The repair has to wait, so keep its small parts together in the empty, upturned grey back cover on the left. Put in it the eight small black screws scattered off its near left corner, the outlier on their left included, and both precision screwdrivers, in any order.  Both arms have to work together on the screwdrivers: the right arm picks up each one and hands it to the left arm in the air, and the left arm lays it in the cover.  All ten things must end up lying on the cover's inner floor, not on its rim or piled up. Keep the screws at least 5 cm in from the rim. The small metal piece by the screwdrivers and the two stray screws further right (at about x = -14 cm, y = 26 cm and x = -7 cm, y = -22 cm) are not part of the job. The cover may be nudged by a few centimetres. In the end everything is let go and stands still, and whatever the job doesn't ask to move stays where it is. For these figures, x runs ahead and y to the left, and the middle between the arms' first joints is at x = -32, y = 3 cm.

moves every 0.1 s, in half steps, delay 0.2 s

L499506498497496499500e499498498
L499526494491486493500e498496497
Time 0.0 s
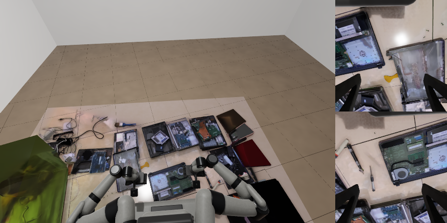C549 R530780346499600499400499497089e593723289 L439788338502600501400502495089e385730273

L489554490485470490500e496492493
L476578486479456489500e494486490
L462598479479448489500e492482486
L440612477484442493500e491480485
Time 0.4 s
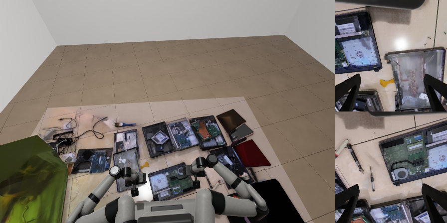C549 R530780346499600499400499497089e593723289 L437797337508599494403506476089e384728272

L417622475489440502500e491478485
L396622469495442508500e493478488
L381610464503448512500e493476488
L373592462507456519500e494476490
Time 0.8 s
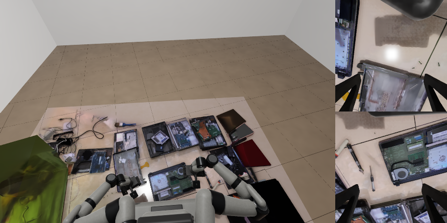C549 R530780346499600499400499497089e593723289 L421820333513599491421505438089e383724269

L382572458507466519500e495480491
L407548464507478517500e496486493
L442526476506488510500e498490497
L480512486e499496498
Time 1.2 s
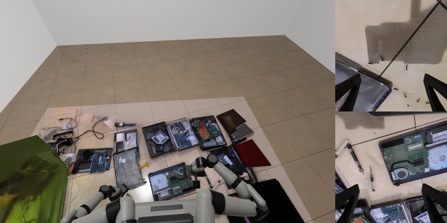C549 R530780346499600499400499497089e593723289 L397835326501600499439500421089e382721268

L499506494
hold
hold
hold
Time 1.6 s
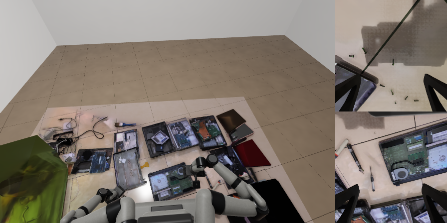C549 R530780346499600499400499497089e593723289 L395836325500600500441500419089e382720267

L502502499
L502502499
hold
R500500500500500500460 L502502499500500500460
R500500500500500500460 L502502499500500500460
R500500500500500500462 L502500499500500500460
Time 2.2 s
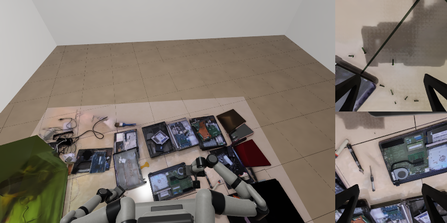C549 R530780346499600499400499497076e593723289 L395836325500600500441500420075e382720267

R500500500500500500483 L502500499500500500472
L502500499500500500488
hold
hold
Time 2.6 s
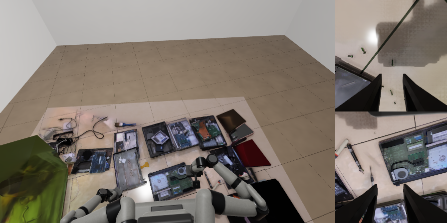C549 R530780346499600499400499497037e593723289 L394836325499600500441500419026e382720267

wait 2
L502504499
L503506498
Re504470507 L506508499
Re505462509 L506508499
R508498505 L505510497
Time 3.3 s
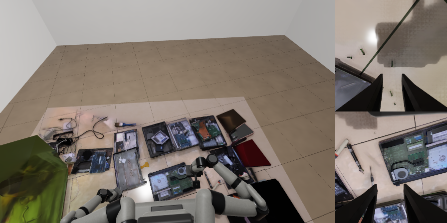C549 R529780345497600498400497495037e593722289 L395837324499600500441500420026e382721267

R506498506 L501506497
L501508497
Re502462508 L501508497
Re501456509 L501510495
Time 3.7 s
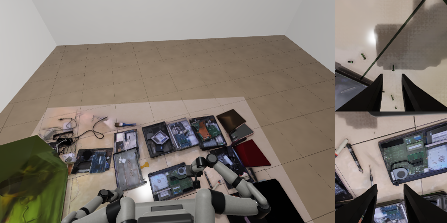C549 R530779346498600499400498496037e593717290 L396838324500600500440500420026e382722267

R505494504 L501510495
R503498505 L502510496
R498504497 L501506497
R498504497e499474505 L500506496
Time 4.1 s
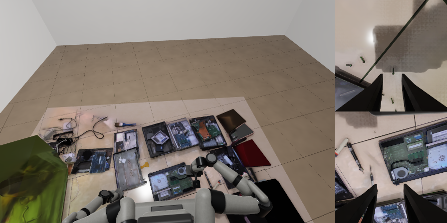C549 R530779346499600499400499496037e594713291 L397840323500600500440500420026e382723266

Re499470505 L500508496
R502496503 L501510495
R502498503 L501512495
L501510495
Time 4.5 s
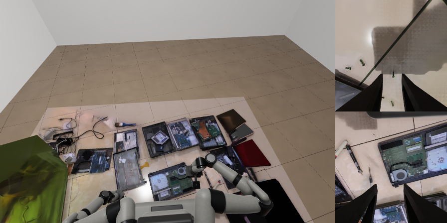C549 R530779346498600499400498496037e593711291 L398841323500600500440500420026e383724266

L501508497
Re498478504 L498506501
Re498478504 L494506501
R503494505 L494506501
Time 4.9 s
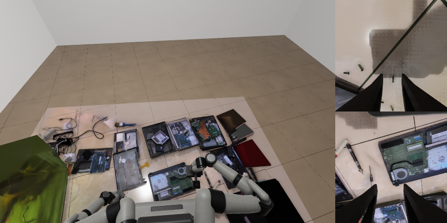C549 R530780345498600498400498496037e593710291 L398843322500600500441500419026e383726266

R500496504 L495506503
R498502497 L497506502
R498502497 L493506504
L492504507
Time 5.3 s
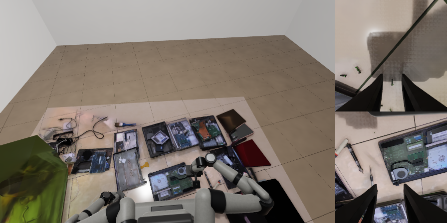C549 R530779346499600499400499496037e593708292 L398844322500600500441500419026e383727265

Re498484504 L492504507
Re498482504 L494504506
R502496503 L492504507
R502498503 L492504507
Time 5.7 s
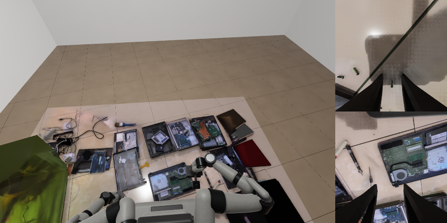C549 R530780345498600498400498496037e593707292 L397846322500600500441500419026e384729265

R500500500 L500500500
L500500500500500500500
L497498499
hold
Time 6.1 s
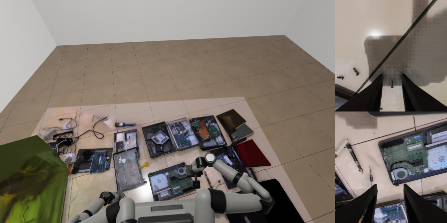C549 R530779346499600499400499496037e593706292 L397846322500600500440500420027e384729265

hold
hold
hold
L501494502
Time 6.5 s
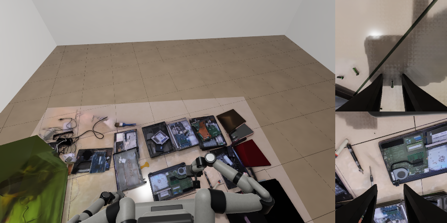C549 R530779345499600499400498496037e593706292 L397846322500600500440500420027e384729265

L500492500
L497490502
L499492505
L496496509
L494498510
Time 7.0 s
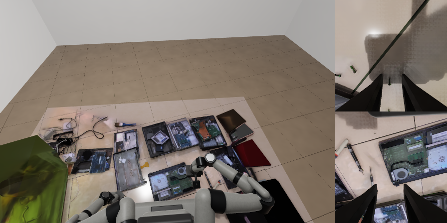C549 R530780345499600499400499496037e593706292 L396845322500600499440499420027e384728265

L493498509
L489496513
L489496516
L489496516
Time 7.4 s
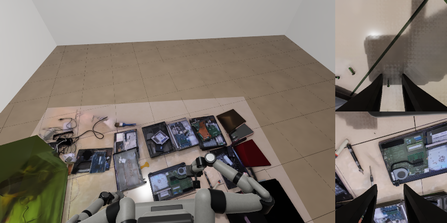C549 R530780345499600499400499496037e593706292 L396845321500600498440499420027e384728265

L490496515
L493500511
L494502510
L498504508
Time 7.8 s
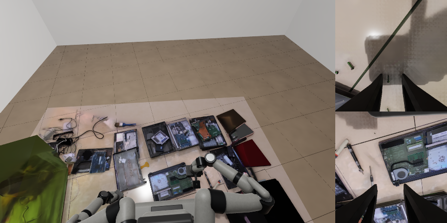C549 R530780345499600499400499496037e593706292 L394845323501600499440499420027e384729266

L498502508
L500500500500500500500
hold
L500498500
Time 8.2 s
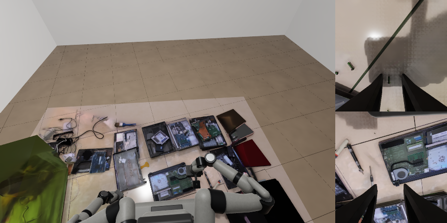C549 R530780345499600499400499496037e593706292 L395846323501600498440500420027e384730266

L500496504
L496498505
L497498506505498504500
L499500505504498502479
L503500501501500502479
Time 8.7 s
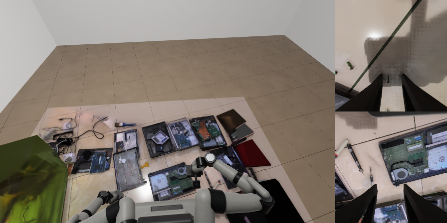C549 R530780345499600499400499496037e593706292 L394845324500600500441500419027e384729266

L501502497500500500491
L499502498501500502505
L499502498501500502505
L499502498500500500505
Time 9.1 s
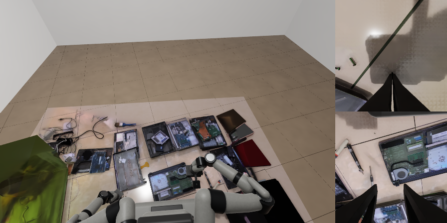C549 R530780345499600499400499496037e593706292 L394845324500600500441500420001e384728266

L502480508500500500505
L508458518500500500505
L514446538499486503500
L513442557500474504500
L509464539501482502500
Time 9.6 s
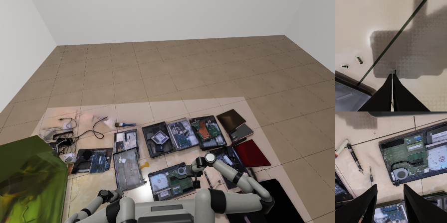C549 R530780345499600499400499496037e593706292 L396840326500600500443500418001e383726267

L501486513
L495500499
L495500496
L495500496
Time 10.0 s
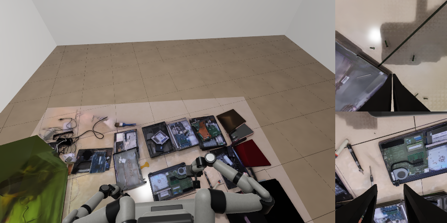C549 R530780345499600499400499496037e593706292 L398834333500600502448502414001e383724268

L496500498
L498502497
hold
hold
hold
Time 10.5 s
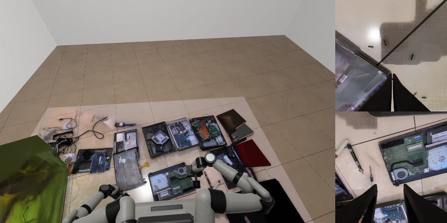C549 R530780345499600499400499496037e593706292 L397834332500600501449501414001e383723268

L500500500500500500525
L500500500500500500525
L502500499500500500515
hold
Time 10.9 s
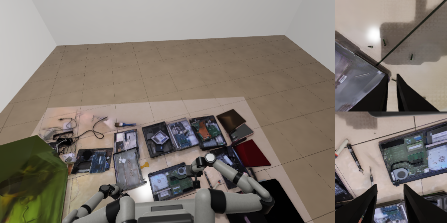C549 R530780345499600499400499496037e593706292 L397834332500600501449501414024e383723268

hold
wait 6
L492502507e501504502
L468506521502500503500e505514504
L441510537505500504500e509528507
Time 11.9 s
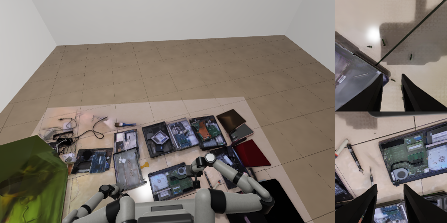C549 R530780345499600499400499496037e593706292 L397835332499600501449500414026e383725268

L417508552507498508500e513538513
L407506555508496505500e517542518
L415512541503496501500e520546523
L429518526501494497500e522544526
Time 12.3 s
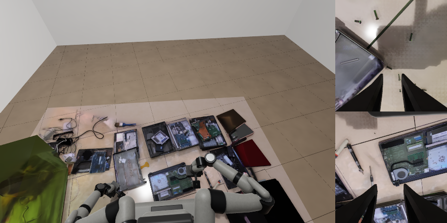C549 R530780345499600499400499496037e593706292 L382838338497600501451500413026e385730270

L451518515500492496500e522538526
L470514508499494494500e519530521
L486508508500496496500e514520515
L496500509e507508508
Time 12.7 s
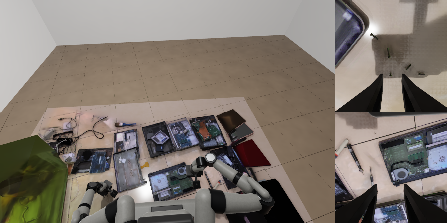C549 R530780345499600499400499496037e593706292 L370842338499600499455498411026e388737274

L501496509
L498496508
L497496506
L497496506
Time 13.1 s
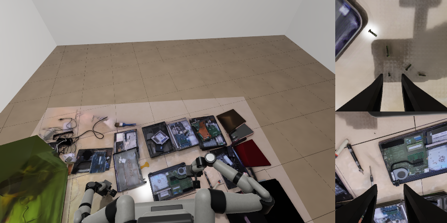C549 R530780345499600499400499496037e593706292 L370843339500600499456499410026e390739275

L497496506
L498498504
hold
hold
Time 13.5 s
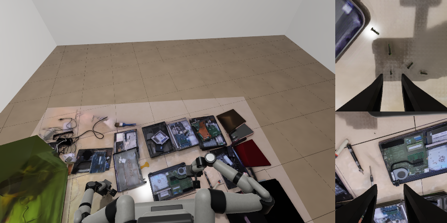C549 R530780345499600499400499496037e593706292 L370842340500600499456499410026e390739275

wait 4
L500504500
L500508500
L501510502
L501508506
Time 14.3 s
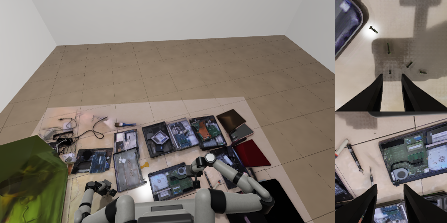C549 R530780345499600499400499496037e593706292 L370843339499600498456498410026e390739275

L502506508
L502506508
L502504508
L502504508
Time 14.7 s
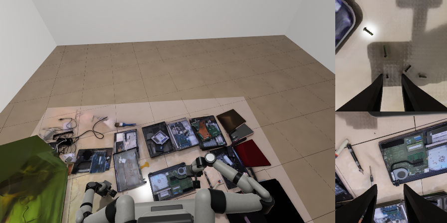C549 R530780345499600499400499496037e593706292 L369845339499600498456498410026e391741276

L502502508
L500500500500500500500
hold
hold
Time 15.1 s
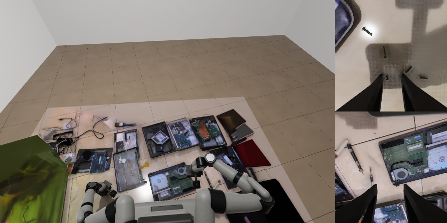C549 R530780345499600499400499496037e593706292 L369845339499600498456497410026e392741277

hold
L502502503503500498500
L502502503505500497500
L500502500503500498480
L500502500502502499480
L499500503502502499491
hold
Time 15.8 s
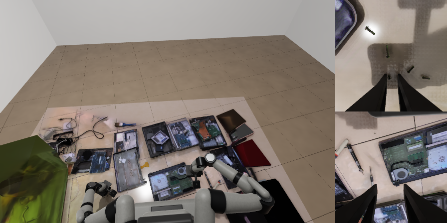C549 R530780345499600499400499496037e593706292 L369845339500600499455499410002e392741277

hold
hold
L506484503
L514466508
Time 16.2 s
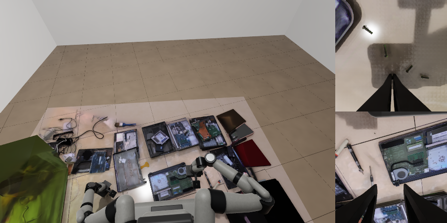C549 R530780345499600499400499496037e593706292 L369845339500600500455500411002e391740276

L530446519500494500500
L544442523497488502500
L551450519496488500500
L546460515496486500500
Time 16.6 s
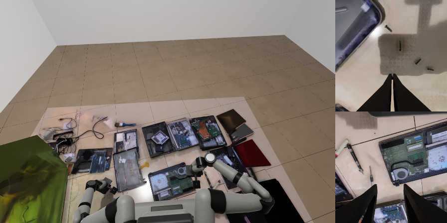C549 R530780345499600499400499496037e593706292 L374836345500600502460502408002e388736274

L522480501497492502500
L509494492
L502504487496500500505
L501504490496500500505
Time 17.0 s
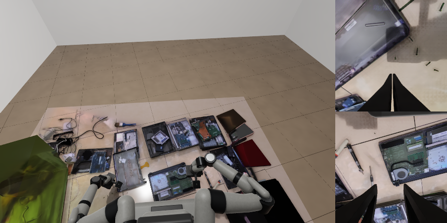C549 R530780345499600499400499496037e593706292 L380830348499600502465502406001e386732272

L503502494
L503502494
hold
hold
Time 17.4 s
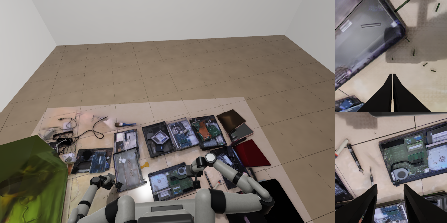C549 R530780345499600499400499496037e593706292 L380831347499600501465501407001e386732272

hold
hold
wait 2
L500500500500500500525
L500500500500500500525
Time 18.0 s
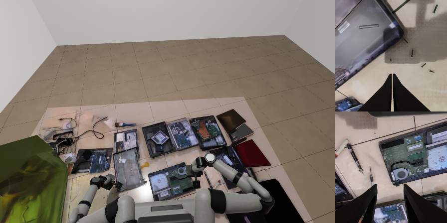C549 R530780345499600499400499496037e593706292 L380831347499600500465500406001e386732272

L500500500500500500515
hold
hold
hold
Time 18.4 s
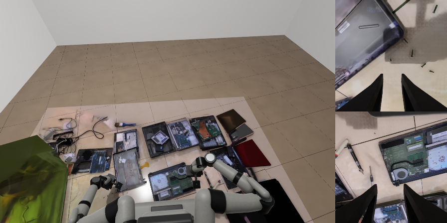C549 R530780345499600499400499496037e593706292 L380831347499600500465500406026e386733272

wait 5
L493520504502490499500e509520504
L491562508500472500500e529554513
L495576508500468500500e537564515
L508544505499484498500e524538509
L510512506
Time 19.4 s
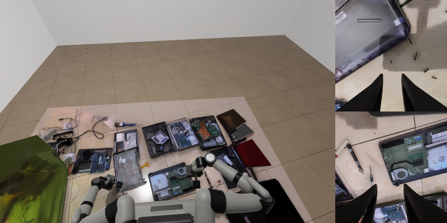C549 R530780345499600499400499496037e593706292 L378841346499600499480499402026e389737273

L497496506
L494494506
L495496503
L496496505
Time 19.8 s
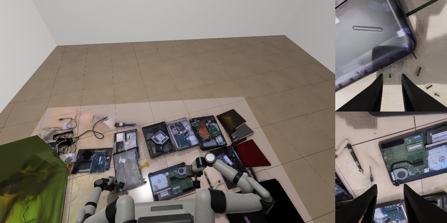C549 R530780345499600499400499496037e593706292 L381842346501600499481499402026e391741274

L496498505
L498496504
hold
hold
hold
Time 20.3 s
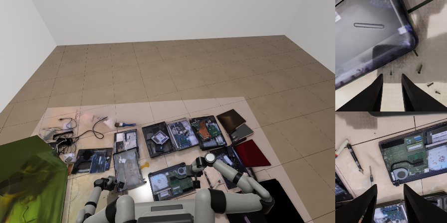C549 R530780345499600499400499496037e593706292 L380842347500600499481499402026e391741274

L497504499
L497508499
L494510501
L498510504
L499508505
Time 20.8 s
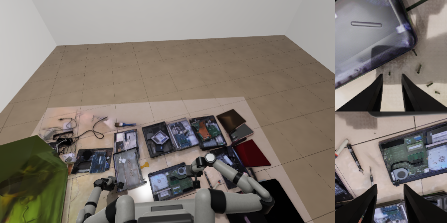C549 R530780345499600499400499496037e593706292 L379843346500600498480498402026e391742275

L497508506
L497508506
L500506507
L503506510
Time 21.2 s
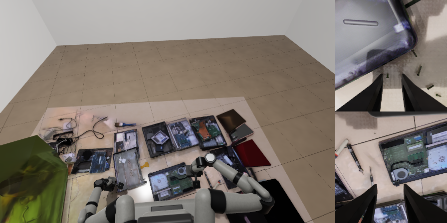C549 R530780345499600499400499496037e593706292 L378845346500600497481497402026e393743276

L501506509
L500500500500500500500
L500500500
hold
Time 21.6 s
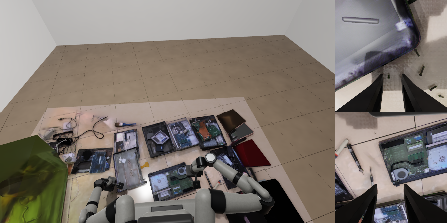C549 R530780345499600499400499496037e593706292 L378845347500600498480498402026e393744276

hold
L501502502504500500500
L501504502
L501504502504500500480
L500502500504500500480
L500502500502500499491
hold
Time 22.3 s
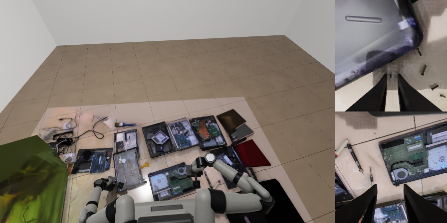C549 R530780345499600499400499496037e593706292 L378845347500600499480499402002e393743276

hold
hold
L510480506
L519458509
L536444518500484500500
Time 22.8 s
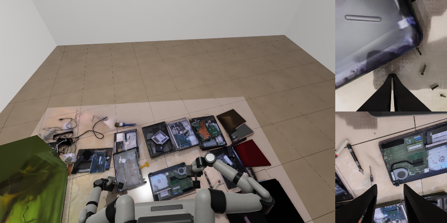C549 R530780345499600499400499496037e593706292 L378845347500600500480500402002e392742275

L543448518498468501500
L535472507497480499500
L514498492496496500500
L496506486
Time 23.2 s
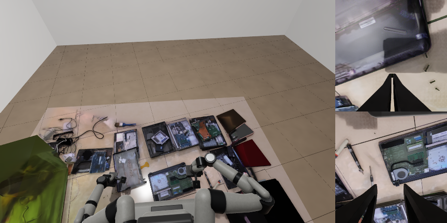C549 R530780345499600499400499496037e593706292 L386834353500600503493503400002e390739273

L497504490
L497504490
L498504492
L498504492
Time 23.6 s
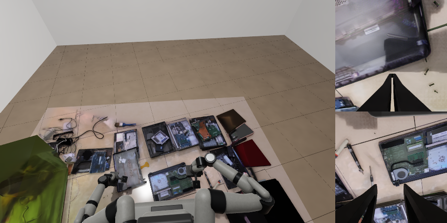C549 R530780345499600499400499496037e593706292 L386834353500600502493502400002e390739273

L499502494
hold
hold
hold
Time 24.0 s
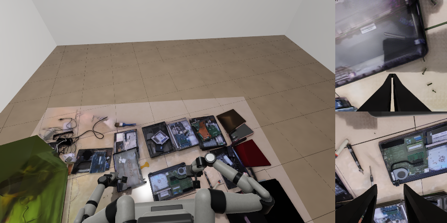C549 R530780345499600499400499496037e593706292 L386835352499600501494501400002e390740273

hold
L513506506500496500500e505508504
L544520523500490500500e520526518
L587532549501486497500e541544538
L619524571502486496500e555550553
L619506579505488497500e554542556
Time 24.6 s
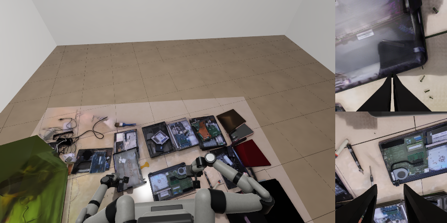C549 R530780345499600499400499496037e593706292 L393840353499600498501498400002e393743276

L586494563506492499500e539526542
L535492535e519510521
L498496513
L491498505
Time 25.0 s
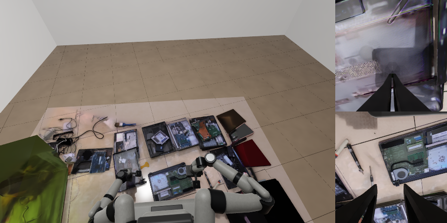C549 R530780345499600499400499496037e593706292 L411842363501600500506500400002e401750282

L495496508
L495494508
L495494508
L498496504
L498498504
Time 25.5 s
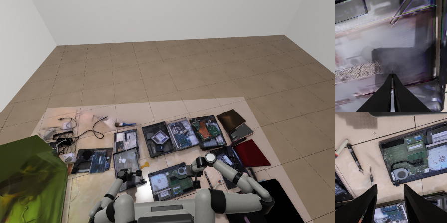C549 R530780345499600499400499496037e593706292 L410842363500600499507499400002e401750283

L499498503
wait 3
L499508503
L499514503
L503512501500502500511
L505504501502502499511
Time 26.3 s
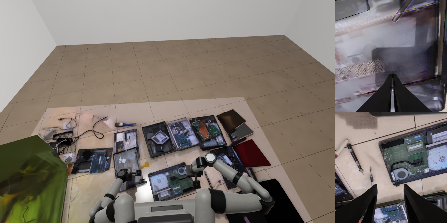C549 R530780345499600499400499496037e593706292 L409843363499600499507499400002e401750283

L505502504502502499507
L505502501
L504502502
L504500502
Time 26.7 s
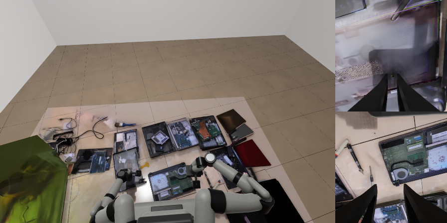C549 R530780345499600499400499496037e593706292 L409843363500600499507499400012e402750283

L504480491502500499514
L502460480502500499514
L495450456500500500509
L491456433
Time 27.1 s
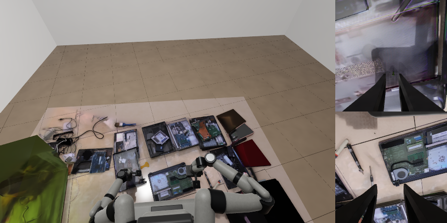C549 R530780345499600499400499496037e593706292 L410838364499600502506502400025e399748281

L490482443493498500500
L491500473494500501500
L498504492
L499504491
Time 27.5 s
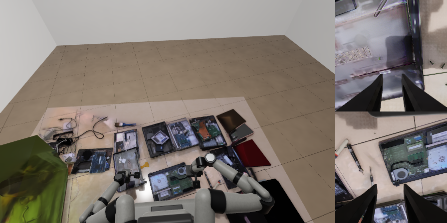C549 R530780345499600499400499496037e593706292 L409832357499600502506502400026e393743276

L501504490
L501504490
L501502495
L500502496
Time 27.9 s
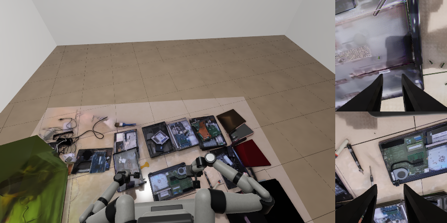C549 R530780345499600499400499496037e593706292 L409832356499600501506501400026e393743276

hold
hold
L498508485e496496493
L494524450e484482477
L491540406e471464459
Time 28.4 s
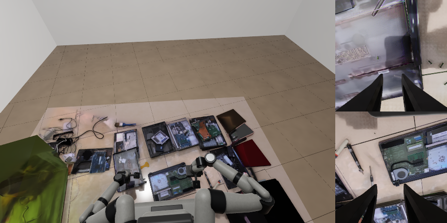C549 R530780345499600499400499496037e593706292 L408833355499600500506500400026e392742274

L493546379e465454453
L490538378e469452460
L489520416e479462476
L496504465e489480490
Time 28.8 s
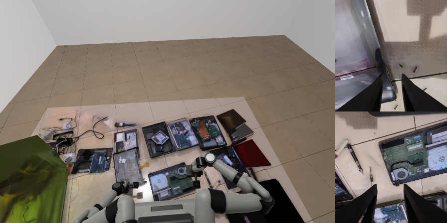C549 R530780345499600499400499496037e593706292 L407841334499600499506499400026e388736269

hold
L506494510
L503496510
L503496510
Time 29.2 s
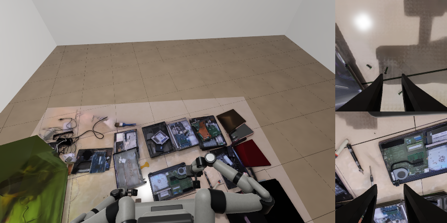C549 R530780345499600499400499496037e593706292 L406842328499600498506498400026e386733266

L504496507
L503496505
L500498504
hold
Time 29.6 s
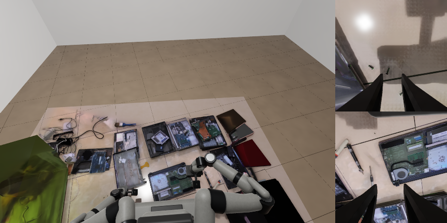C549 R530780345499600499400499496037e593706292 L407842329499600499506499400026e386733266

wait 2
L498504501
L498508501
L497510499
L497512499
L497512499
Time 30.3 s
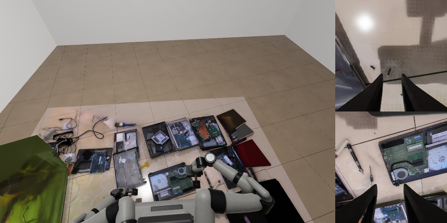C549 R530780345499600499400499496037e593706292 L407843329499600499506499400026e386734266

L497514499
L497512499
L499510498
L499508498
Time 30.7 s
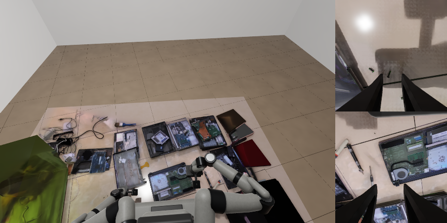C549 R530780345499600499400499496037e593706292 L406845329500600499506499400026e387735266

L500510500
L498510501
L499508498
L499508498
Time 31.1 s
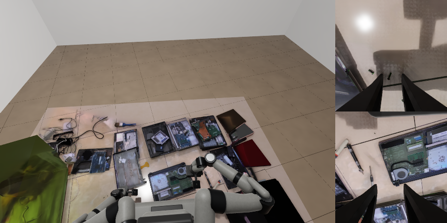C549 R530780345499600499400499496037e593706292 L406846330500600499506499400026e387736266

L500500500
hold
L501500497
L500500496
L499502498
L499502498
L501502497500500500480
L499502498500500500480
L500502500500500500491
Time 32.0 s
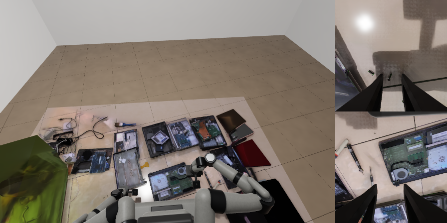C549 R530780345499600499400499496037e593706292 L406846330500600499506499400015e387736266

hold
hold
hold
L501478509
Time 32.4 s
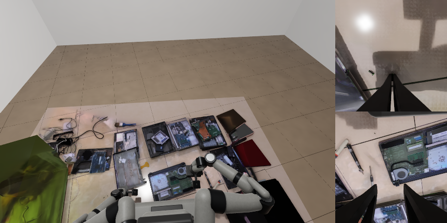C549 R530780345499600499400499496037e593706292 L406846330500600500506500400002e387735266

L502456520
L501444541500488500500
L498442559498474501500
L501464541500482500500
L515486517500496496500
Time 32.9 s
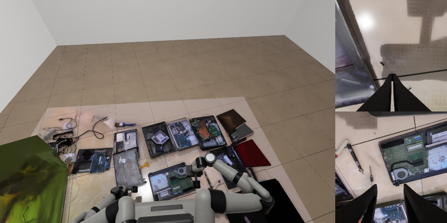C549 R530780345499600499400499496037e593706292 L404837336497600499515500401002e386733268

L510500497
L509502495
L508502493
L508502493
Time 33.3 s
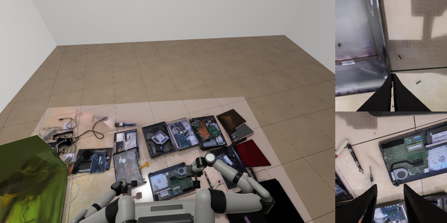C549 R530780345499600499400499496037e593706292 L405835340498600502517502401002e387733269

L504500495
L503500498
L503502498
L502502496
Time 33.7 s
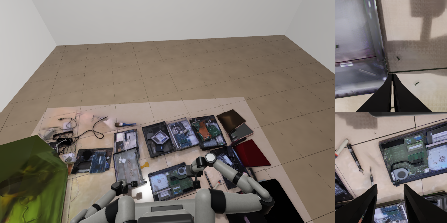C549 R530780345499600499400499496037e593706292 L406835339499600500517500401002e387734269

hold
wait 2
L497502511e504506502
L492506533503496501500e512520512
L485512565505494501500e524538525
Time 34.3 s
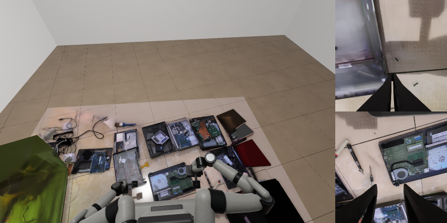C549 R530780345499600499400499496037e593706292 L407836339500600499517499401002e388735270

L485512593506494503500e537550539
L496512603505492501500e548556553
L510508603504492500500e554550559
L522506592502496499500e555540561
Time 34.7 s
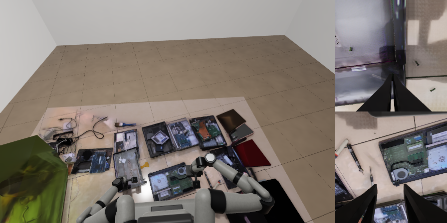C549 R530780345499600499400499496037e593706292 L404840351499600500522500402002e393742276

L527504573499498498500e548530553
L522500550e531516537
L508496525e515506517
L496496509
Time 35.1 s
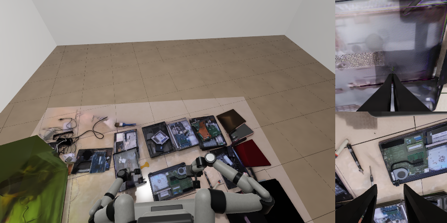C549 R530780345499600499400499496037e593706292 L409842365500600499524499403002e401749284

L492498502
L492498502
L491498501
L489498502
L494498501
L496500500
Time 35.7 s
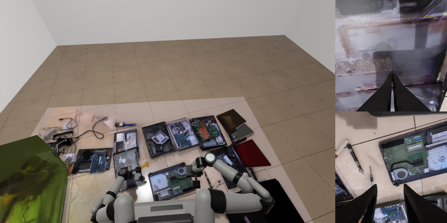C549 R530780345499600499400499496037e593706292 L409841366500600500523500403002e403750286

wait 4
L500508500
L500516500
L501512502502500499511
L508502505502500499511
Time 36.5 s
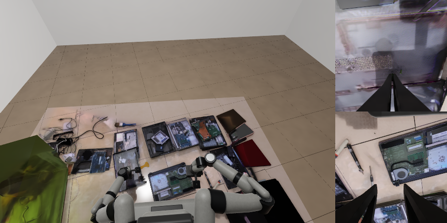C549 R530780345499600499400499496037e593706292 L408843365499600498524499403002e403750286

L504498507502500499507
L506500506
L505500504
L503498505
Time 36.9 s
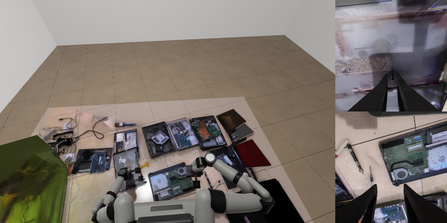C549 R530780345499600499400499496037e593706292 L408843365500600498524498403012e403750286

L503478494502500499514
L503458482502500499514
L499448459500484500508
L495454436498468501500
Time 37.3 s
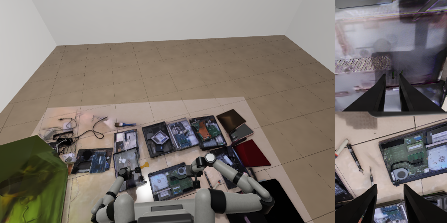C549 R530780345499600499400499496037e593706292 L409838366500600501524501403025e401749284

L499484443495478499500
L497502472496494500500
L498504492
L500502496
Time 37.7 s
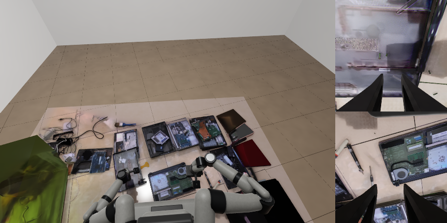C549 R530780345499600499400499496037e593706292 L408832358499600501536501407025e396746278

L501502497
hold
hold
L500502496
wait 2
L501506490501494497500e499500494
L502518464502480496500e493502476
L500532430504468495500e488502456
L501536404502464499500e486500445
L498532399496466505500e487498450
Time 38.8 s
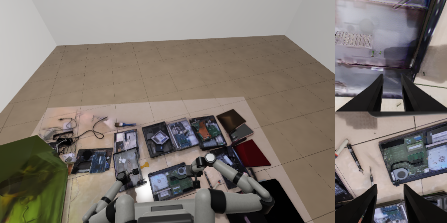C549 R530780345499600499400499496037e593706292 L409835352502600502549501413025e395746274

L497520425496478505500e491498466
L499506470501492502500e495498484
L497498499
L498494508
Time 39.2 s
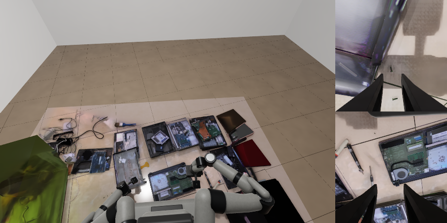C549 R530780345499600499400499496037e593706292 L408841335500600498563498422025e393746267

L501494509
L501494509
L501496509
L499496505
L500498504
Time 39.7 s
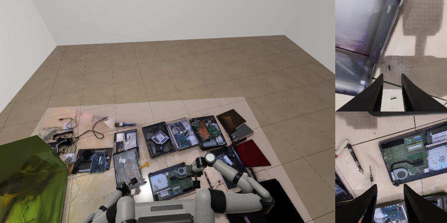C549 R530780345499600499400499496037e593706292 L408841336500600499563499422025e393746267

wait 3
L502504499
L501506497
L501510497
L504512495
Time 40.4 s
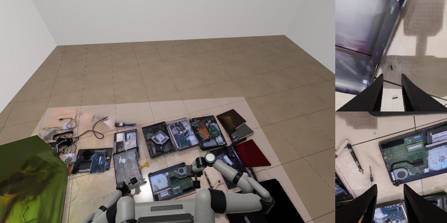C549 R530780345499600499400499496037e593706292 L408840336499600500563500422025e393746267

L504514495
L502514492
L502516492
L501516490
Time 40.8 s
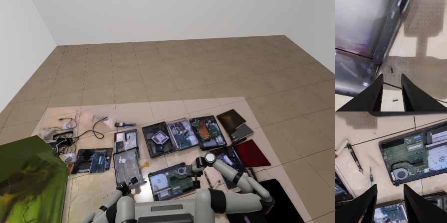C549 R530780345499600499400499496037e593706292 L409841337500600501563501422025e394747267

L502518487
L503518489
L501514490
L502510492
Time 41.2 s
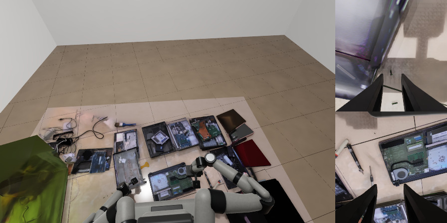C549 R530780345499600499400499496037e593706292 L409843337500600501563501422025e394747267

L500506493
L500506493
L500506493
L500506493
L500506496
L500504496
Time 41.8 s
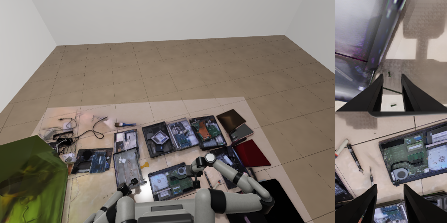C549 R530780345499600499400499496037e593706292 L409844336500600501563501422025e394748266

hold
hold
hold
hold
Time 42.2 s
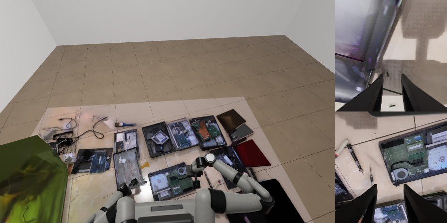C549 R530780345499600499400499496037e593706292 L409844335500600500563500422025e395748266

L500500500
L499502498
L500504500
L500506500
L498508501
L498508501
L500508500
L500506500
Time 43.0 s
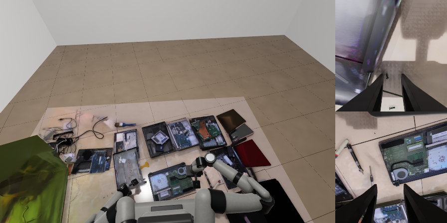C549 R530780345499600499400499496037e593706292 L409846335500600500563500422025e395748266

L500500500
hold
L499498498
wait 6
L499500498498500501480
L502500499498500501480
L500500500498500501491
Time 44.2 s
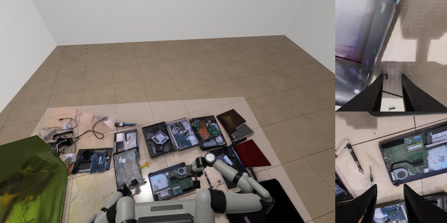C549 R530780345499600499400499496037e593706292 L409846335500600500563501422014e395748266

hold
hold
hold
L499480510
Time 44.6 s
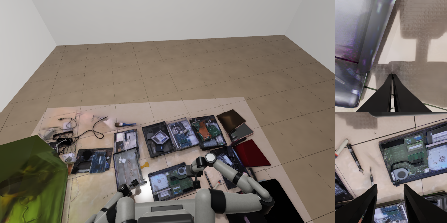C549 R530780345499600499400499496037e593706292 L409846334500600500562500422002e394748267

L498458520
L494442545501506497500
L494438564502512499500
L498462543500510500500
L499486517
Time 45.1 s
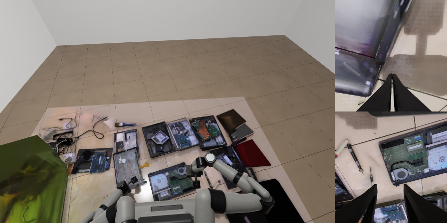C549 R530780345499600499400499496037e593706292 L408837341500600499560500420002e393745269

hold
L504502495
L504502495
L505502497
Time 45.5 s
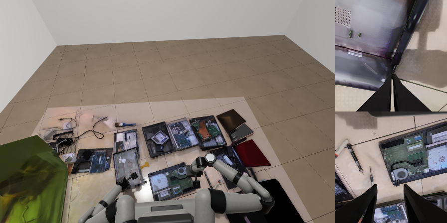C549 R530780345499600499400499496037e593706292 L408835344499600501558501419002e392743272

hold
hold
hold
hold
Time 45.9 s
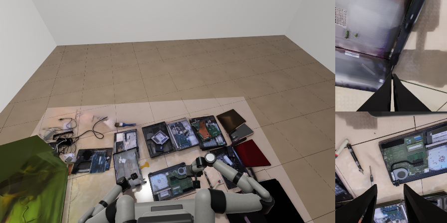C549 R530780345499600499400499496037e593706292 L408835344499600500558500419002e393743272

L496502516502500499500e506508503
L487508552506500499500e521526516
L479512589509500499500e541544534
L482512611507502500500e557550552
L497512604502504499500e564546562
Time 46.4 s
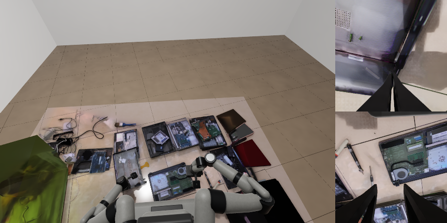C549 R530780345499600499400499496037e593706292 L405838350499600501558501418002e397747276

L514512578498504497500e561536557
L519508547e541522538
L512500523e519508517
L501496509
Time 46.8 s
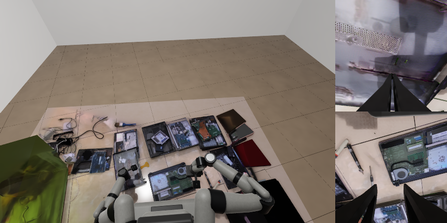C549 R530780345499600499400499496037e593706292 L405842365500600500555500417002e406754284

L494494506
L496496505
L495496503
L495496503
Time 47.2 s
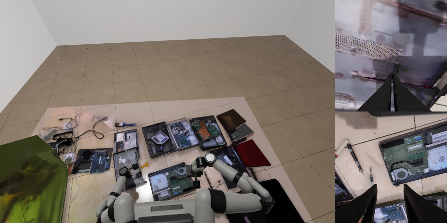C549 R530780345499600499400499496037e593706292 L405841366500600500555500417002e408755285

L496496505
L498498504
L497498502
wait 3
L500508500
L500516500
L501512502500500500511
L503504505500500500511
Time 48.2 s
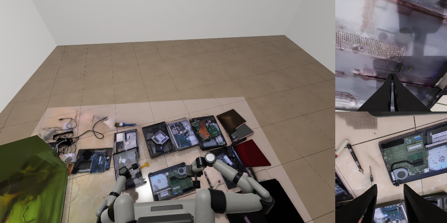C549 R530780345499600499400499496037e593706292 L405843365500600499556499417002e408755286

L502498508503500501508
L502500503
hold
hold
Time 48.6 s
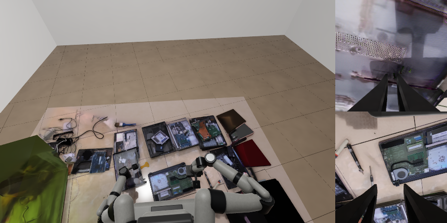C549 R530780345499600499400499496037e593706292 L405843366500600499556499417013e409756286

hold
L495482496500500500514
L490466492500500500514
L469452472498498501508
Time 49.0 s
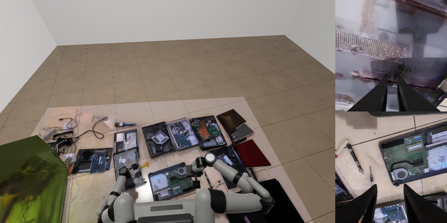C549 R530780345499600499400499496037e593706292 L405842367499600501555501417018e407755285

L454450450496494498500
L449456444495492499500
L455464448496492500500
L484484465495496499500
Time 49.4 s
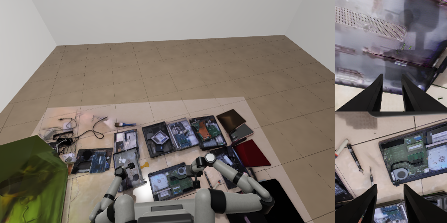C549 R530780345499600499400499496037e593706292 L396831362498600502558502419026e401751279

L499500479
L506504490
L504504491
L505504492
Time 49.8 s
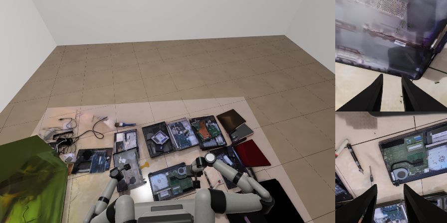C549 R530780345499600499400499496037e593706292 L394828359498600502559502419026e397749275

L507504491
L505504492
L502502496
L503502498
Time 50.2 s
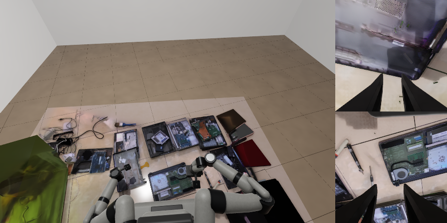C549 R530780345499600499400499496037e593706292 L394828358499600501559501419026e397749275

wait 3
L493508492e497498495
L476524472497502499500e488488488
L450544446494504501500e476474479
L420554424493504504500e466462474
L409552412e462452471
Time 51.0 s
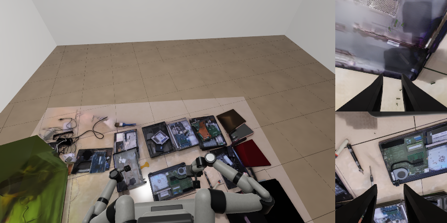C549 R530780345499600499400499496037e593706292 L392832353502600498558497419026e394746273

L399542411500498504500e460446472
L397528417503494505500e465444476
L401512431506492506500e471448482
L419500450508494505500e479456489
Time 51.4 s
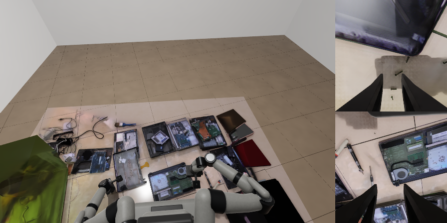C549 R530780345499600499400499496037e593706292 L375841336502600496560496420026e388738269

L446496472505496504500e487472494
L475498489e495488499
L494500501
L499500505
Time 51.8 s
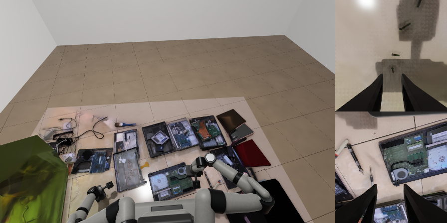C549 R530780345499600499400499496037e593706292 L363841329500600498563499422026e385731267

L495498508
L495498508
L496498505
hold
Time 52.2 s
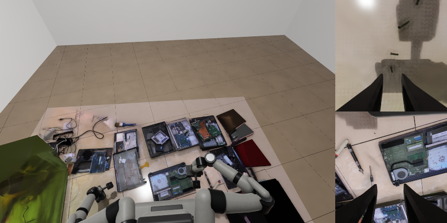C549 R530780345499600499400499496037e593706292 L364842329500600499562499422026e385731267

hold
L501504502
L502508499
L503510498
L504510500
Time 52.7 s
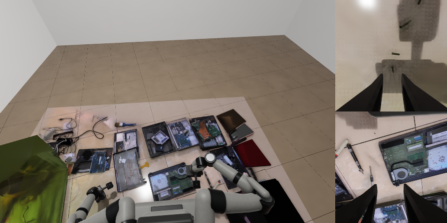C549 R530780345499600499400499496037e593706292 L364842329500600499563499422026e385732267

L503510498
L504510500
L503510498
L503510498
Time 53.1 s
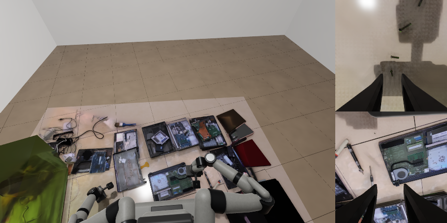C549 R530780345499600499400499496037e593706292 L364844329500600500563500422026e385733267

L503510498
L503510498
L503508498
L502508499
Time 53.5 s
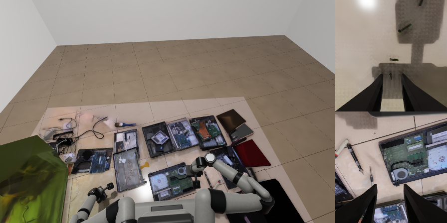C549 R530780345499600499400499496037e593706292 L365845328500600500563500422026e386734267

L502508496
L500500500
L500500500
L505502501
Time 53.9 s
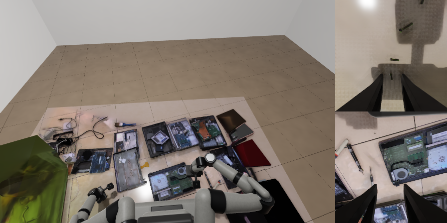C549 R530780345499600499400499496037e593706292 L364845328500600499563500422026e386735267

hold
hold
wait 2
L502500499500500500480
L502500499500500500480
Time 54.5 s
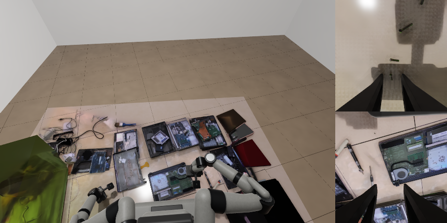C549 R530780345499600499400499496037e593706292 L364845328500600500563500422026e386735267

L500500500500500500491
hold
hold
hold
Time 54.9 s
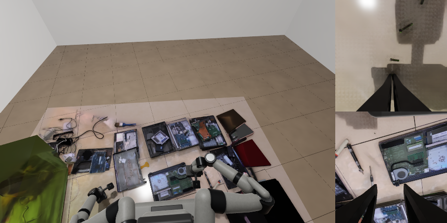C549 R530780345499600499400499496037e593706292 L364845328500600500563500422002e386733267

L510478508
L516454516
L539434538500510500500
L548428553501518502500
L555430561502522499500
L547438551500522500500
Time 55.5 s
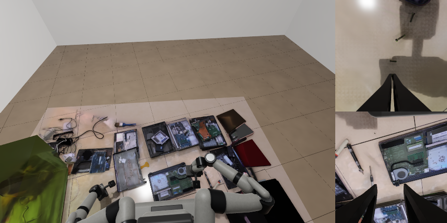C549 R530780345499600499400499496037e593706292 L372835335500600500558500419002e384728268

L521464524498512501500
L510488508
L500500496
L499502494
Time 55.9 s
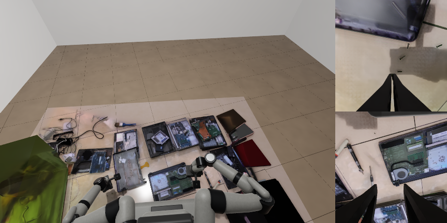C549 R530780345499600499400499496037e593706292 L378827343500600501550501413002e383724270

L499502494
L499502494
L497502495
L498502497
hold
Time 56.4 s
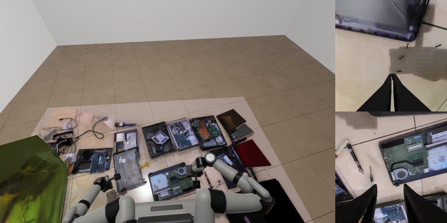C549 R530780345499600499400499496037e593706292 L378827342501600501550500413002e383724271

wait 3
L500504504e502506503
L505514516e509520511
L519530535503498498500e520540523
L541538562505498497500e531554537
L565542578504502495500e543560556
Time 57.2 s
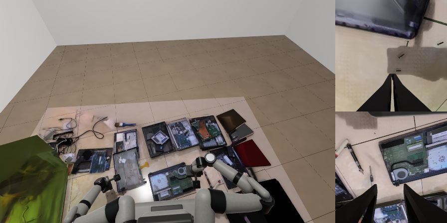C549 R530780345499600499400499496037e593706292 L377831343499600499551499414002e385728273

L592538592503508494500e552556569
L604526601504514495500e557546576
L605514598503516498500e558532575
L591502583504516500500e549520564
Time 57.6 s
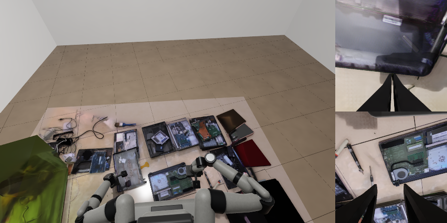C549 R530780345499600499400499496037e593706292 L390840356500600498547498412002e393738284

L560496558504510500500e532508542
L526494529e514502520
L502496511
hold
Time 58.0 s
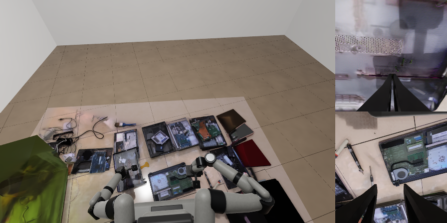C549 R530780345499600499400499496037e593706292 L403841367500600500541500409002e401741293

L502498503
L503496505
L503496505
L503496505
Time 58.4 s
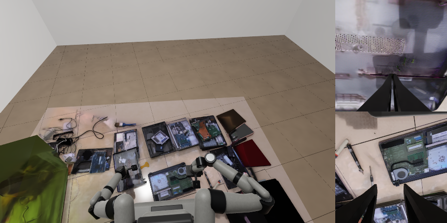C549 R530780345499600499400499496037e593706292 L402841367500600499541500409002e401741293

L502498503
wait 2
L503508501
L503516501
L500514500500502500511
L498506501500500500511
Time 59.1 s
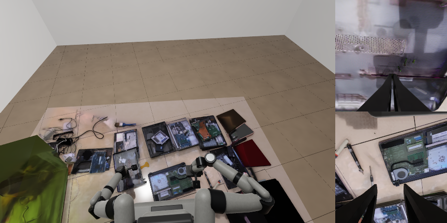C549 R530780345499600499400499496037e593706292 L403842367500600499541499409002e401741293

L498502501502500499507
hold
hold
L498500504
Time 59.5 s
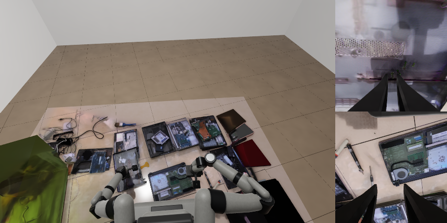C549 R530780345499600499400499496037e593706292 L403843367500600499540499408012e402742294

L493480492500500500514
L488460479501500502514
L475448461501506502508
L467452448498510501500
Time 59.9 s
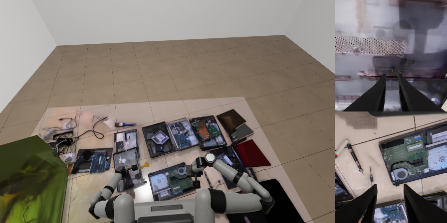C549 R530780345499600499400499496037e593706292 L402839366500600500540500408025e399739292

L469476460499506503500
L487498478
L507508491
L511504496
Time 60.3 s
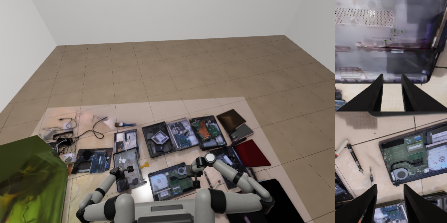C549 R530780345499600499400499496037e593706292 L396832360498600500536501407025e392732286

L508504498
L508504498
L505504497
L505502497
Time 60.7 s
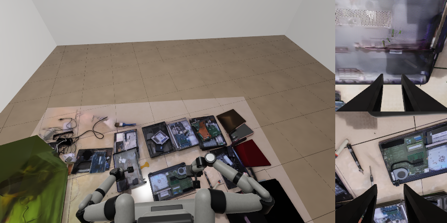C549 R530780345499600499400499496037e593706292 L397832360499600500536501407025e392732286

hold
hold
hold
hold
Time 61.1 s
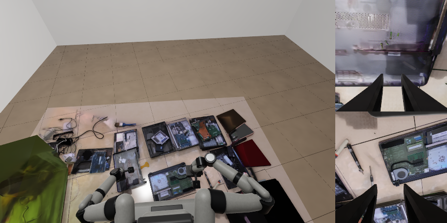C549 R530780345499600499400499496037e593706292 L398832360499600500536501407025e391732285

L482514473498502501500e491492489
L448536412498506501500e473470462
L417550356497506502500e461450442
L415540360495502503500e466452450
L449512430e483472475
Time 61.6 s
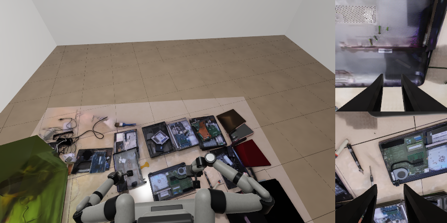C549 R530780345499600499400499496037e593706292 L392838346501600501532501405025e389729282

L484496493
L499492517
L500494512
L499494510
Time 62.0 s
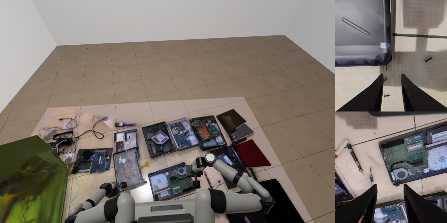C549 R530780345499600499400499496037e593706292 L386841335500600498532498405025e386725277

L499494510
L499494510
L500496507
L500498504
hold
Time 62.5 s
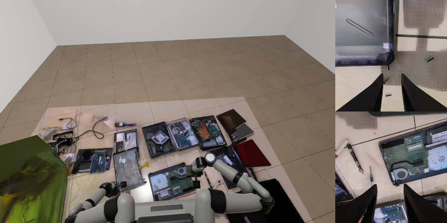C549 R530780345499600499400499496037e593706292 L386840336500600499532499405025e386725277

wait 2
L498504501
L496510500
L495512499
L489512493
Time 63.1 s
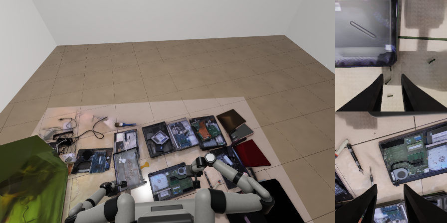C549 R530780345499600499400499496037e593706292 L387840338501600500532500405025e386725277

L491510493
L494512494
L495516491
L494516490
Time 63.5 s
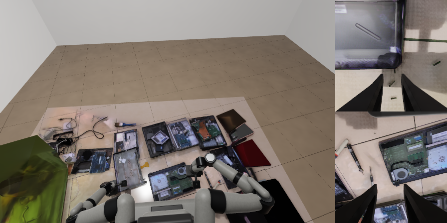C549 R530780345499600499400499496037e593706292 L386841339501600501532501405025e387726278

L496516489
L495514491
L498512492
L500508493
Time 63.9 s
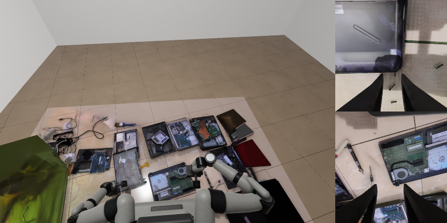C549 R530780345499600499400499496037e593706292 L386843339501600501532501405025e387728278

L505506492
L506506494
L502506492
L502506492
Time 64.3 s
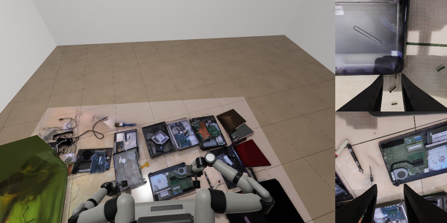C549 R530780345499600499400499496037e593706292 L387844339500600501532501405025e387729278

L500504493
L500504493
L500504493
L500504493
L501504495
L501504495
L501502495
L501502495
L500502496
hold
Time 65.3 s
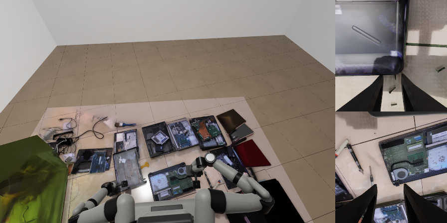C549 R530780345499600499400499496037e593706292 L387844339500600500532500405025e388729278

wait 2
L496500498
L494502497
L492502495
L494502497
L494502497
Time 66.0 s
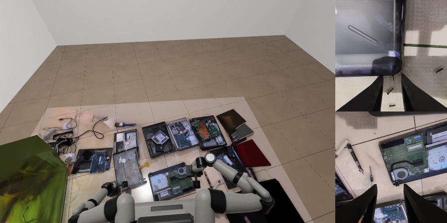C549 R530780345499600499400499496037e593706292 L387845338500600500532500405025e388729278

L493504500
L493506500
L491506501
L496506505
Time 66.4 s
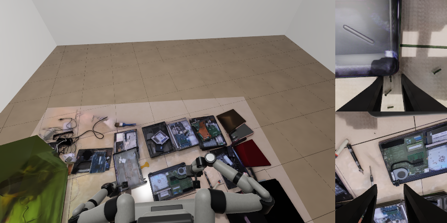C549 R530780345499600499400499496037e593706292 L387845337500600499532499405025e388729278

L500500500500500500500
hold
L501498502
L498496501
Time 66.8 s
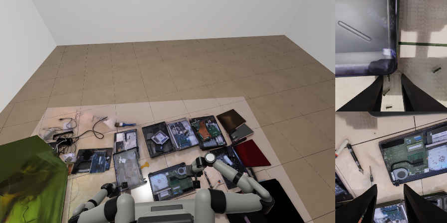C549 R530780345499600499400499496037e593706292 L387846336500600499532499405025e388729278

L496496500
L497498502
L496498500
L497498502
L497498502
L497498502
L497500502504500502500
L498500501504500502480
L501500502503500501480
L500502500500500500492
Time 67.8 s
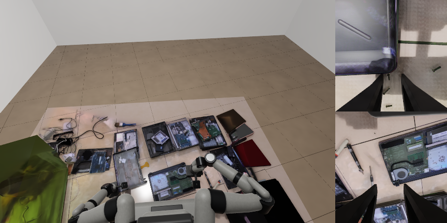C549 R530780345499600499400499496037e593706292 L386845337499600500532500405014e387729278

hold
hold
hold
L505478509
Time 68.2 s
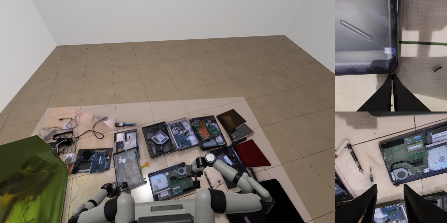C549 R530780345499600499400499496037e593706292 L387845337499600500532500405002e387728278

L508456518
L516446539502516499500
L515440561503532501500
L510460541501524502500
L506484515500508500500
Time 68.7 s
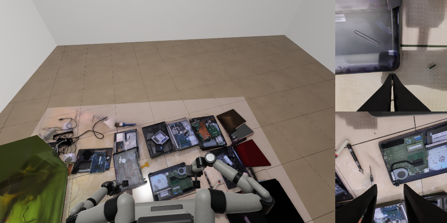C549 R530780345499600499400499496037e593706292 L389837342500600500522500402002e386725278

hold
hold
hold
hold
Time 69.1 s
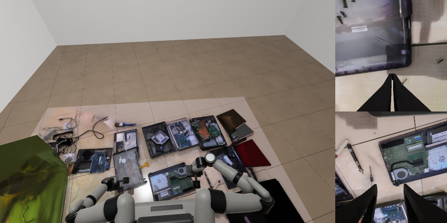C549 R530780345499600499400499496037e593706292 L390835345500600501519501402002e386723279

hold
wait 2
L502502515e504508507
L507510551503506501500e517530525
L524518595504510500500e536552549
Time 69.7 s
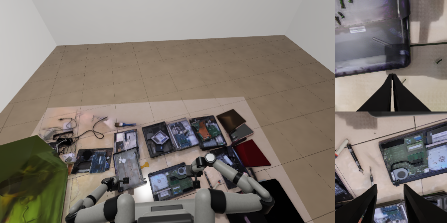C549 R530780345499600499400499496037e593706292 L390835344499600500518500402002e388726281

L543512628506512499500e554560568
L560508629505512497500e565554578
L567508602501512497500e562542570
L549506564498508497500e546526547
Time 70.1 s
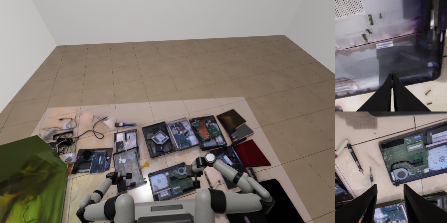C549 R530780345499600499400499496037e593706292 L395840362499600500510500400002e395734289

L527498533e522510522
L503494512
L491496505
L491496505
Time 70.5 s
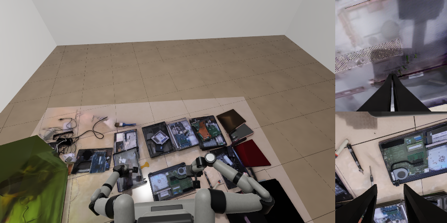C549 R530780345499600499400499496037e593706292 L403842370501600499505499400002e402738297

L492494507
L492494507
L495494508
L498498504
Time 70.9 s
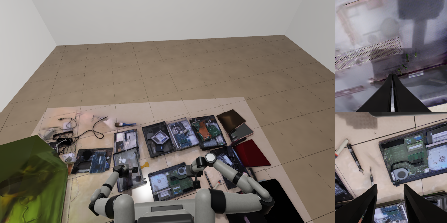C549 R530780345499600499400499496037e593706292 L402841370501600499506499400002e402738297

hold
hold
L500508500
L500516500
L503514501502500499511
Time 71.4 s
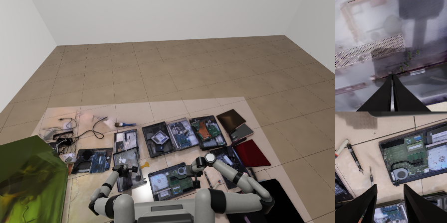C549 R530780345499600499400499496037e593706292 L401841370500600499507499400002e402738297

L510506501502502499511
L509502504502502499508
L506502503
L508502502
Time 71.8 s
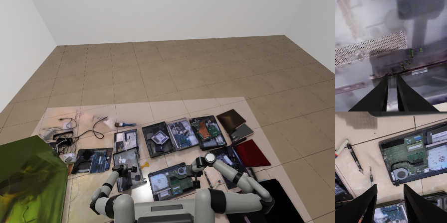C549 R530780345499600499400499496037e593706292 L400842370499600499507499400012e402739298

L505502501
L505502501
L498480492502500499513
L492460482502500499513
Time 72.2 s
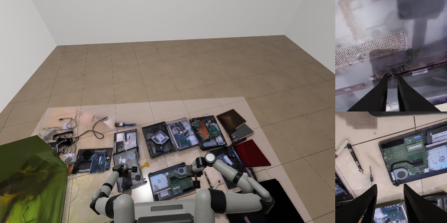C549 R530780345499600499400499496037e593706292 L401842371500600499507499400013e401738297

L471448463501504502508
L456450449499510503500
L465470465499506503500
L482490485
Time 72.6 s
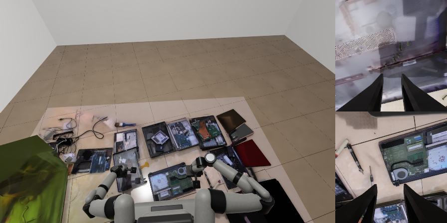C549 R530780345499600499400499496037e593706292 L399834365500600500502500400025e396733292

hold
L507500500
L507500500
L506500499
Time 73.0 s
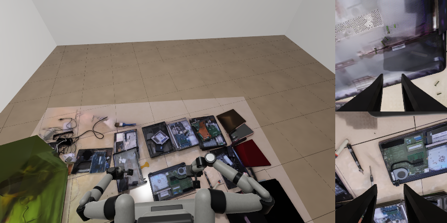C549 R530780345499600499400499496037e593706292 L395833363499600500501500400025e393729290

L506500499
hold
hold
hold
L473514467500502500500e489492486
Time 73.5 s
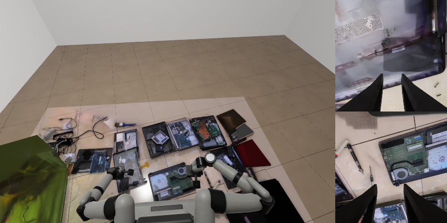C549 R530780345499600499400499496037e593706292 L396833363499600500501500400025e391728288

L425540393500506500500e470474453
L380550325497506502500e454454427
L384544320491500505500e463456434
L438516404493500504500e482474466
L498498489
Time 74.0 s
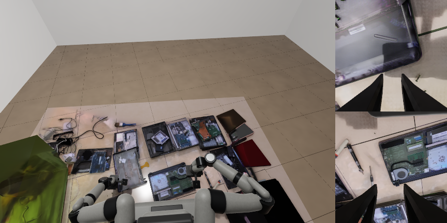C549 R530780345499600499400499496037e593706292 L379841336498600499499499400025e387724282

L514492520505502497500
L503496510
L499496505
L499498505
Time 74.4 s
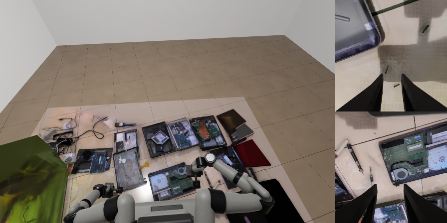C549 R530780345499600499400499496037e593706292 L379841334499600499498499400025e386722278

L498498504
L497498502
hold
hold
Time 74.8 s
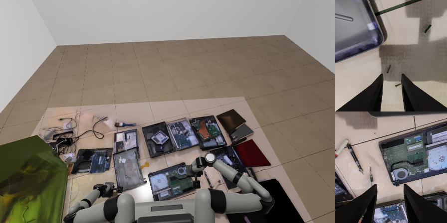C549 R530780345499600499400499496037e593706292 L379840335499600499498499400025e386722278

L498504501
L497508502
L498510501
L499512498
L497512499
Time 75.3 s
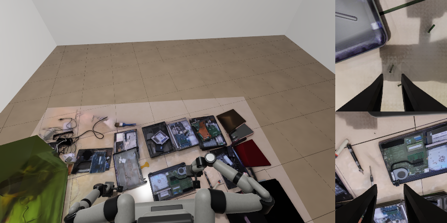C549 R530780345499600499400499496037e593706292 L379841336500600500498500400025e386723279

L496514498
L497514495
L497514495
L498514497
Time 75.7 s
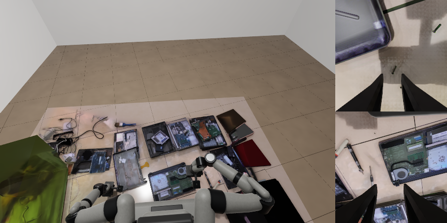C549 R530780345499600499400499496037e593706292 L379842337500600500498500400025e387724279

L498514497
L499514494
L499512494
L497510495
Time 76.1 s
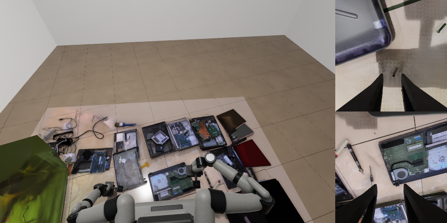C549 R530780345499600499400499496037e593706292 L378844337500600501498501400025e387726280

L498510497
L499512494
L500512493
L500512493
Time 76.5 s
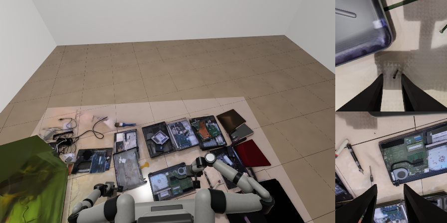C549 R530780345499600499400499496037e593706292 L378845337500600501498501400025e388727280

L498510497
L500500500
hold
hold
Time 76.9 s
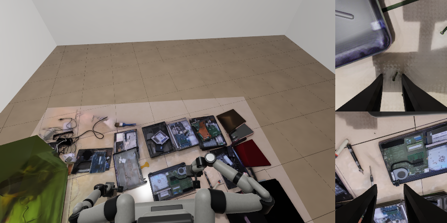C549 R530780345499600499400499496037e593706292 L378846337500600500498500400026e388728280

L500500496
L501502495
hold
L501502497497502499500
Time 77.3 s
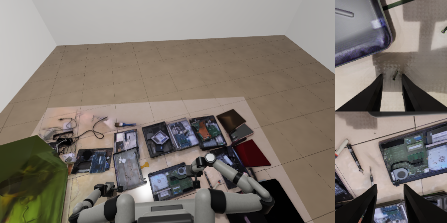C549 R530780345499600499400499496037e593706292 L378845338500600501498501400026e388728280

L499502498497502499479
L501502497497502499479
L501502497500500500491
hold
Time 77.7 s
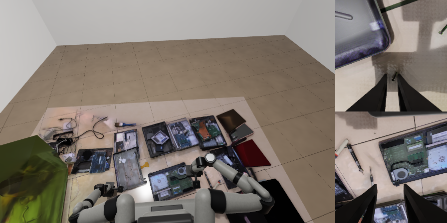C549 R530780345499600499400499496037e593706292 L379845337500600500497500400002e388728280

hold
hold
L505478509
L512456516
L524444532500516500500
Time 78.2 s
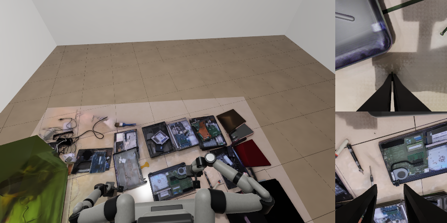C549 R530780345499600499400499496037e593706292 L379845337499600499497499400002e388727280

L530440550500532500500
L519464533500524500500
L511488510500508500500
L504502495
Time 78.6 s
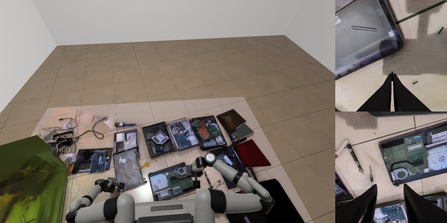C549 R530780345499600499400499496037e593706292 L383835345500600501484501401002e387722281

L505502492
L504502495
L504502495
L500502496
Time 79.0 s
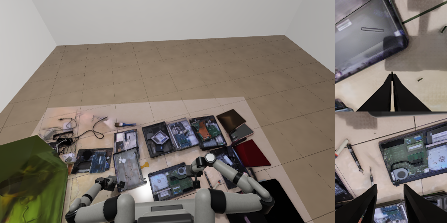C549 R530780345499600499400499496037e593706292 L384835345500600501484501401002e386721281

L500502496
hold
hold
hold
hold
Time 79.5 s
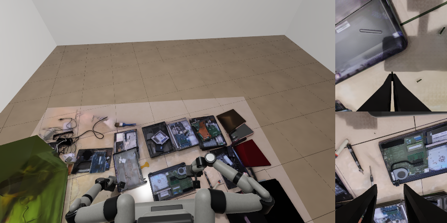C549 R530780345499600499400499496037e593706292 L384835344500600500484500401002e387723282

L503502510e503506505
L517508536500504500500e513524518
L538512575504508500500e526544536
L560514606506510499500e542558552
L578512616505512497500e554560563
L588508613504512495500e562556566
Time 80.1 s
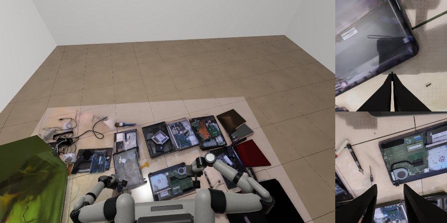C549 R530780345499600499400499496037e593706292 L388839353498600499479499402002e391729287

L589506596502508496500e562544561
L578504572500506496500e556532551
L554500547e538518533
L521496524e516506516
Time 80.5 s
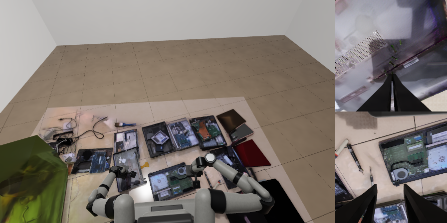C549 R530780345499600499400499496037e593706292 L404841371500600499473499404002e401737296

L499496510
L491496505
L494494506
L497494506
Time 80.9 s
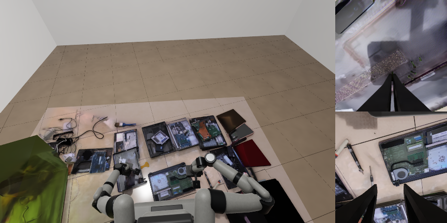C549 R530780345499600499400499496037e593706292 L407841373500600499472500404002e404739300

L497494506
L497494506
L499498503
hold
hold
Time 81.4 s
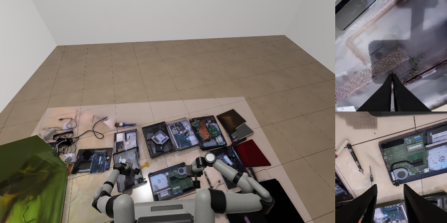C549 R530780345499600499400499496037e593706292 L407841374500600500472500404002e405739300

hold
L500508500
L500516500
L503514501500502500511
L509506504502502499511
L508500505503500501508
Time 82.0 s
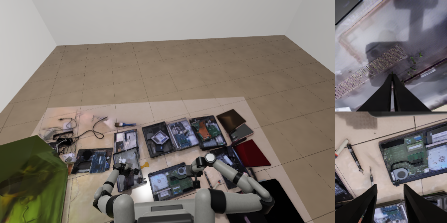C549 R530780345499600499400499496037e593706292 L406843373500600498472498404006e405740300

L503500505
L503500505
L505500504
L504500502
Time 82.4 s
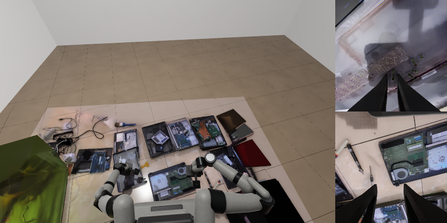C549 R530780345499600499400499496037e593706292 L406843373499600498473498404013e405740300

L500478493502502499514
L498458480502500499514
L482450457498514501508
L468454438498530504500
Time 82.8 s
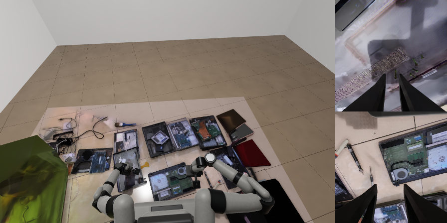C549 R530780345499600499400499496037e593706292 L408838374501600502471502404025e402737298

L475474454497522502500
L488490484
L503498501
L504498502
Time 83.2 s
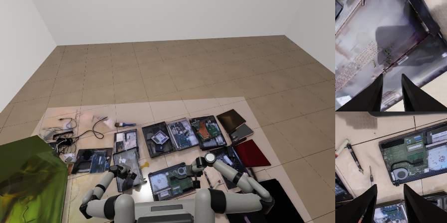C549 R530780345499600499400499496037e593706292 L404833365498600499459499409026e395731292

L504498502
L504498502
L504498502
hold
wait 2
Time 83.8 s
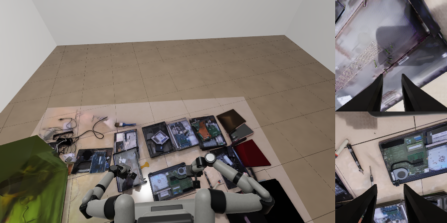C549 R530780345499600499400499496037e593706292 L404833365499600500459499409026e394730292

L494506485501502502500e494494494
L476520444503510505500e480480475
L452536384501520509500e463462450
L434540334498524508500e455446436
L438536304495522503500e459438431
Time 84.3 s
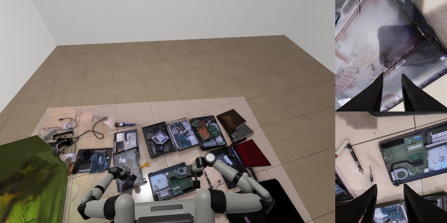C549 R530780345499600499400499496037e593706292 L403835357499600503452502413026e391726288

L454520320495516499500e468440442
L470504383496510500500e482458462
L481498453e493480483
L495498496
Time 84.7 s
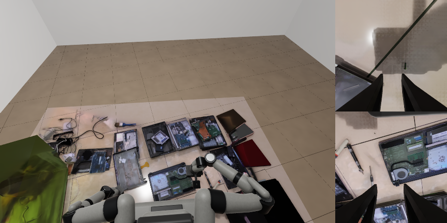C549 R530780345499600499400499496037e593706292 L395841322500600498441498419026e386717278

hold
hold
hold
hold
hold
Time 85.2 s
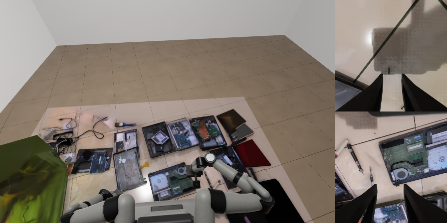C549 R530780345499600499400499496037e593706292 L394840322499600499441499419026e385716277

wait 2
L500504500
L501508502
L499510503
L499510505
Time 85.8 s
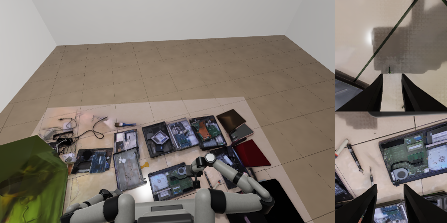C549 R530780345499600499400499496037e593706292 L395840323499600499440499420026e385716277

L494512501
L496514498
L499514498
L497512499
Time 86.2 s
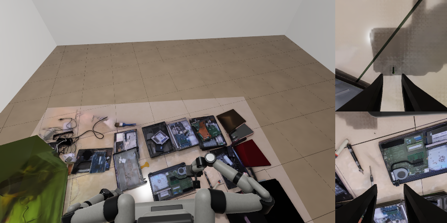C549 R530780345499600499400499496037e593706292 L395842324499600500440499420026e385718278

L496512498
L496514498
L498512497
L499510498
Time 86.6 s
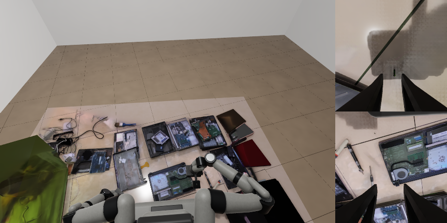C549 R530780345499600499400499496037e593706292 L395844324499600500440500420026e386719278

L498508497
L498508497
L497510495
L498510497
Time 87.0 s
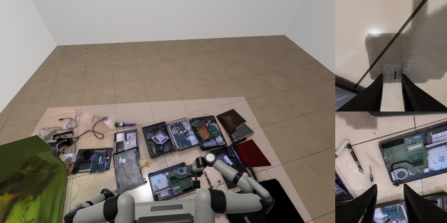C549 R530780345499600499400499496037e593706292 L395845325499600500440500420026e386721278

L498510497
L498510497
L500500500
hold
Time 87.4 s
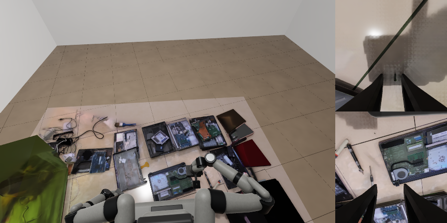C549 R530780345499600499400499496037e593706292 L395846325499600500440500420026e386721278

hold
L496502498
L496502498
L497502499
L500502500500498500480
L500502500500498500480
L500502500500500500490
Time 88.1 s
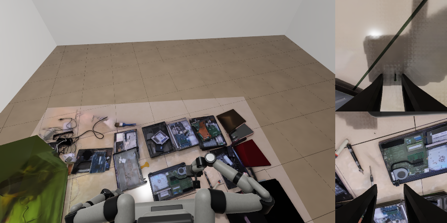C549 R530780345499600499400499496037e593706292 L394846325499600500440499420015e386721278

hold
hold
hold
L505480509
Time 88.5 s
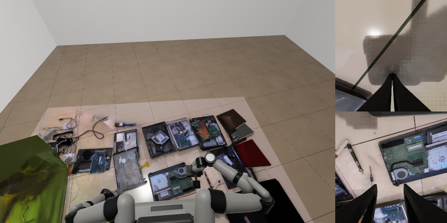C549 R530780345499600499400499496037e593706292 L394846325499600500440499420002e386721279

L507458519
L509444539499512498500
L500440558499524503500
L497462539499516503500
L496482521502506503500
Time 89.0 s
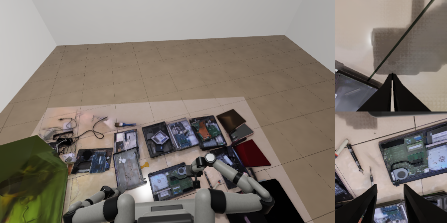C549 R530780345499600499400499496037e593706292 L397838330501600499435499424002e386718279

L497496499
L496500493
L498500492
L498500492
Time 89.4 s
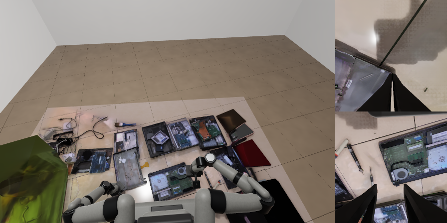C549 R530780345499600499400499496037e593706292 L396835334500600501433500426002e386716281

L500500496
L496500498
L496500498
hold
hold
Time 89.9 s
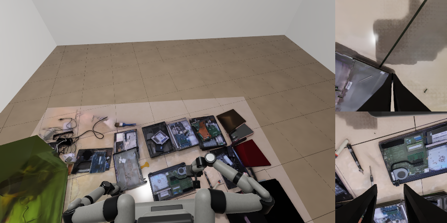C549 R530780345499600499400499496037e593706292 L397835334499600500433500426002e386716280

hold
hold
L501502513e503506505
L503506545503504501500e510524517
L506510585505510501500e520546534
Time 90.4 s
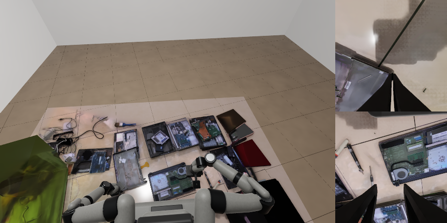C549 R530780345499600499400499496037e593706292 L396836333499600500433499426002e387718282

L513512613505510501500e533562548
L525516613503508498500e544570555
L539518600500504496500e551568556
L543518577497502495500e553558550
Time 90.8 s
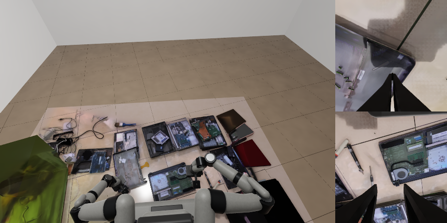C549 R530780345499600499400499496037e593706292 L397838352497600502428499430002e391726288

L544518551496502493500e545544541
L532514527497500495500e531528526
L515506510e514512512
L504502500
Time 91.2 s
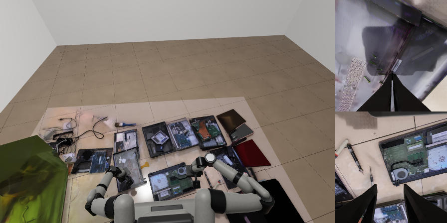C549 R530780345499600499400499496037e593706292 L403840364499600501427500431002e399735296

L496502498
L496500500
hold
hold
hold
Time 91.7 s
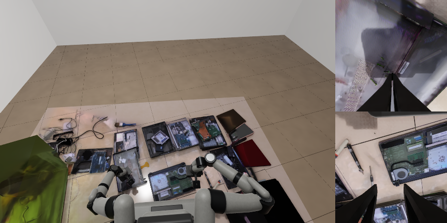C549 R530780345499600499400499496037e593706292 L404841364499600501428500431002e400736297

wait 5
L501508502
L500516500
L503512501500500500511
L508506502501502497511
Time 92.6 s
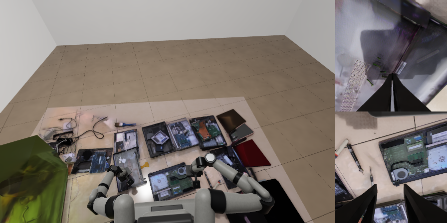C549 R530780345499600499400499496037e593706292 L402842364498600500428498431002e401737297

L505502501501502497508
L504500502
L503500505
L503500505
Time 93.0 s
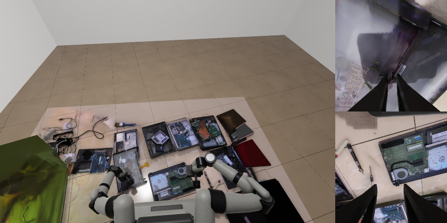C549 R530780345499600499400499496037e593706292 L403843363499600499428499431013e402737298

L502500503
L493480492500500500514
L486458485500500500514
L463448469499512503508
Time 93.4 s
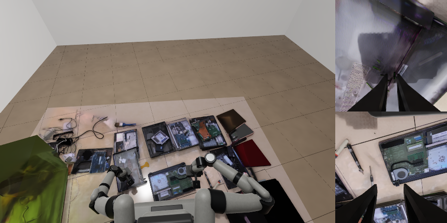C549 R530780345499600499400499496037e593706292 L404842363500600500427500431018e400736297

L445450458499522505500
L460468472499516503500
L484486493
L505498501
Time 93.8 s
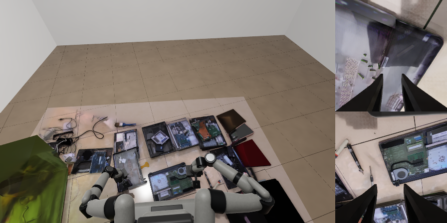C549 R530780345499600499400499496037e593706292 L396833357499600499422499438026e394730293

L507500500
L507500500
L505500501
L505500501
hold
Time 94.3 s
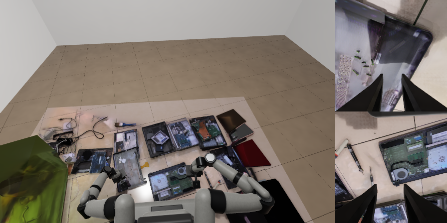C549 R530780345499600499400499496037e593706292 L396833357499600499421499438026e393728292

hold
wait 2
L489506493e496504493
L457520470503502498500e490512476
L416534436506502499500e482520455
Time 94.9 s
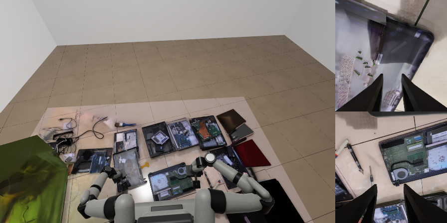C549 R530780345499600499400499496037e593706292 L396833357499600500420499439026e393729290

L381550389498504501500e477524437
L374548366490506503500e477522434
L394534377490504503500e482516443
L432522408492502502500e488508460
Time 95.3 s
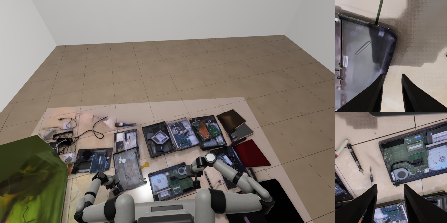C549 R530780345499600499400499496037e593706292 L378839344501600503417502444026e390732283

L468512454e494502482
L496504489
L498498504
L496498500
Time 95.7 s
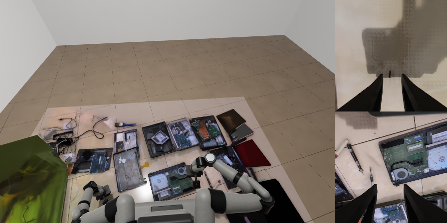C549 R530780345499600499400499496037e593706292 L370842331500600499417499445026e388734278

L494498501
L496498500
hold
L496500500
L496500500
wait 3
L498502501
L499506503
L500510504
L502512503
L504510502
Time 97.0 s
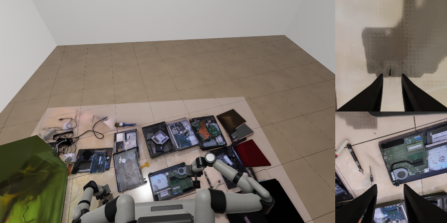C549 R530780345499600499400499496037e593706292 L369843332499600499417499444026e389735278

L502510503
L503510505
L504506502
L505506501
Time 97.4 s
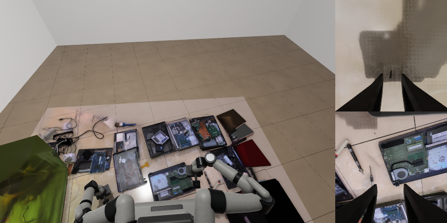C549 R530780345499600499400499496037e593706292 L369845333499600499417499444026e390737279

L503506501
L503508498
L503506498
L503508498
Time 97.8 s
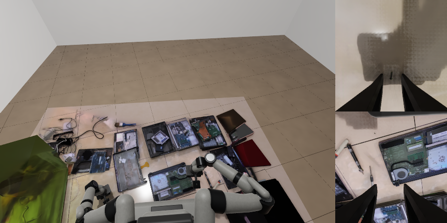C549 R530780345499600499400499496037e593706292 L369846333499600499417499444026e391738280

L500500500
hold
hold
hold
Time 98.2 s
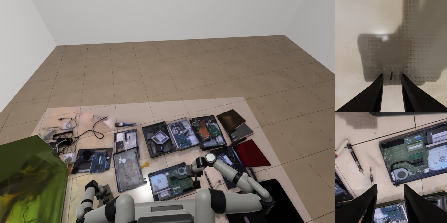C549 R530780345499600499400499496037e593706292 L369846333500600499417499444026e391738281

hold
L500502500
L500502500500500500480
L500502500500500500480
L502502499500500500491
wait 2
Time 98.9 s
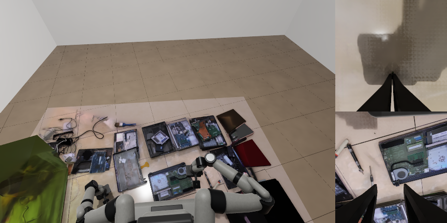C549 R530780345499600499400499496037e593706292 L369846333499600499417499444002e391737281

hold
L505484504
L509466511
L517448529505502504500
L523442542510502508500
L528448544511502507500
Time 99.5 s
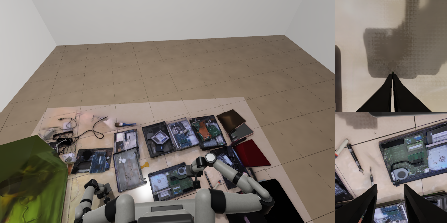C549 R530780345499600499400499496037e593706292 L371840337500600502417501444002e389734279

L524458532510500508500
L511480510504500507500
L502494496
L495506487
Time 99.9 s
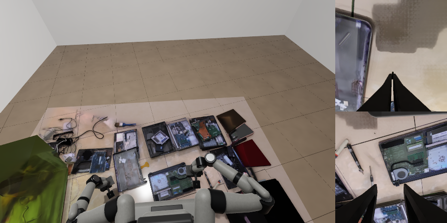C549 R530780345499600499400499496037e593706292 L377830347496599511416503445002e386728277

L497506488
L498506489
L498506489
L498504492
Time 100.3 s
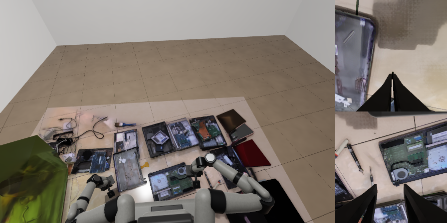C549 R530780345499600499400499496037e593706292 L377830346496599511416502445002e385727277

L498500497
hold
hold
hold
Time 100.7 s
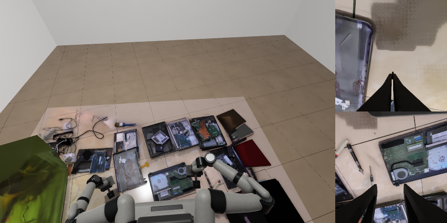C549 R530780345499600499400499496037e593706292 L376831345495599510416501445002e386728277

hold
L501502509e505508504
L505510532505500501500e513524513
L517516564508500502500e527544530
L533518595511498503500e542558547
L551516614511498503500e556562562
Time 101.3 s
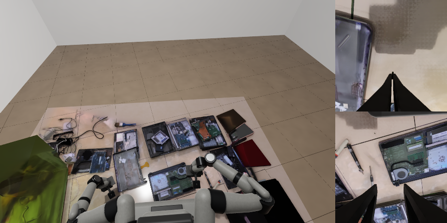C549 R530780345499600499400499496037e593706292 L377834348494599510417501444002e389732280

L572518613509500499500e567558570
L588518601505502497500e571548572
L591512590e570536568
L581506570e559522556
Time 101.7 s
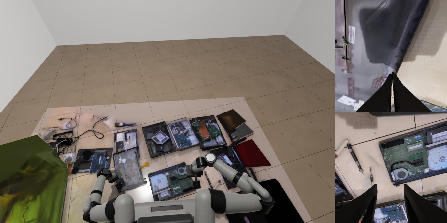C549 R530780345499600499400499496037e593706292 L388839368492599515418501443002e399742290

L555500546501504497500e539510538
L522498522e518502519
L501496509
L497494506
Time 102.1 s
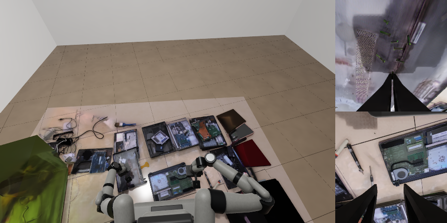C549 R530780345499600499400499496037e593706292 L400841376493599515417502445002e408746298

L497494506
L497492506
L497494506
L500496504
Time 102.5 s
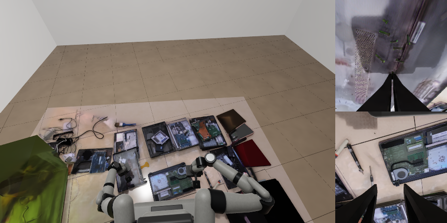C549 R530780345499600499400499496037e593706292 L399841376493599514417502445002e408746299

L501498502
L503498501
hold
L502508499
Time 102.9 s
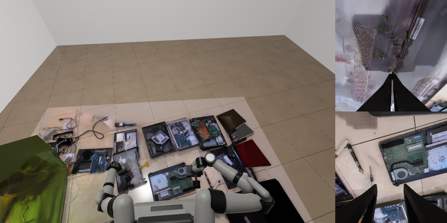C549 R530780345499600499400499496037e593706292 L399840377493599515417502445002e408746299

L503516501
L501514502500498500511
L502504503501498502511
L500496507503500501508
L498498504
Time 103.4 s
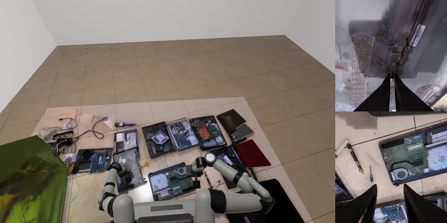C549 R530780345499600499400499496037e593706292 L399843376493599514417502445011e409746300

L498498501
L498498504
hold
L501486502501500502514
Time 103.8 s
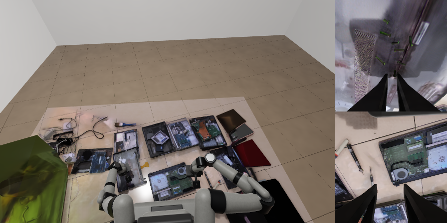C549 R530780345499600499400499496037e593706292 L399842377493599515417503445013e409746300

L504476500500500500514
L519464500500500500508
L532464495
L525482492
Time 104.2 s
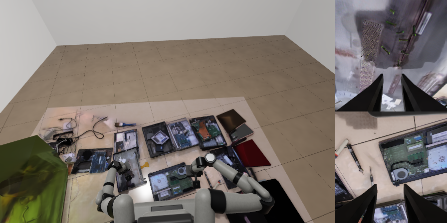C549 R530780345499600499400499496037e593706292 L400836379493598517417503445026e407746298

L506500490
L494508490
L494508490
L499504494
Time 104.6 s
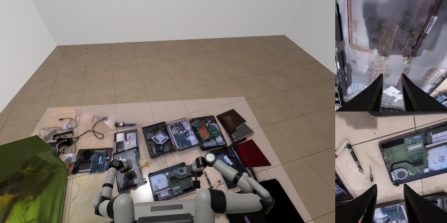C549 R530780345499600499400499496037e593706292 L404833379494598517416504445026e405746295

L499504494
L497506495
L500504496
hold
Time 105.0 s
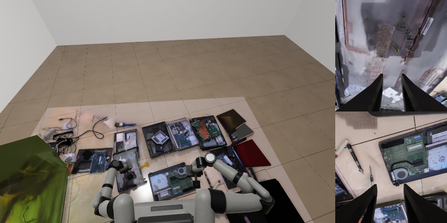C549 R530780345499600499400499496037e593706292 L404834379493598516417503445026e405746295

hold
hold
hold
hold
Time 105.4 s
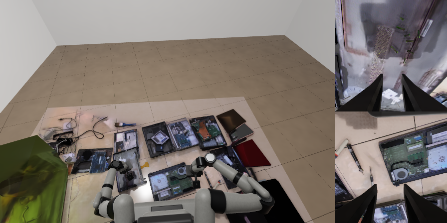C549 R530780345499600499400499496037e593706292 L403834378493598516417503445026e405747295

R497502499499502503500e500500500
R484502500495510512500e500504500
R464504503488524523500e500508500
R450504506483536534500e498514501
R436502514480546544500e498520501
R433498528477556551500e498524501
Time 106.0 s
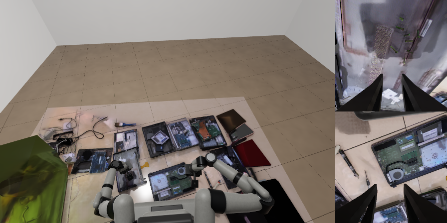C549 R525780346484599494402485511037e593707292 L403834378493598516417503445026e405747295

R441498549476568554500e497528499
R454498571474578555500e497530499
R474506590473586553500e496534500
R504518605472596547500e495534499
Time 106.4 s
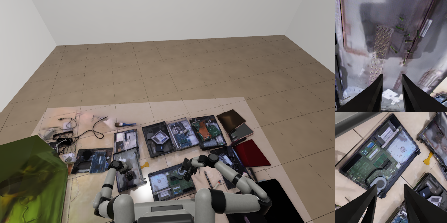C549 R512778355445583495429457557037e592712292 L403834378493598516417503445026e405747295

R535538607471600541500e495536496
R569562601468602533500e495538496
R599588585465604523500e492538495
R618608558464602514500e494536494
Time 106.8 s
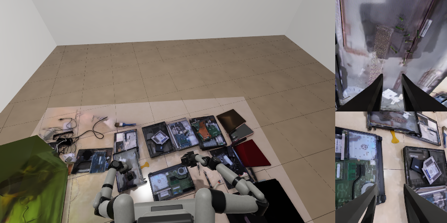C549 R518785378430566526498462592037e591718292 L403834378493598516417503445026e405747295

R630624523461598505500e493536492
R634636486456590496500e493534492
R626638451454582493500e492534491
R614628426453572488500e492530491
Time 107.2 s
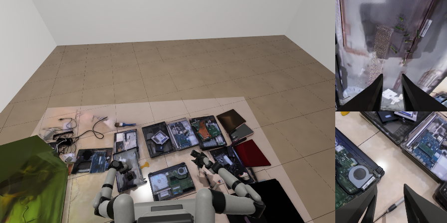C549 R544808385455574550563487577037e590725291 L403834378493598516417503445026e405747295

R595616404452560486500e492528491
R576596397455548487500e493524492
R556576399459538489500e495520491
R543560412466530490500e496518493
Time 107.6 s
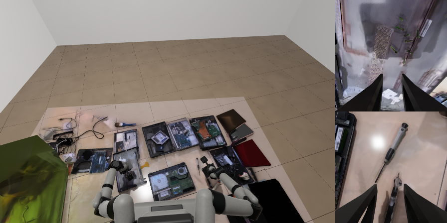C549 R565830369484592537590499544037e589730289 L403834378493598516417503445026e405747295

R527542433475520494500e497514495
R513524460486512496500e498508497
R505510481493506500500e499504498
R499504491
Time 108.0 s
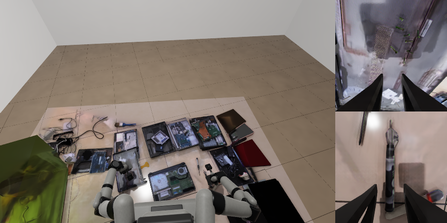C549 R571839356493597522596500530037e588733288 L403834378493598516417503445026e405747295

R499504494
R500504496
R500504496
R500502496
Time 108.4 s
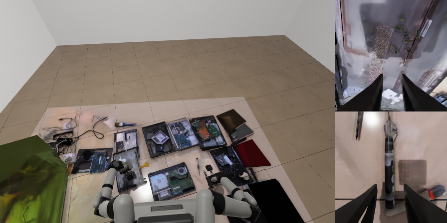C549 R571839356493598521596500529037e588733288 L403834378493598516417503445026e405747295

R500502496
hold
hold
hold
hold
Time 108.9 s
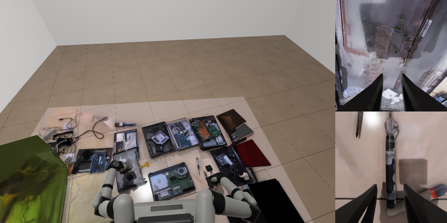C549 R571839355493598520596501529037e588733288 L403834378493598516417503445026e405747295

R502502499499498498495
R503506498500494500495
R503510498502494499495
R503508498502494499500
R501508497
R500510496
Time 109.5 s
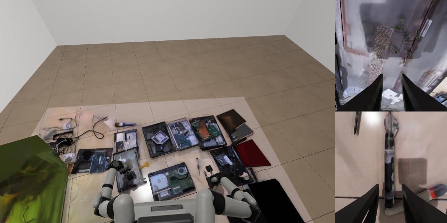C549 R572840355493598520595500531031e588733288 L403834378493598516417503445026e405747295

R501514495
R499512494
R497512495
R497512495
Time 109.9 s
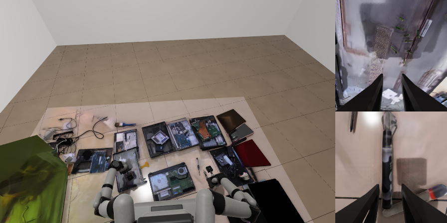C549 R573842354493598520595500531031e588734288 L403834378493598516417503445026e405747295

R499514494
R499512494
R497510495
R495510496
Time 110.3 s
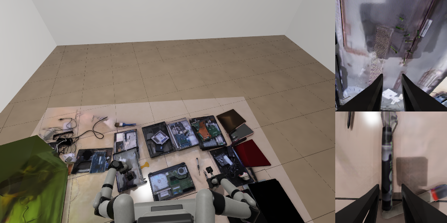C549 R573843353493598520595500531031e587735288 L403834378493598516417503445026e405747295

R494512494
R494512494
R495508496500498500495
R496506498500498500495
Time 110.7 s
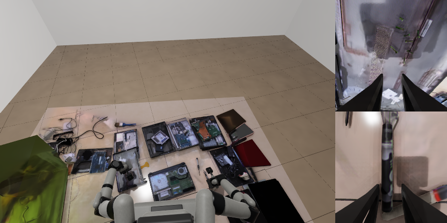C549 R573845353493598520595501531031e587735287 L403834378493598516417503445026e405747295

R497504499500498500495
R496504498500498500495
R496502498500498500495
R497502499502498499495
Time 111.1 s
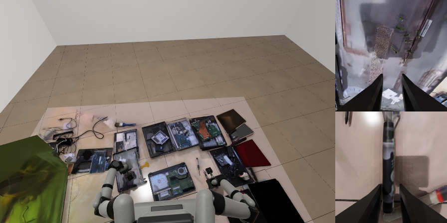C549 R573845352493598519595501531023e587736287 L403834378493598516417503445026e405747295

R498500501502500499495
R500500500500500500495
R500500500500500500495
R498500501500500500495
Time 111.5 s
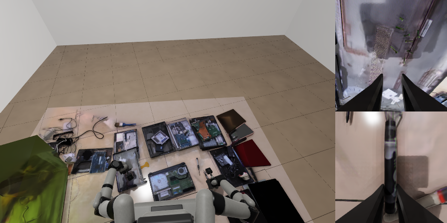C549 R572845352493598520595500532016e587736287 L403834378493598516417503445026e405747295

R500500500500500500495
R499500498500500500507
hold
hold
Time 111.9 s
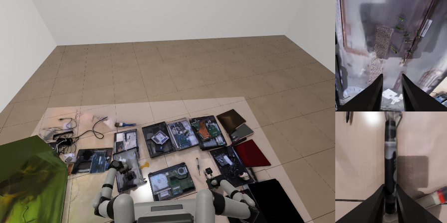C549 R572845352493598520595500532016e587736287 L403834378493598516417503445026e405747295

hold
R500478496500500500490 L520486502505502492512
R499456491 L540472504511506487512
R478430499499500505490 L563454504513508483508
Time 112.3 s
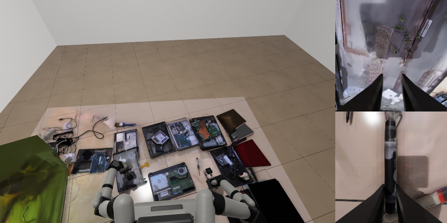C549 R571844352492598520595501532015e588734287 L405833378495598517416505445031e404747293

R461416509497500511490 L574446500515508482500
R430416523495500524490 L580440501515508482500
R418424530494502529490 L580440501513508483500
R413428530493502535490 L580440501511508484500
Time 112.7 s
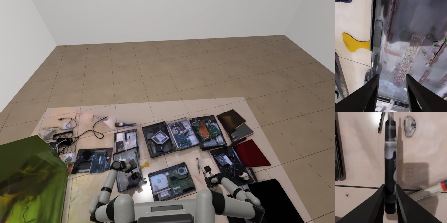C549 R562830353483597518594511532015e591727287 L422822379510596527415522453038e401748287

R410424537495500535490 L584436504513508483500
R408422541495500535490 L584436504513508483500
R403424537494500536490 L584438504513508483500
R403424537494500536490 L585438506513508483500
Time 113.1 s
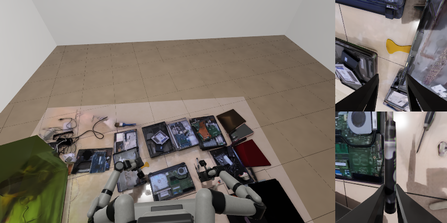C549 R545817357461591513589534529015e590724291 L440810380524591535416537461038e400749284

R405424535495500535490 L589436505514508480500
R406424537495502535490 L595434507514508480500
R409426535494502536490 L597436503514508480500
R408424536494502536490 L598434505514510480500
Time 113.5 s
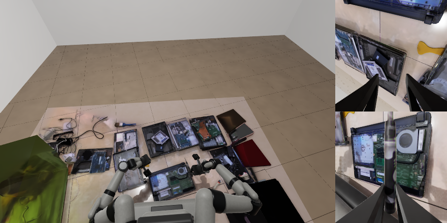C549 R525803363440579509578556527015e587726295 L457797381537583542419551470038e402751283

R405422535494502536490 L596434506514510480500
R407422534494500536490 L595432507516508479500
R409424535495500535490 L594426509516508479500
R423434531495502535490 L581436510516510479500
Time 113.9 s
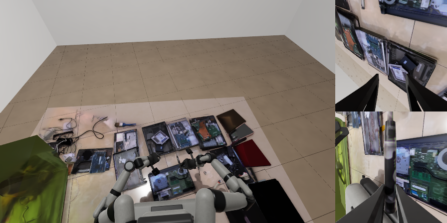C549 R506789368422562505562576522015e582730301 L476785381550574545425563479038e407755284

R436442526495502538490 L566446510518510480500
R467466515495500524490 L533468508513504487500
R491484508498500508490 L515486502506504494500
R501492502 L504494502
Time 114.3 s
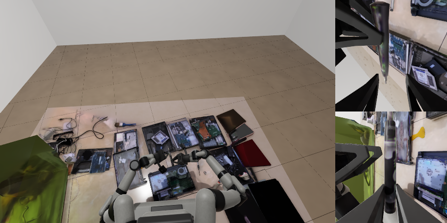C549 R494780373411544504544588519015e578734305 L488775382561563549433573489038e411757286

R502494503 L502496503
R502494503 L502496503
R502494503 L502496503
R502494503
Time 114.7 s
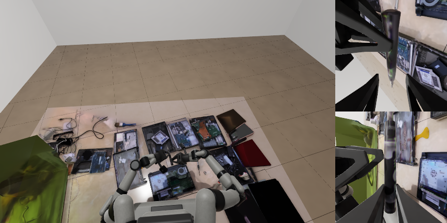C549 R494779373410544504544588519015e577735305 L489775382561562548433574490038e412758287

R502496503
hold
hold
hold
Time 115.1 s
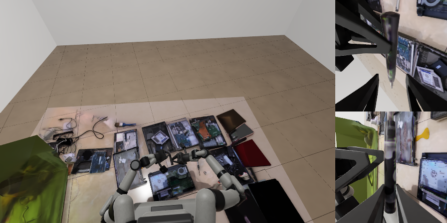C549 R494779373410544504544588519015e577734305 L489775382562562548433574490038e412758287

R498496497
R494492494
R491492493
R491494493
R491496493
R491498493
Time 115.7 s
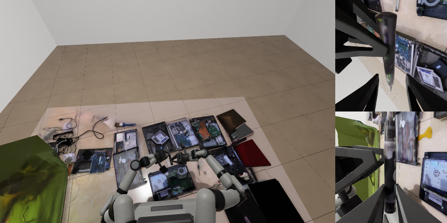C549 R493777372410543503543589518015e577734305 L489775382562562548433574490038e412758287

R491498493
R491496493
R490496492
R491496493
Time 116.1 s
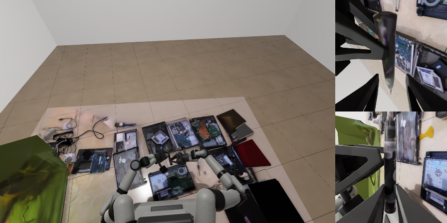C549 R492776371410543503543589518015e578734305 L489775382562562548433574490038e412758287

R491496493
R491496493
R491496493
R492496495
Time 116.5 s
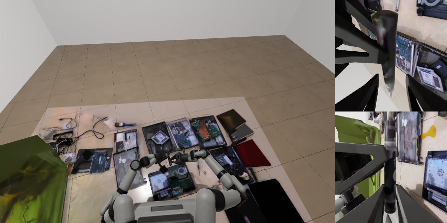C549 R491775370410543503543589518015e578733305 L489775382562562548433574490038e412758287

R494498497
R496500498 L500500500500498500462
R496502498 L500500500500500500462
R496502498 L499500498498500501477
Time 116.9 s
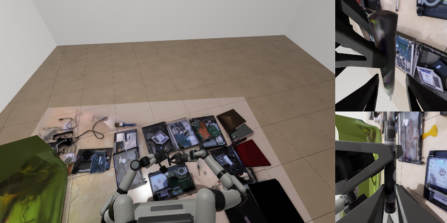C549 R490774370410543503543588518015e578733305 L489775382562562549434574491024e412758287

L496504498498498501486
L497504499499498503486
L497504499499500503486
L496504500
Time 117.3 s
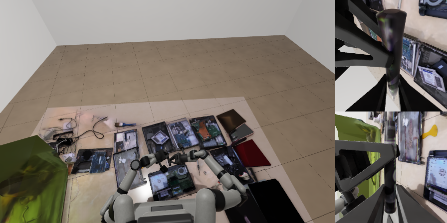C549 R490774370410543504543588518015e578733305 L490774382562561549434575491015e412758287

L497504499
hold
hold
R500500500500500500523
R500500500500500500523
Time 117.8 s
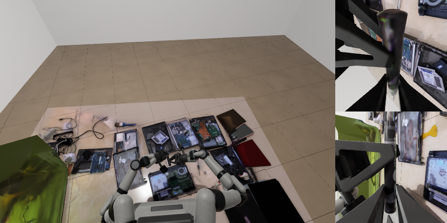C549 R490774370410543504543588518015e578733305 L490774382562561549434575491015e412758287

R500500500500500500519
L504494500
L504494500
L504494500
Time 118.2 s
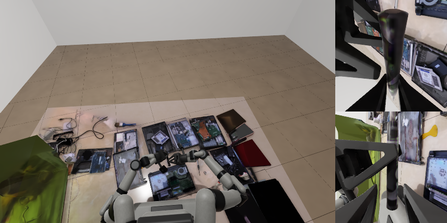C549 R490774369410543504543588519037e579733304 L489775382561563549433573490015e412758287

L504496500
R514490501 L503496498
R528478500 L502496499
R553458499
R567440500
R548460502
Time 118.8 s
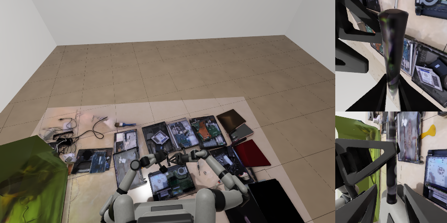C549 R494771369410543504543589518037e581730303 L489775382561563549433573490015e412758287

R519488500
R496500493
R496500493
R496500493
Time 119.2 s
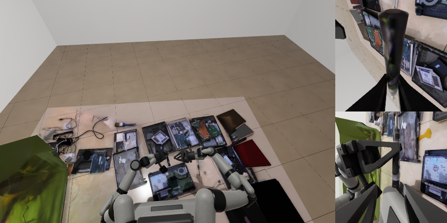C549 R501765370410544505544588519037e585724302 L489775382561563549433573490015e412758287

R497500495
R497500495
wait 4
L490518506498498504490e500500500
L460568519494492517490e497496502
L414630532491486536490e491490505
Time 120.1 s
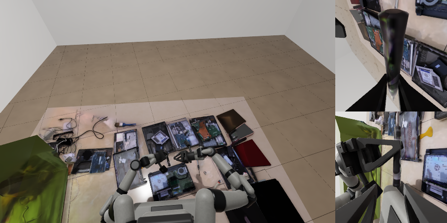C549 R501765370410544505544588519037e585724302 L489775382561563548433573490015e411757287

L367678530487484552490e486484508
L327700514483486561490e482480508
L299698494479490566490e483478510
L290674471479492566490e483478510
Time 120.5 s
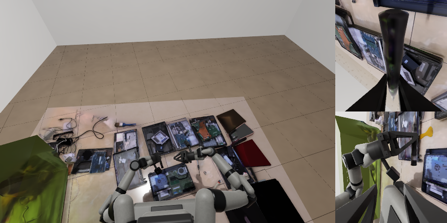C549 R501765369410544504544588519037e585725302 L465808388533582547415547477015e410755288

L302636459479494559490e483480507
L337594457483498545490e488484507
L395550472490500529490e491488505
L457516491495500512490e496494505
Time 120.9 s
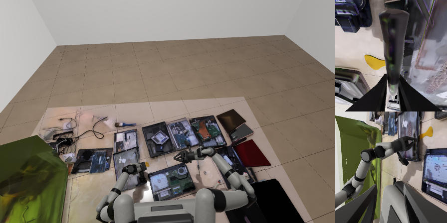C549 R501765369410544504544588519037e585725302 L425838379495594534405505469015e407752289

L495498503
L502494508
L500496504
L500496504
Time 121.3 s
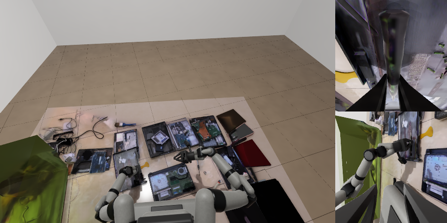C549 R501765369410544504544588519037e585725302 L420840378490594532405500470015e406751290

L500498504
hold
hold
hold
hold
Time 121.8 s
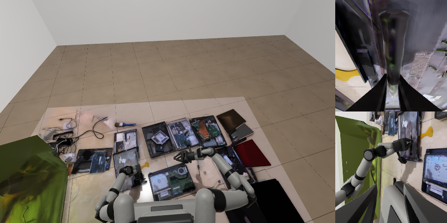C549 R501765369410544504544588519037e585725302 L420840378490594532405500470015e406751290

L497508499
L499514498
L502516499
L505510501500500500514
L504504502502500499511
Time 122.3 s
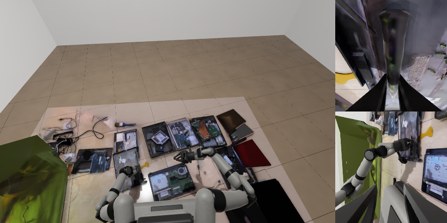C549 R501765369410544504544588519037e585725302 L420842378489594532405499470015e407751290

L502500503503500501510
hold
hold
hold
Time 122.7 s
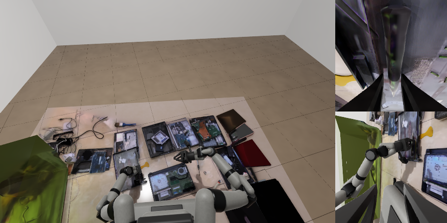C549 R501765369410544504544588519037e585725302 L420842378489594532405500470024e407752290

L499488498
L499476498
L497464499
L496462498
L494478497
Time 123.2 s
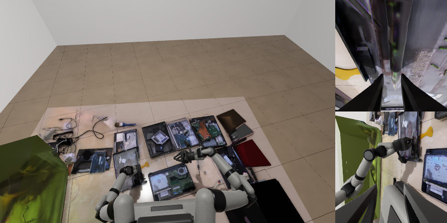C549 R501765369410544504544588519037e585725302 L421838379489594533404500470025e406751290

L494492497
L497502495
L497502495
L497502495
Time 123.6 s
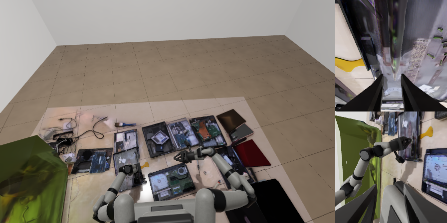C549 R501765369410544504544588519037e585725302 L420835379489594534404500470025e404750289

L497502495
L498500497
hold
hold
hold
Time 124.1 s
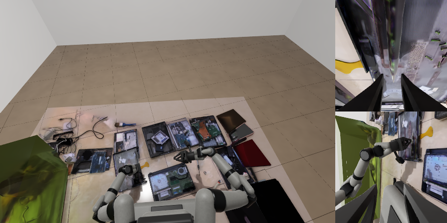C549 R501765369410544504544588519037e584725302 L420835379489594533405499470025e404750289

hold
R504508507501502497500e497502502
R516532528504506491500e492508507
R533564552505514481500e483516515
R554596575506520471500e476520521
R566616584506524464500e468524528
R580632588506526455500e461526532
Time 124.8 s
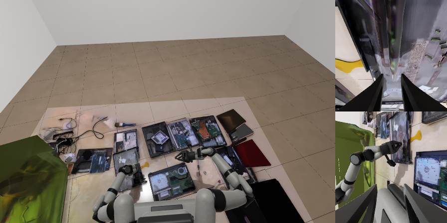C549 R506777377416553511555582517037e581728304 L420835379489594533405499470025e404750289

R588642578504524449500e453528535
R592644564503520447500e448526538
R594638544500516444500e445522537
R592628527499512443500e443520536
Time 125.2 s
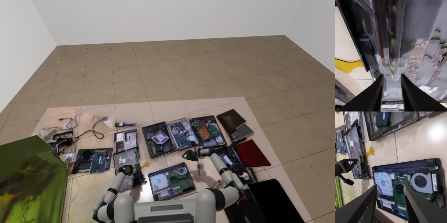C549 R524807391442578524581558508037e573733310 L420835379489594533405499470025e404750289

R587610514498508445500e443516534
R577592501497502448500e445510533
R567570495496498454500e449506528
R554548496498496462500e456504524
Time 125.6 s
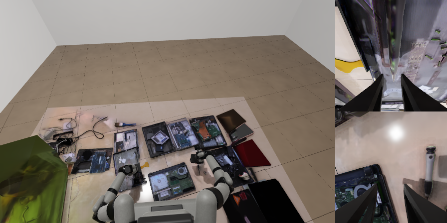C549 R543832393478595523597522502037e563736316 L420835379489594533405499470025e404750289

R539530500500498472500e466502518
R527514503500498481500e479500512
R513502506501500490500e490498506
R506494510
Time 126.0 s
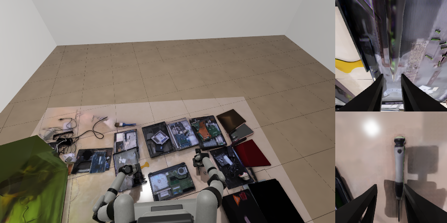C549 R551840390497598519600502504037e556737320 L420835379489594533405499470025e404750289

R508494509
R511494507
R510496506
R506496506
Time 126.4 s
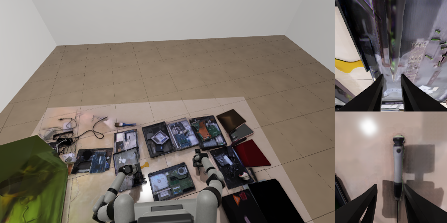C549 R551840390498598520600501504037e555737320 L420835379489594533405499470025e404750289

R503496505
R502498503
hold
hold
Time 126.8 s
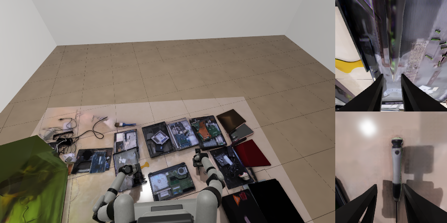C549 R551840391499598521600501504037e555737320 L420835379489594533405499470025e404750289

hold
R502504499500502500495
R504506495500504500495
R505510492500504500495
R501512490498504501500
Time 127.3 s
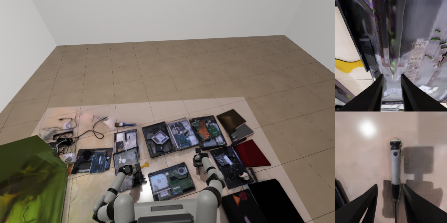C549 R552840392500598521600500503032e555737320 L420835379489594533405499470025e404750289

R499512491
R502510492
R497512490
R497512490
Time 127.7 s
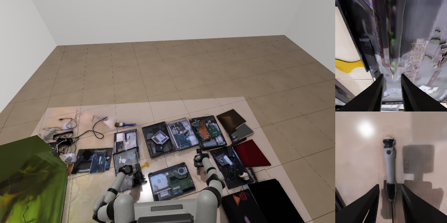C549 R554841391500598521600500500031e555738320 L420835379489594533405499470025e404750289

R498514489
R499512491e496494505
R501512490e494492506
R497510490
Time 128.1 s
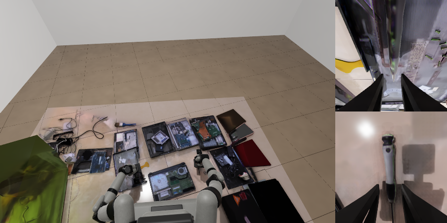C549 R555843390501598521600499500031e555738320 L420835379489594533405499470025e404750289

R490506499
R490510494
R490512492
R493512492
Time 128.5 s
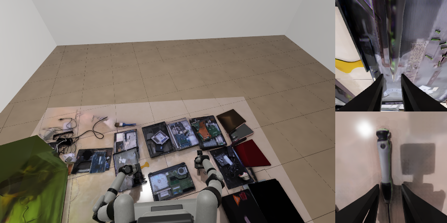C549 R555844389501598521600499500031e554738320 L420835379489594533405499470025e404750289

R495510491499500503495
R495508491499500503495
R494504494498498501495e495496503
R495504496498498501495e494494506
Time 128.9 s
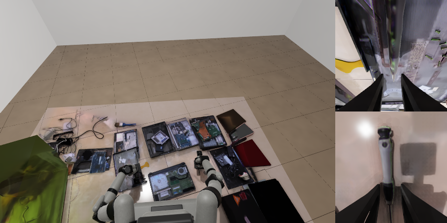C549 R554845388500598521600500500026e554738320 L420835379489594533405499470025e404750289

R496502498498500501495
R492500502501500502495
R494500501501500502495
R497500499500500500495
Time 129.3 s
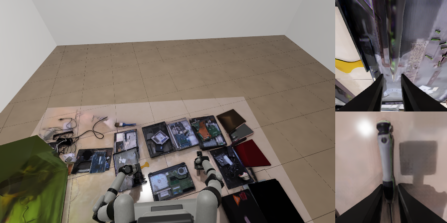C549 R554846387500598520600500500020e554738321 L420835379489594533405499470025e404750289

R499502498500500500495
R501502497500500500495
R503502498500500500495
R501502497500500500495
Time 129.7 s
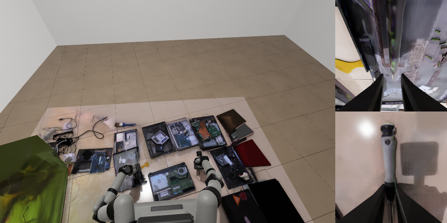C549 R553846388499598521600501500015e553738321 L420835379489594533405499470025e404750289

R502500499499500498507
hold
hold
hold
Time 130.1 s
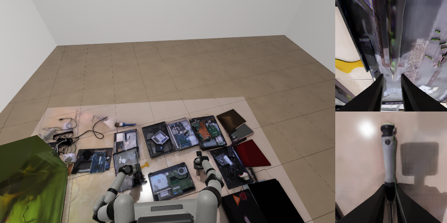C549 R553846388499598521600501500014e554738321 L420835379489594533405499470025e404750289

hold
R501486495500500500490 L514490501504500491514
R499472491 L532480502508498482514
R493450488500496507490 L551464504510496478508
R490438483496494514490 L568456504510496478500
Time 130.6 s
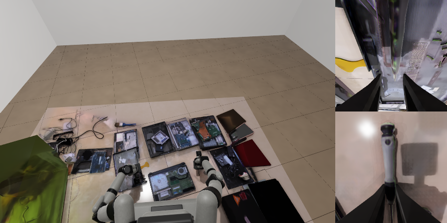C549 R551843388498598522600501501014e557736319 L423833379493594534405504469037e403750287

R471432482494488522490 L576450504510498478500
R455430487494486529490 L574448503510496478500
R437434488494484536490e527452498 L572448504508496479500
R434440486494484536490e517456501 L574448503508496479500
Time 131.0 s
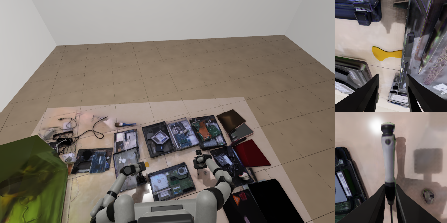C549 R545831384483597518598516507014e567731316 L438823380508591541408523469038e402751283

R431436490494482534490 L576448504511496479500
R432434491495484535490 L579446504510496478500
R430436488494484536490 L579448504510496478500
R433440484493482535490 L581444508510494478500
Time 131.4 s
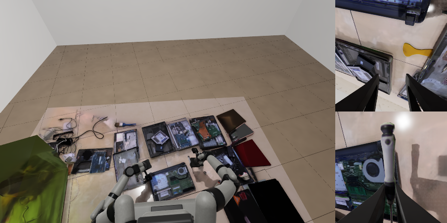C549 R531819382457590510590541517014e570724316 L453813380520586547413537469038e403754280

R432438487494482536490 L584444504509496476500
R429434491495482535490 L587446502509498476500
R429434491495484535490 L587446502509496476500
R429434491495484535490 L585444503509496476500
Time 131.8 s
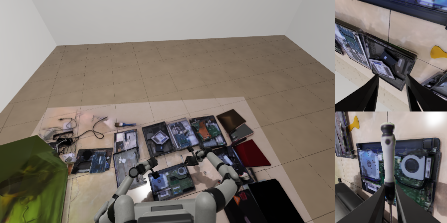C549 R517808378435576499574563524014e571721316 L468801382531578554420552470038e407758279

R428436489495482535490 L584444504510496478500
R430438488495482535490 L579446504510496478500
R441446491495482535490 L567454502510496478500
R453456495495482535490 L554462505510496478500
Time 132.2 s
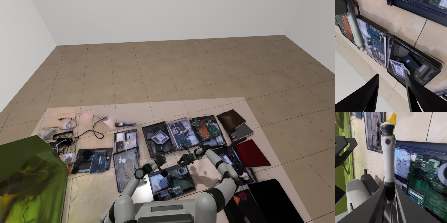C549 R504796375419557488552580528014e569721318 L484791382541569559431566471038e414762278

R477478500496490521490 L532478502507498484500
R491490501499496505490 L515488502505500492500
R498496501 L504494502
R501496502 L502494503
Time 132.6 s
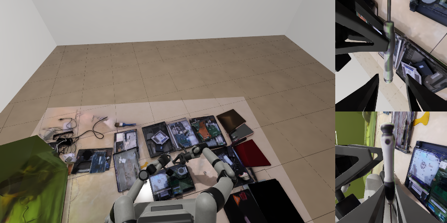C549 R498790374412543480537588529014e566721320 L491787382546563562437573472038e418765278

L502496503
L504494502
L501496502
hold
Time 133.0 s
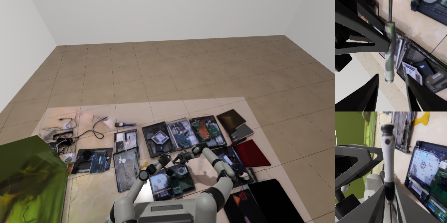C549 R498790374412543480537588530014e566721320 L491787382546563563438573473038e418765278

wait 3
R496496498
R494492494
R492492491
R495494491
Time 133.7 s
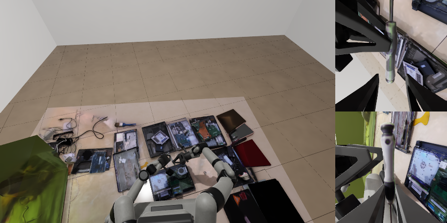C549 R497789374412544480537588531014e567721320 L491786382546562563438574473038e418765278

R497496490
R496496489
R496498489
R495500487
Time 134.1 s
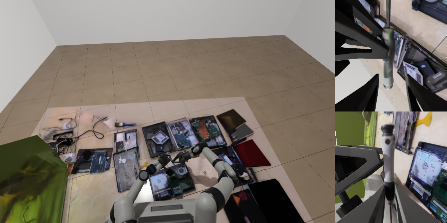C549 R497787373412544480537588531014e568720319 L491786382547562563438574473038e418765278

R494498485
R494498485
R495500487
R496500489
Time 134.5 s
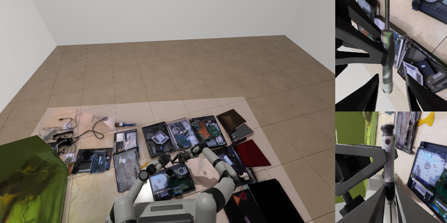C549 R496786372412544480537588531014e569720318 L491786382547562563438574473038e418765278

R495498487
R495498487
R497502488
R499504491 L500502500500500500463
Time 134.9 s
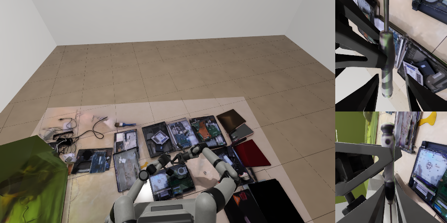C549 R495785371412544481537588531014e569720318 L491786382547562563438574473038e418765278

R500504493 L500502500500500500463
L497506502498498501477e493494504
R501504497 L496504500498498501484e491494505
L496506500499500503484
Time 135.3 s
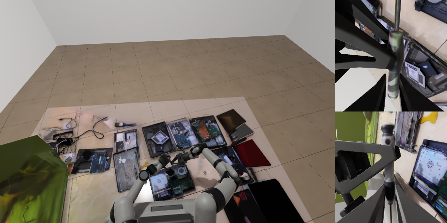C549 R495785370413544480537588531014e570720318 L492785382547561563439575474017e418765278

L496504500499500503484
L497504499
hold
hold
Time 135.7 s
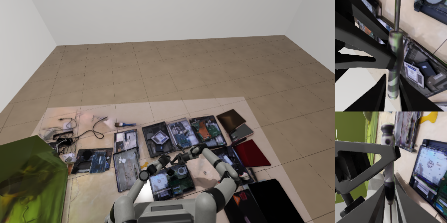C549 R495786370412544480537588530014e570720318 L492785382547561563439574474017e417765278

L498504501
L498504501
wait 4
R500498500500500500524
R500498500500500500524
R498498501500500500520
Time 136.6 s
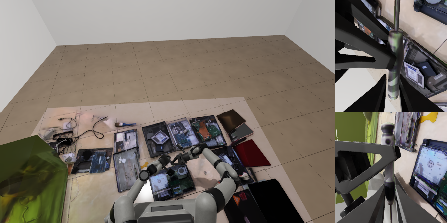C549 R495786370412544480537588530018e570720318 L492786382547562563438574473017e417764278

L507486500
L505488501
L504490500
L504490500
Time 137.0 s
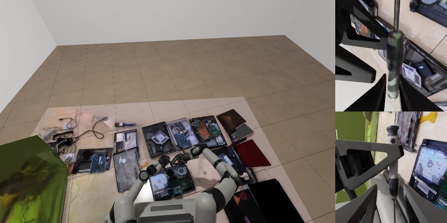C549 R495786370412544480537588530037e570720318 L491788382546563562438573472017e417764278

R513488502 L504494500
R526478505
R550458510
R567446516
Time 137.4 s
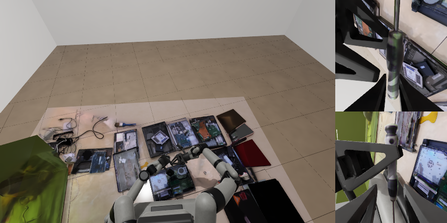C549 R497784370412543480537588529037e571718317 L491787382547562563438574473017e417764278

R550464514
R521488508
R501504497
R500508496
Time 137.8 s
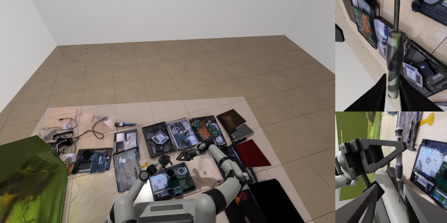C549 R506776373412543481537588530037e574713316 L491787382547562563438574473017e417764278

R501508495
R500508496
R500506496
R501504497
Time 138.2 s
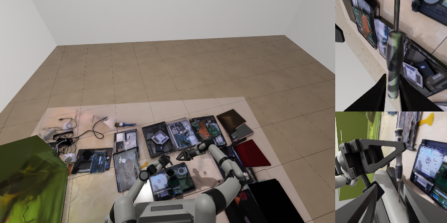C549 R505776373412544481537588530037e574713316 L491787382547562563438574473017e417764278

hold
hold
hold
hold
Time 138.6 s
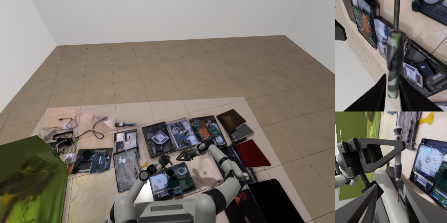C549 R505777373412544480537588530037e574713316 L491787382546562563438574473017e417764279

L495508503499500503490e499498503
L479530512499502510490e495494508
L456560524499504522490e491490517
L428588536498504532490e486484524
L407600539498504536490e483478531
L381610538494506541490e481474535
L354616533490506546490e479470536
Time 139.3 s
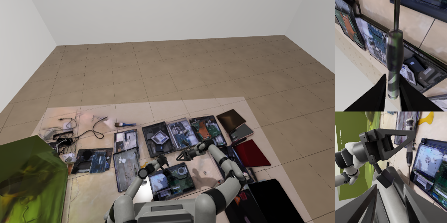C549 R505777373412544480537588530037e574713316 L480802387535572560424559474017e415762282

L338608524485506546490e480468537
L329596510481506542490e480466537
L325582499479504538490e481464535
L328566488478502534490e482464532
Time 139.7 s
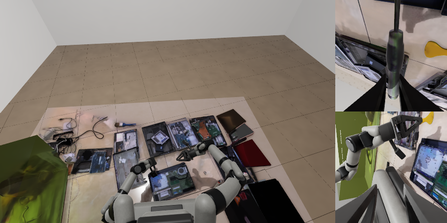C549 R505777372412544480537588530037e574713316 L449825391512586550408529473017e412756289

L345548478477500528490e484468528
L367532476480498521490e487472522
L402518479486498515490e489478516
L440508485491498508490e492486510
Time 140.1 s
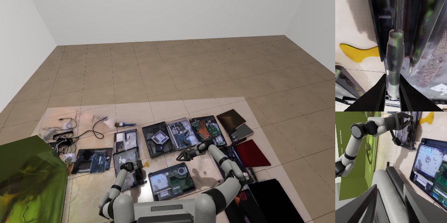C549 R505777372412544480537588530037e574713316 L418837387493593536404504471017e410751294

L474502492e496492505
L492500498
L496500500
L495500499
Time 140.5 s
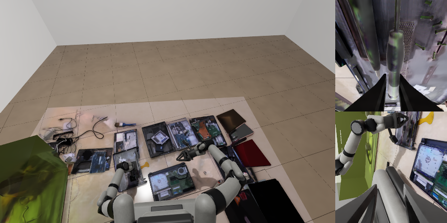C549 R505777372412544480537588530037e574713316 L411838385489594532405499470017e409749296

L495500499
hold
hold
hold
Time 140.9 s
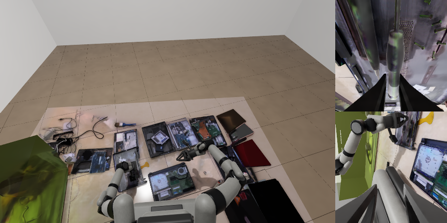C549 R505777372412544480537588530037e574713316 L411838385489594532405499470017e408749296

hold
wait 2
L500512500
L500524500
L504526502
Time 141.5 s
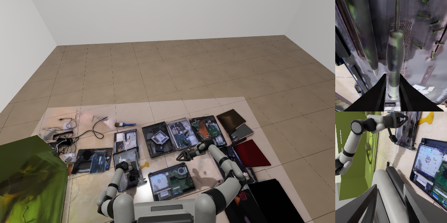C549 R505777372412544480537588530037e574713316 L410838385489594532405499470017e409749297

L513512506502500499514
L511502507502502499509
L507498508502502499508
L505500504
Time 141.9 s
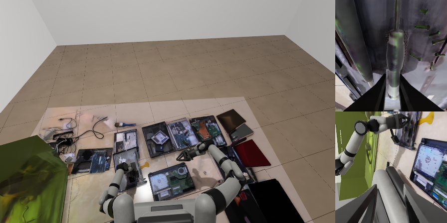C549 R505777372412544480537588530037e574713316 L410842384489594531405499470025e410749298

L507502500
L507502500
L505490501
L504476502
L500450500
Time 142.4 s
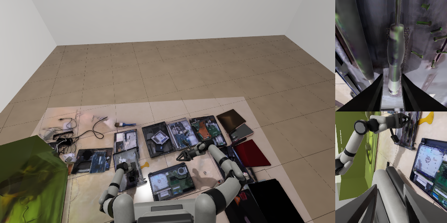C549 R505777372412544480537588530037e574713316 L410841385490594532404500470025e409748298

L492434495
L487424494
L485422495e457468479
L487434494e463468485
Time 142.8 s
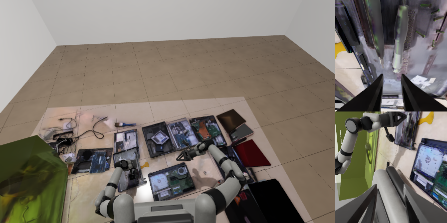C549 R505777372412544480537588530037e574713316 L412828386491594533404501471025e405746295

L487446494
L492468498
L495486499
L492496498
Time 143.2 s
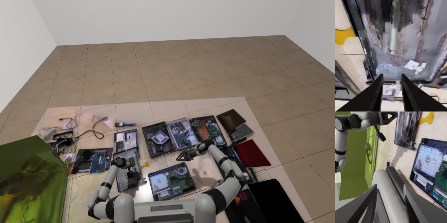C549 R505777372412544480537588530037e574713316 L411819385491594532404500471025e400742292

L495496499
L496496500
L496498498
L497498499
hold
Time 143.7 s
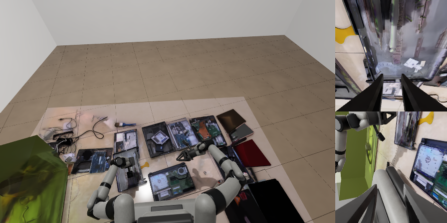C549 R505777372412544480537588530037e574713316 L411818385490594532404500471025e399741292

hold
hold
hold
hold
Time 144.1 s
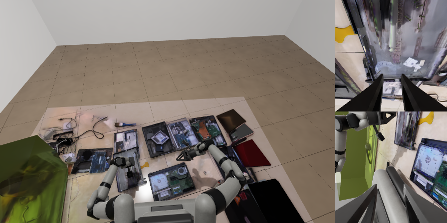C549 R505777372412544480537588530037e574713316 L410818385490594532404500470025e399741292

hold
hold
hold
hold
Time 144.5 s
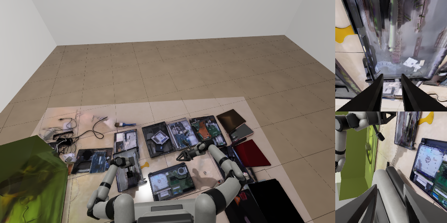C549 R505777372412544480537588530037e574713316 L410818385490594532404500470025e399741292

hold
hold
hold
hold
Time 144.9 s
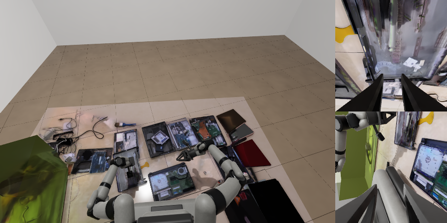C549 R505777372412544480537588530037e574713316 L410818385490594532404500470025e399741292

done
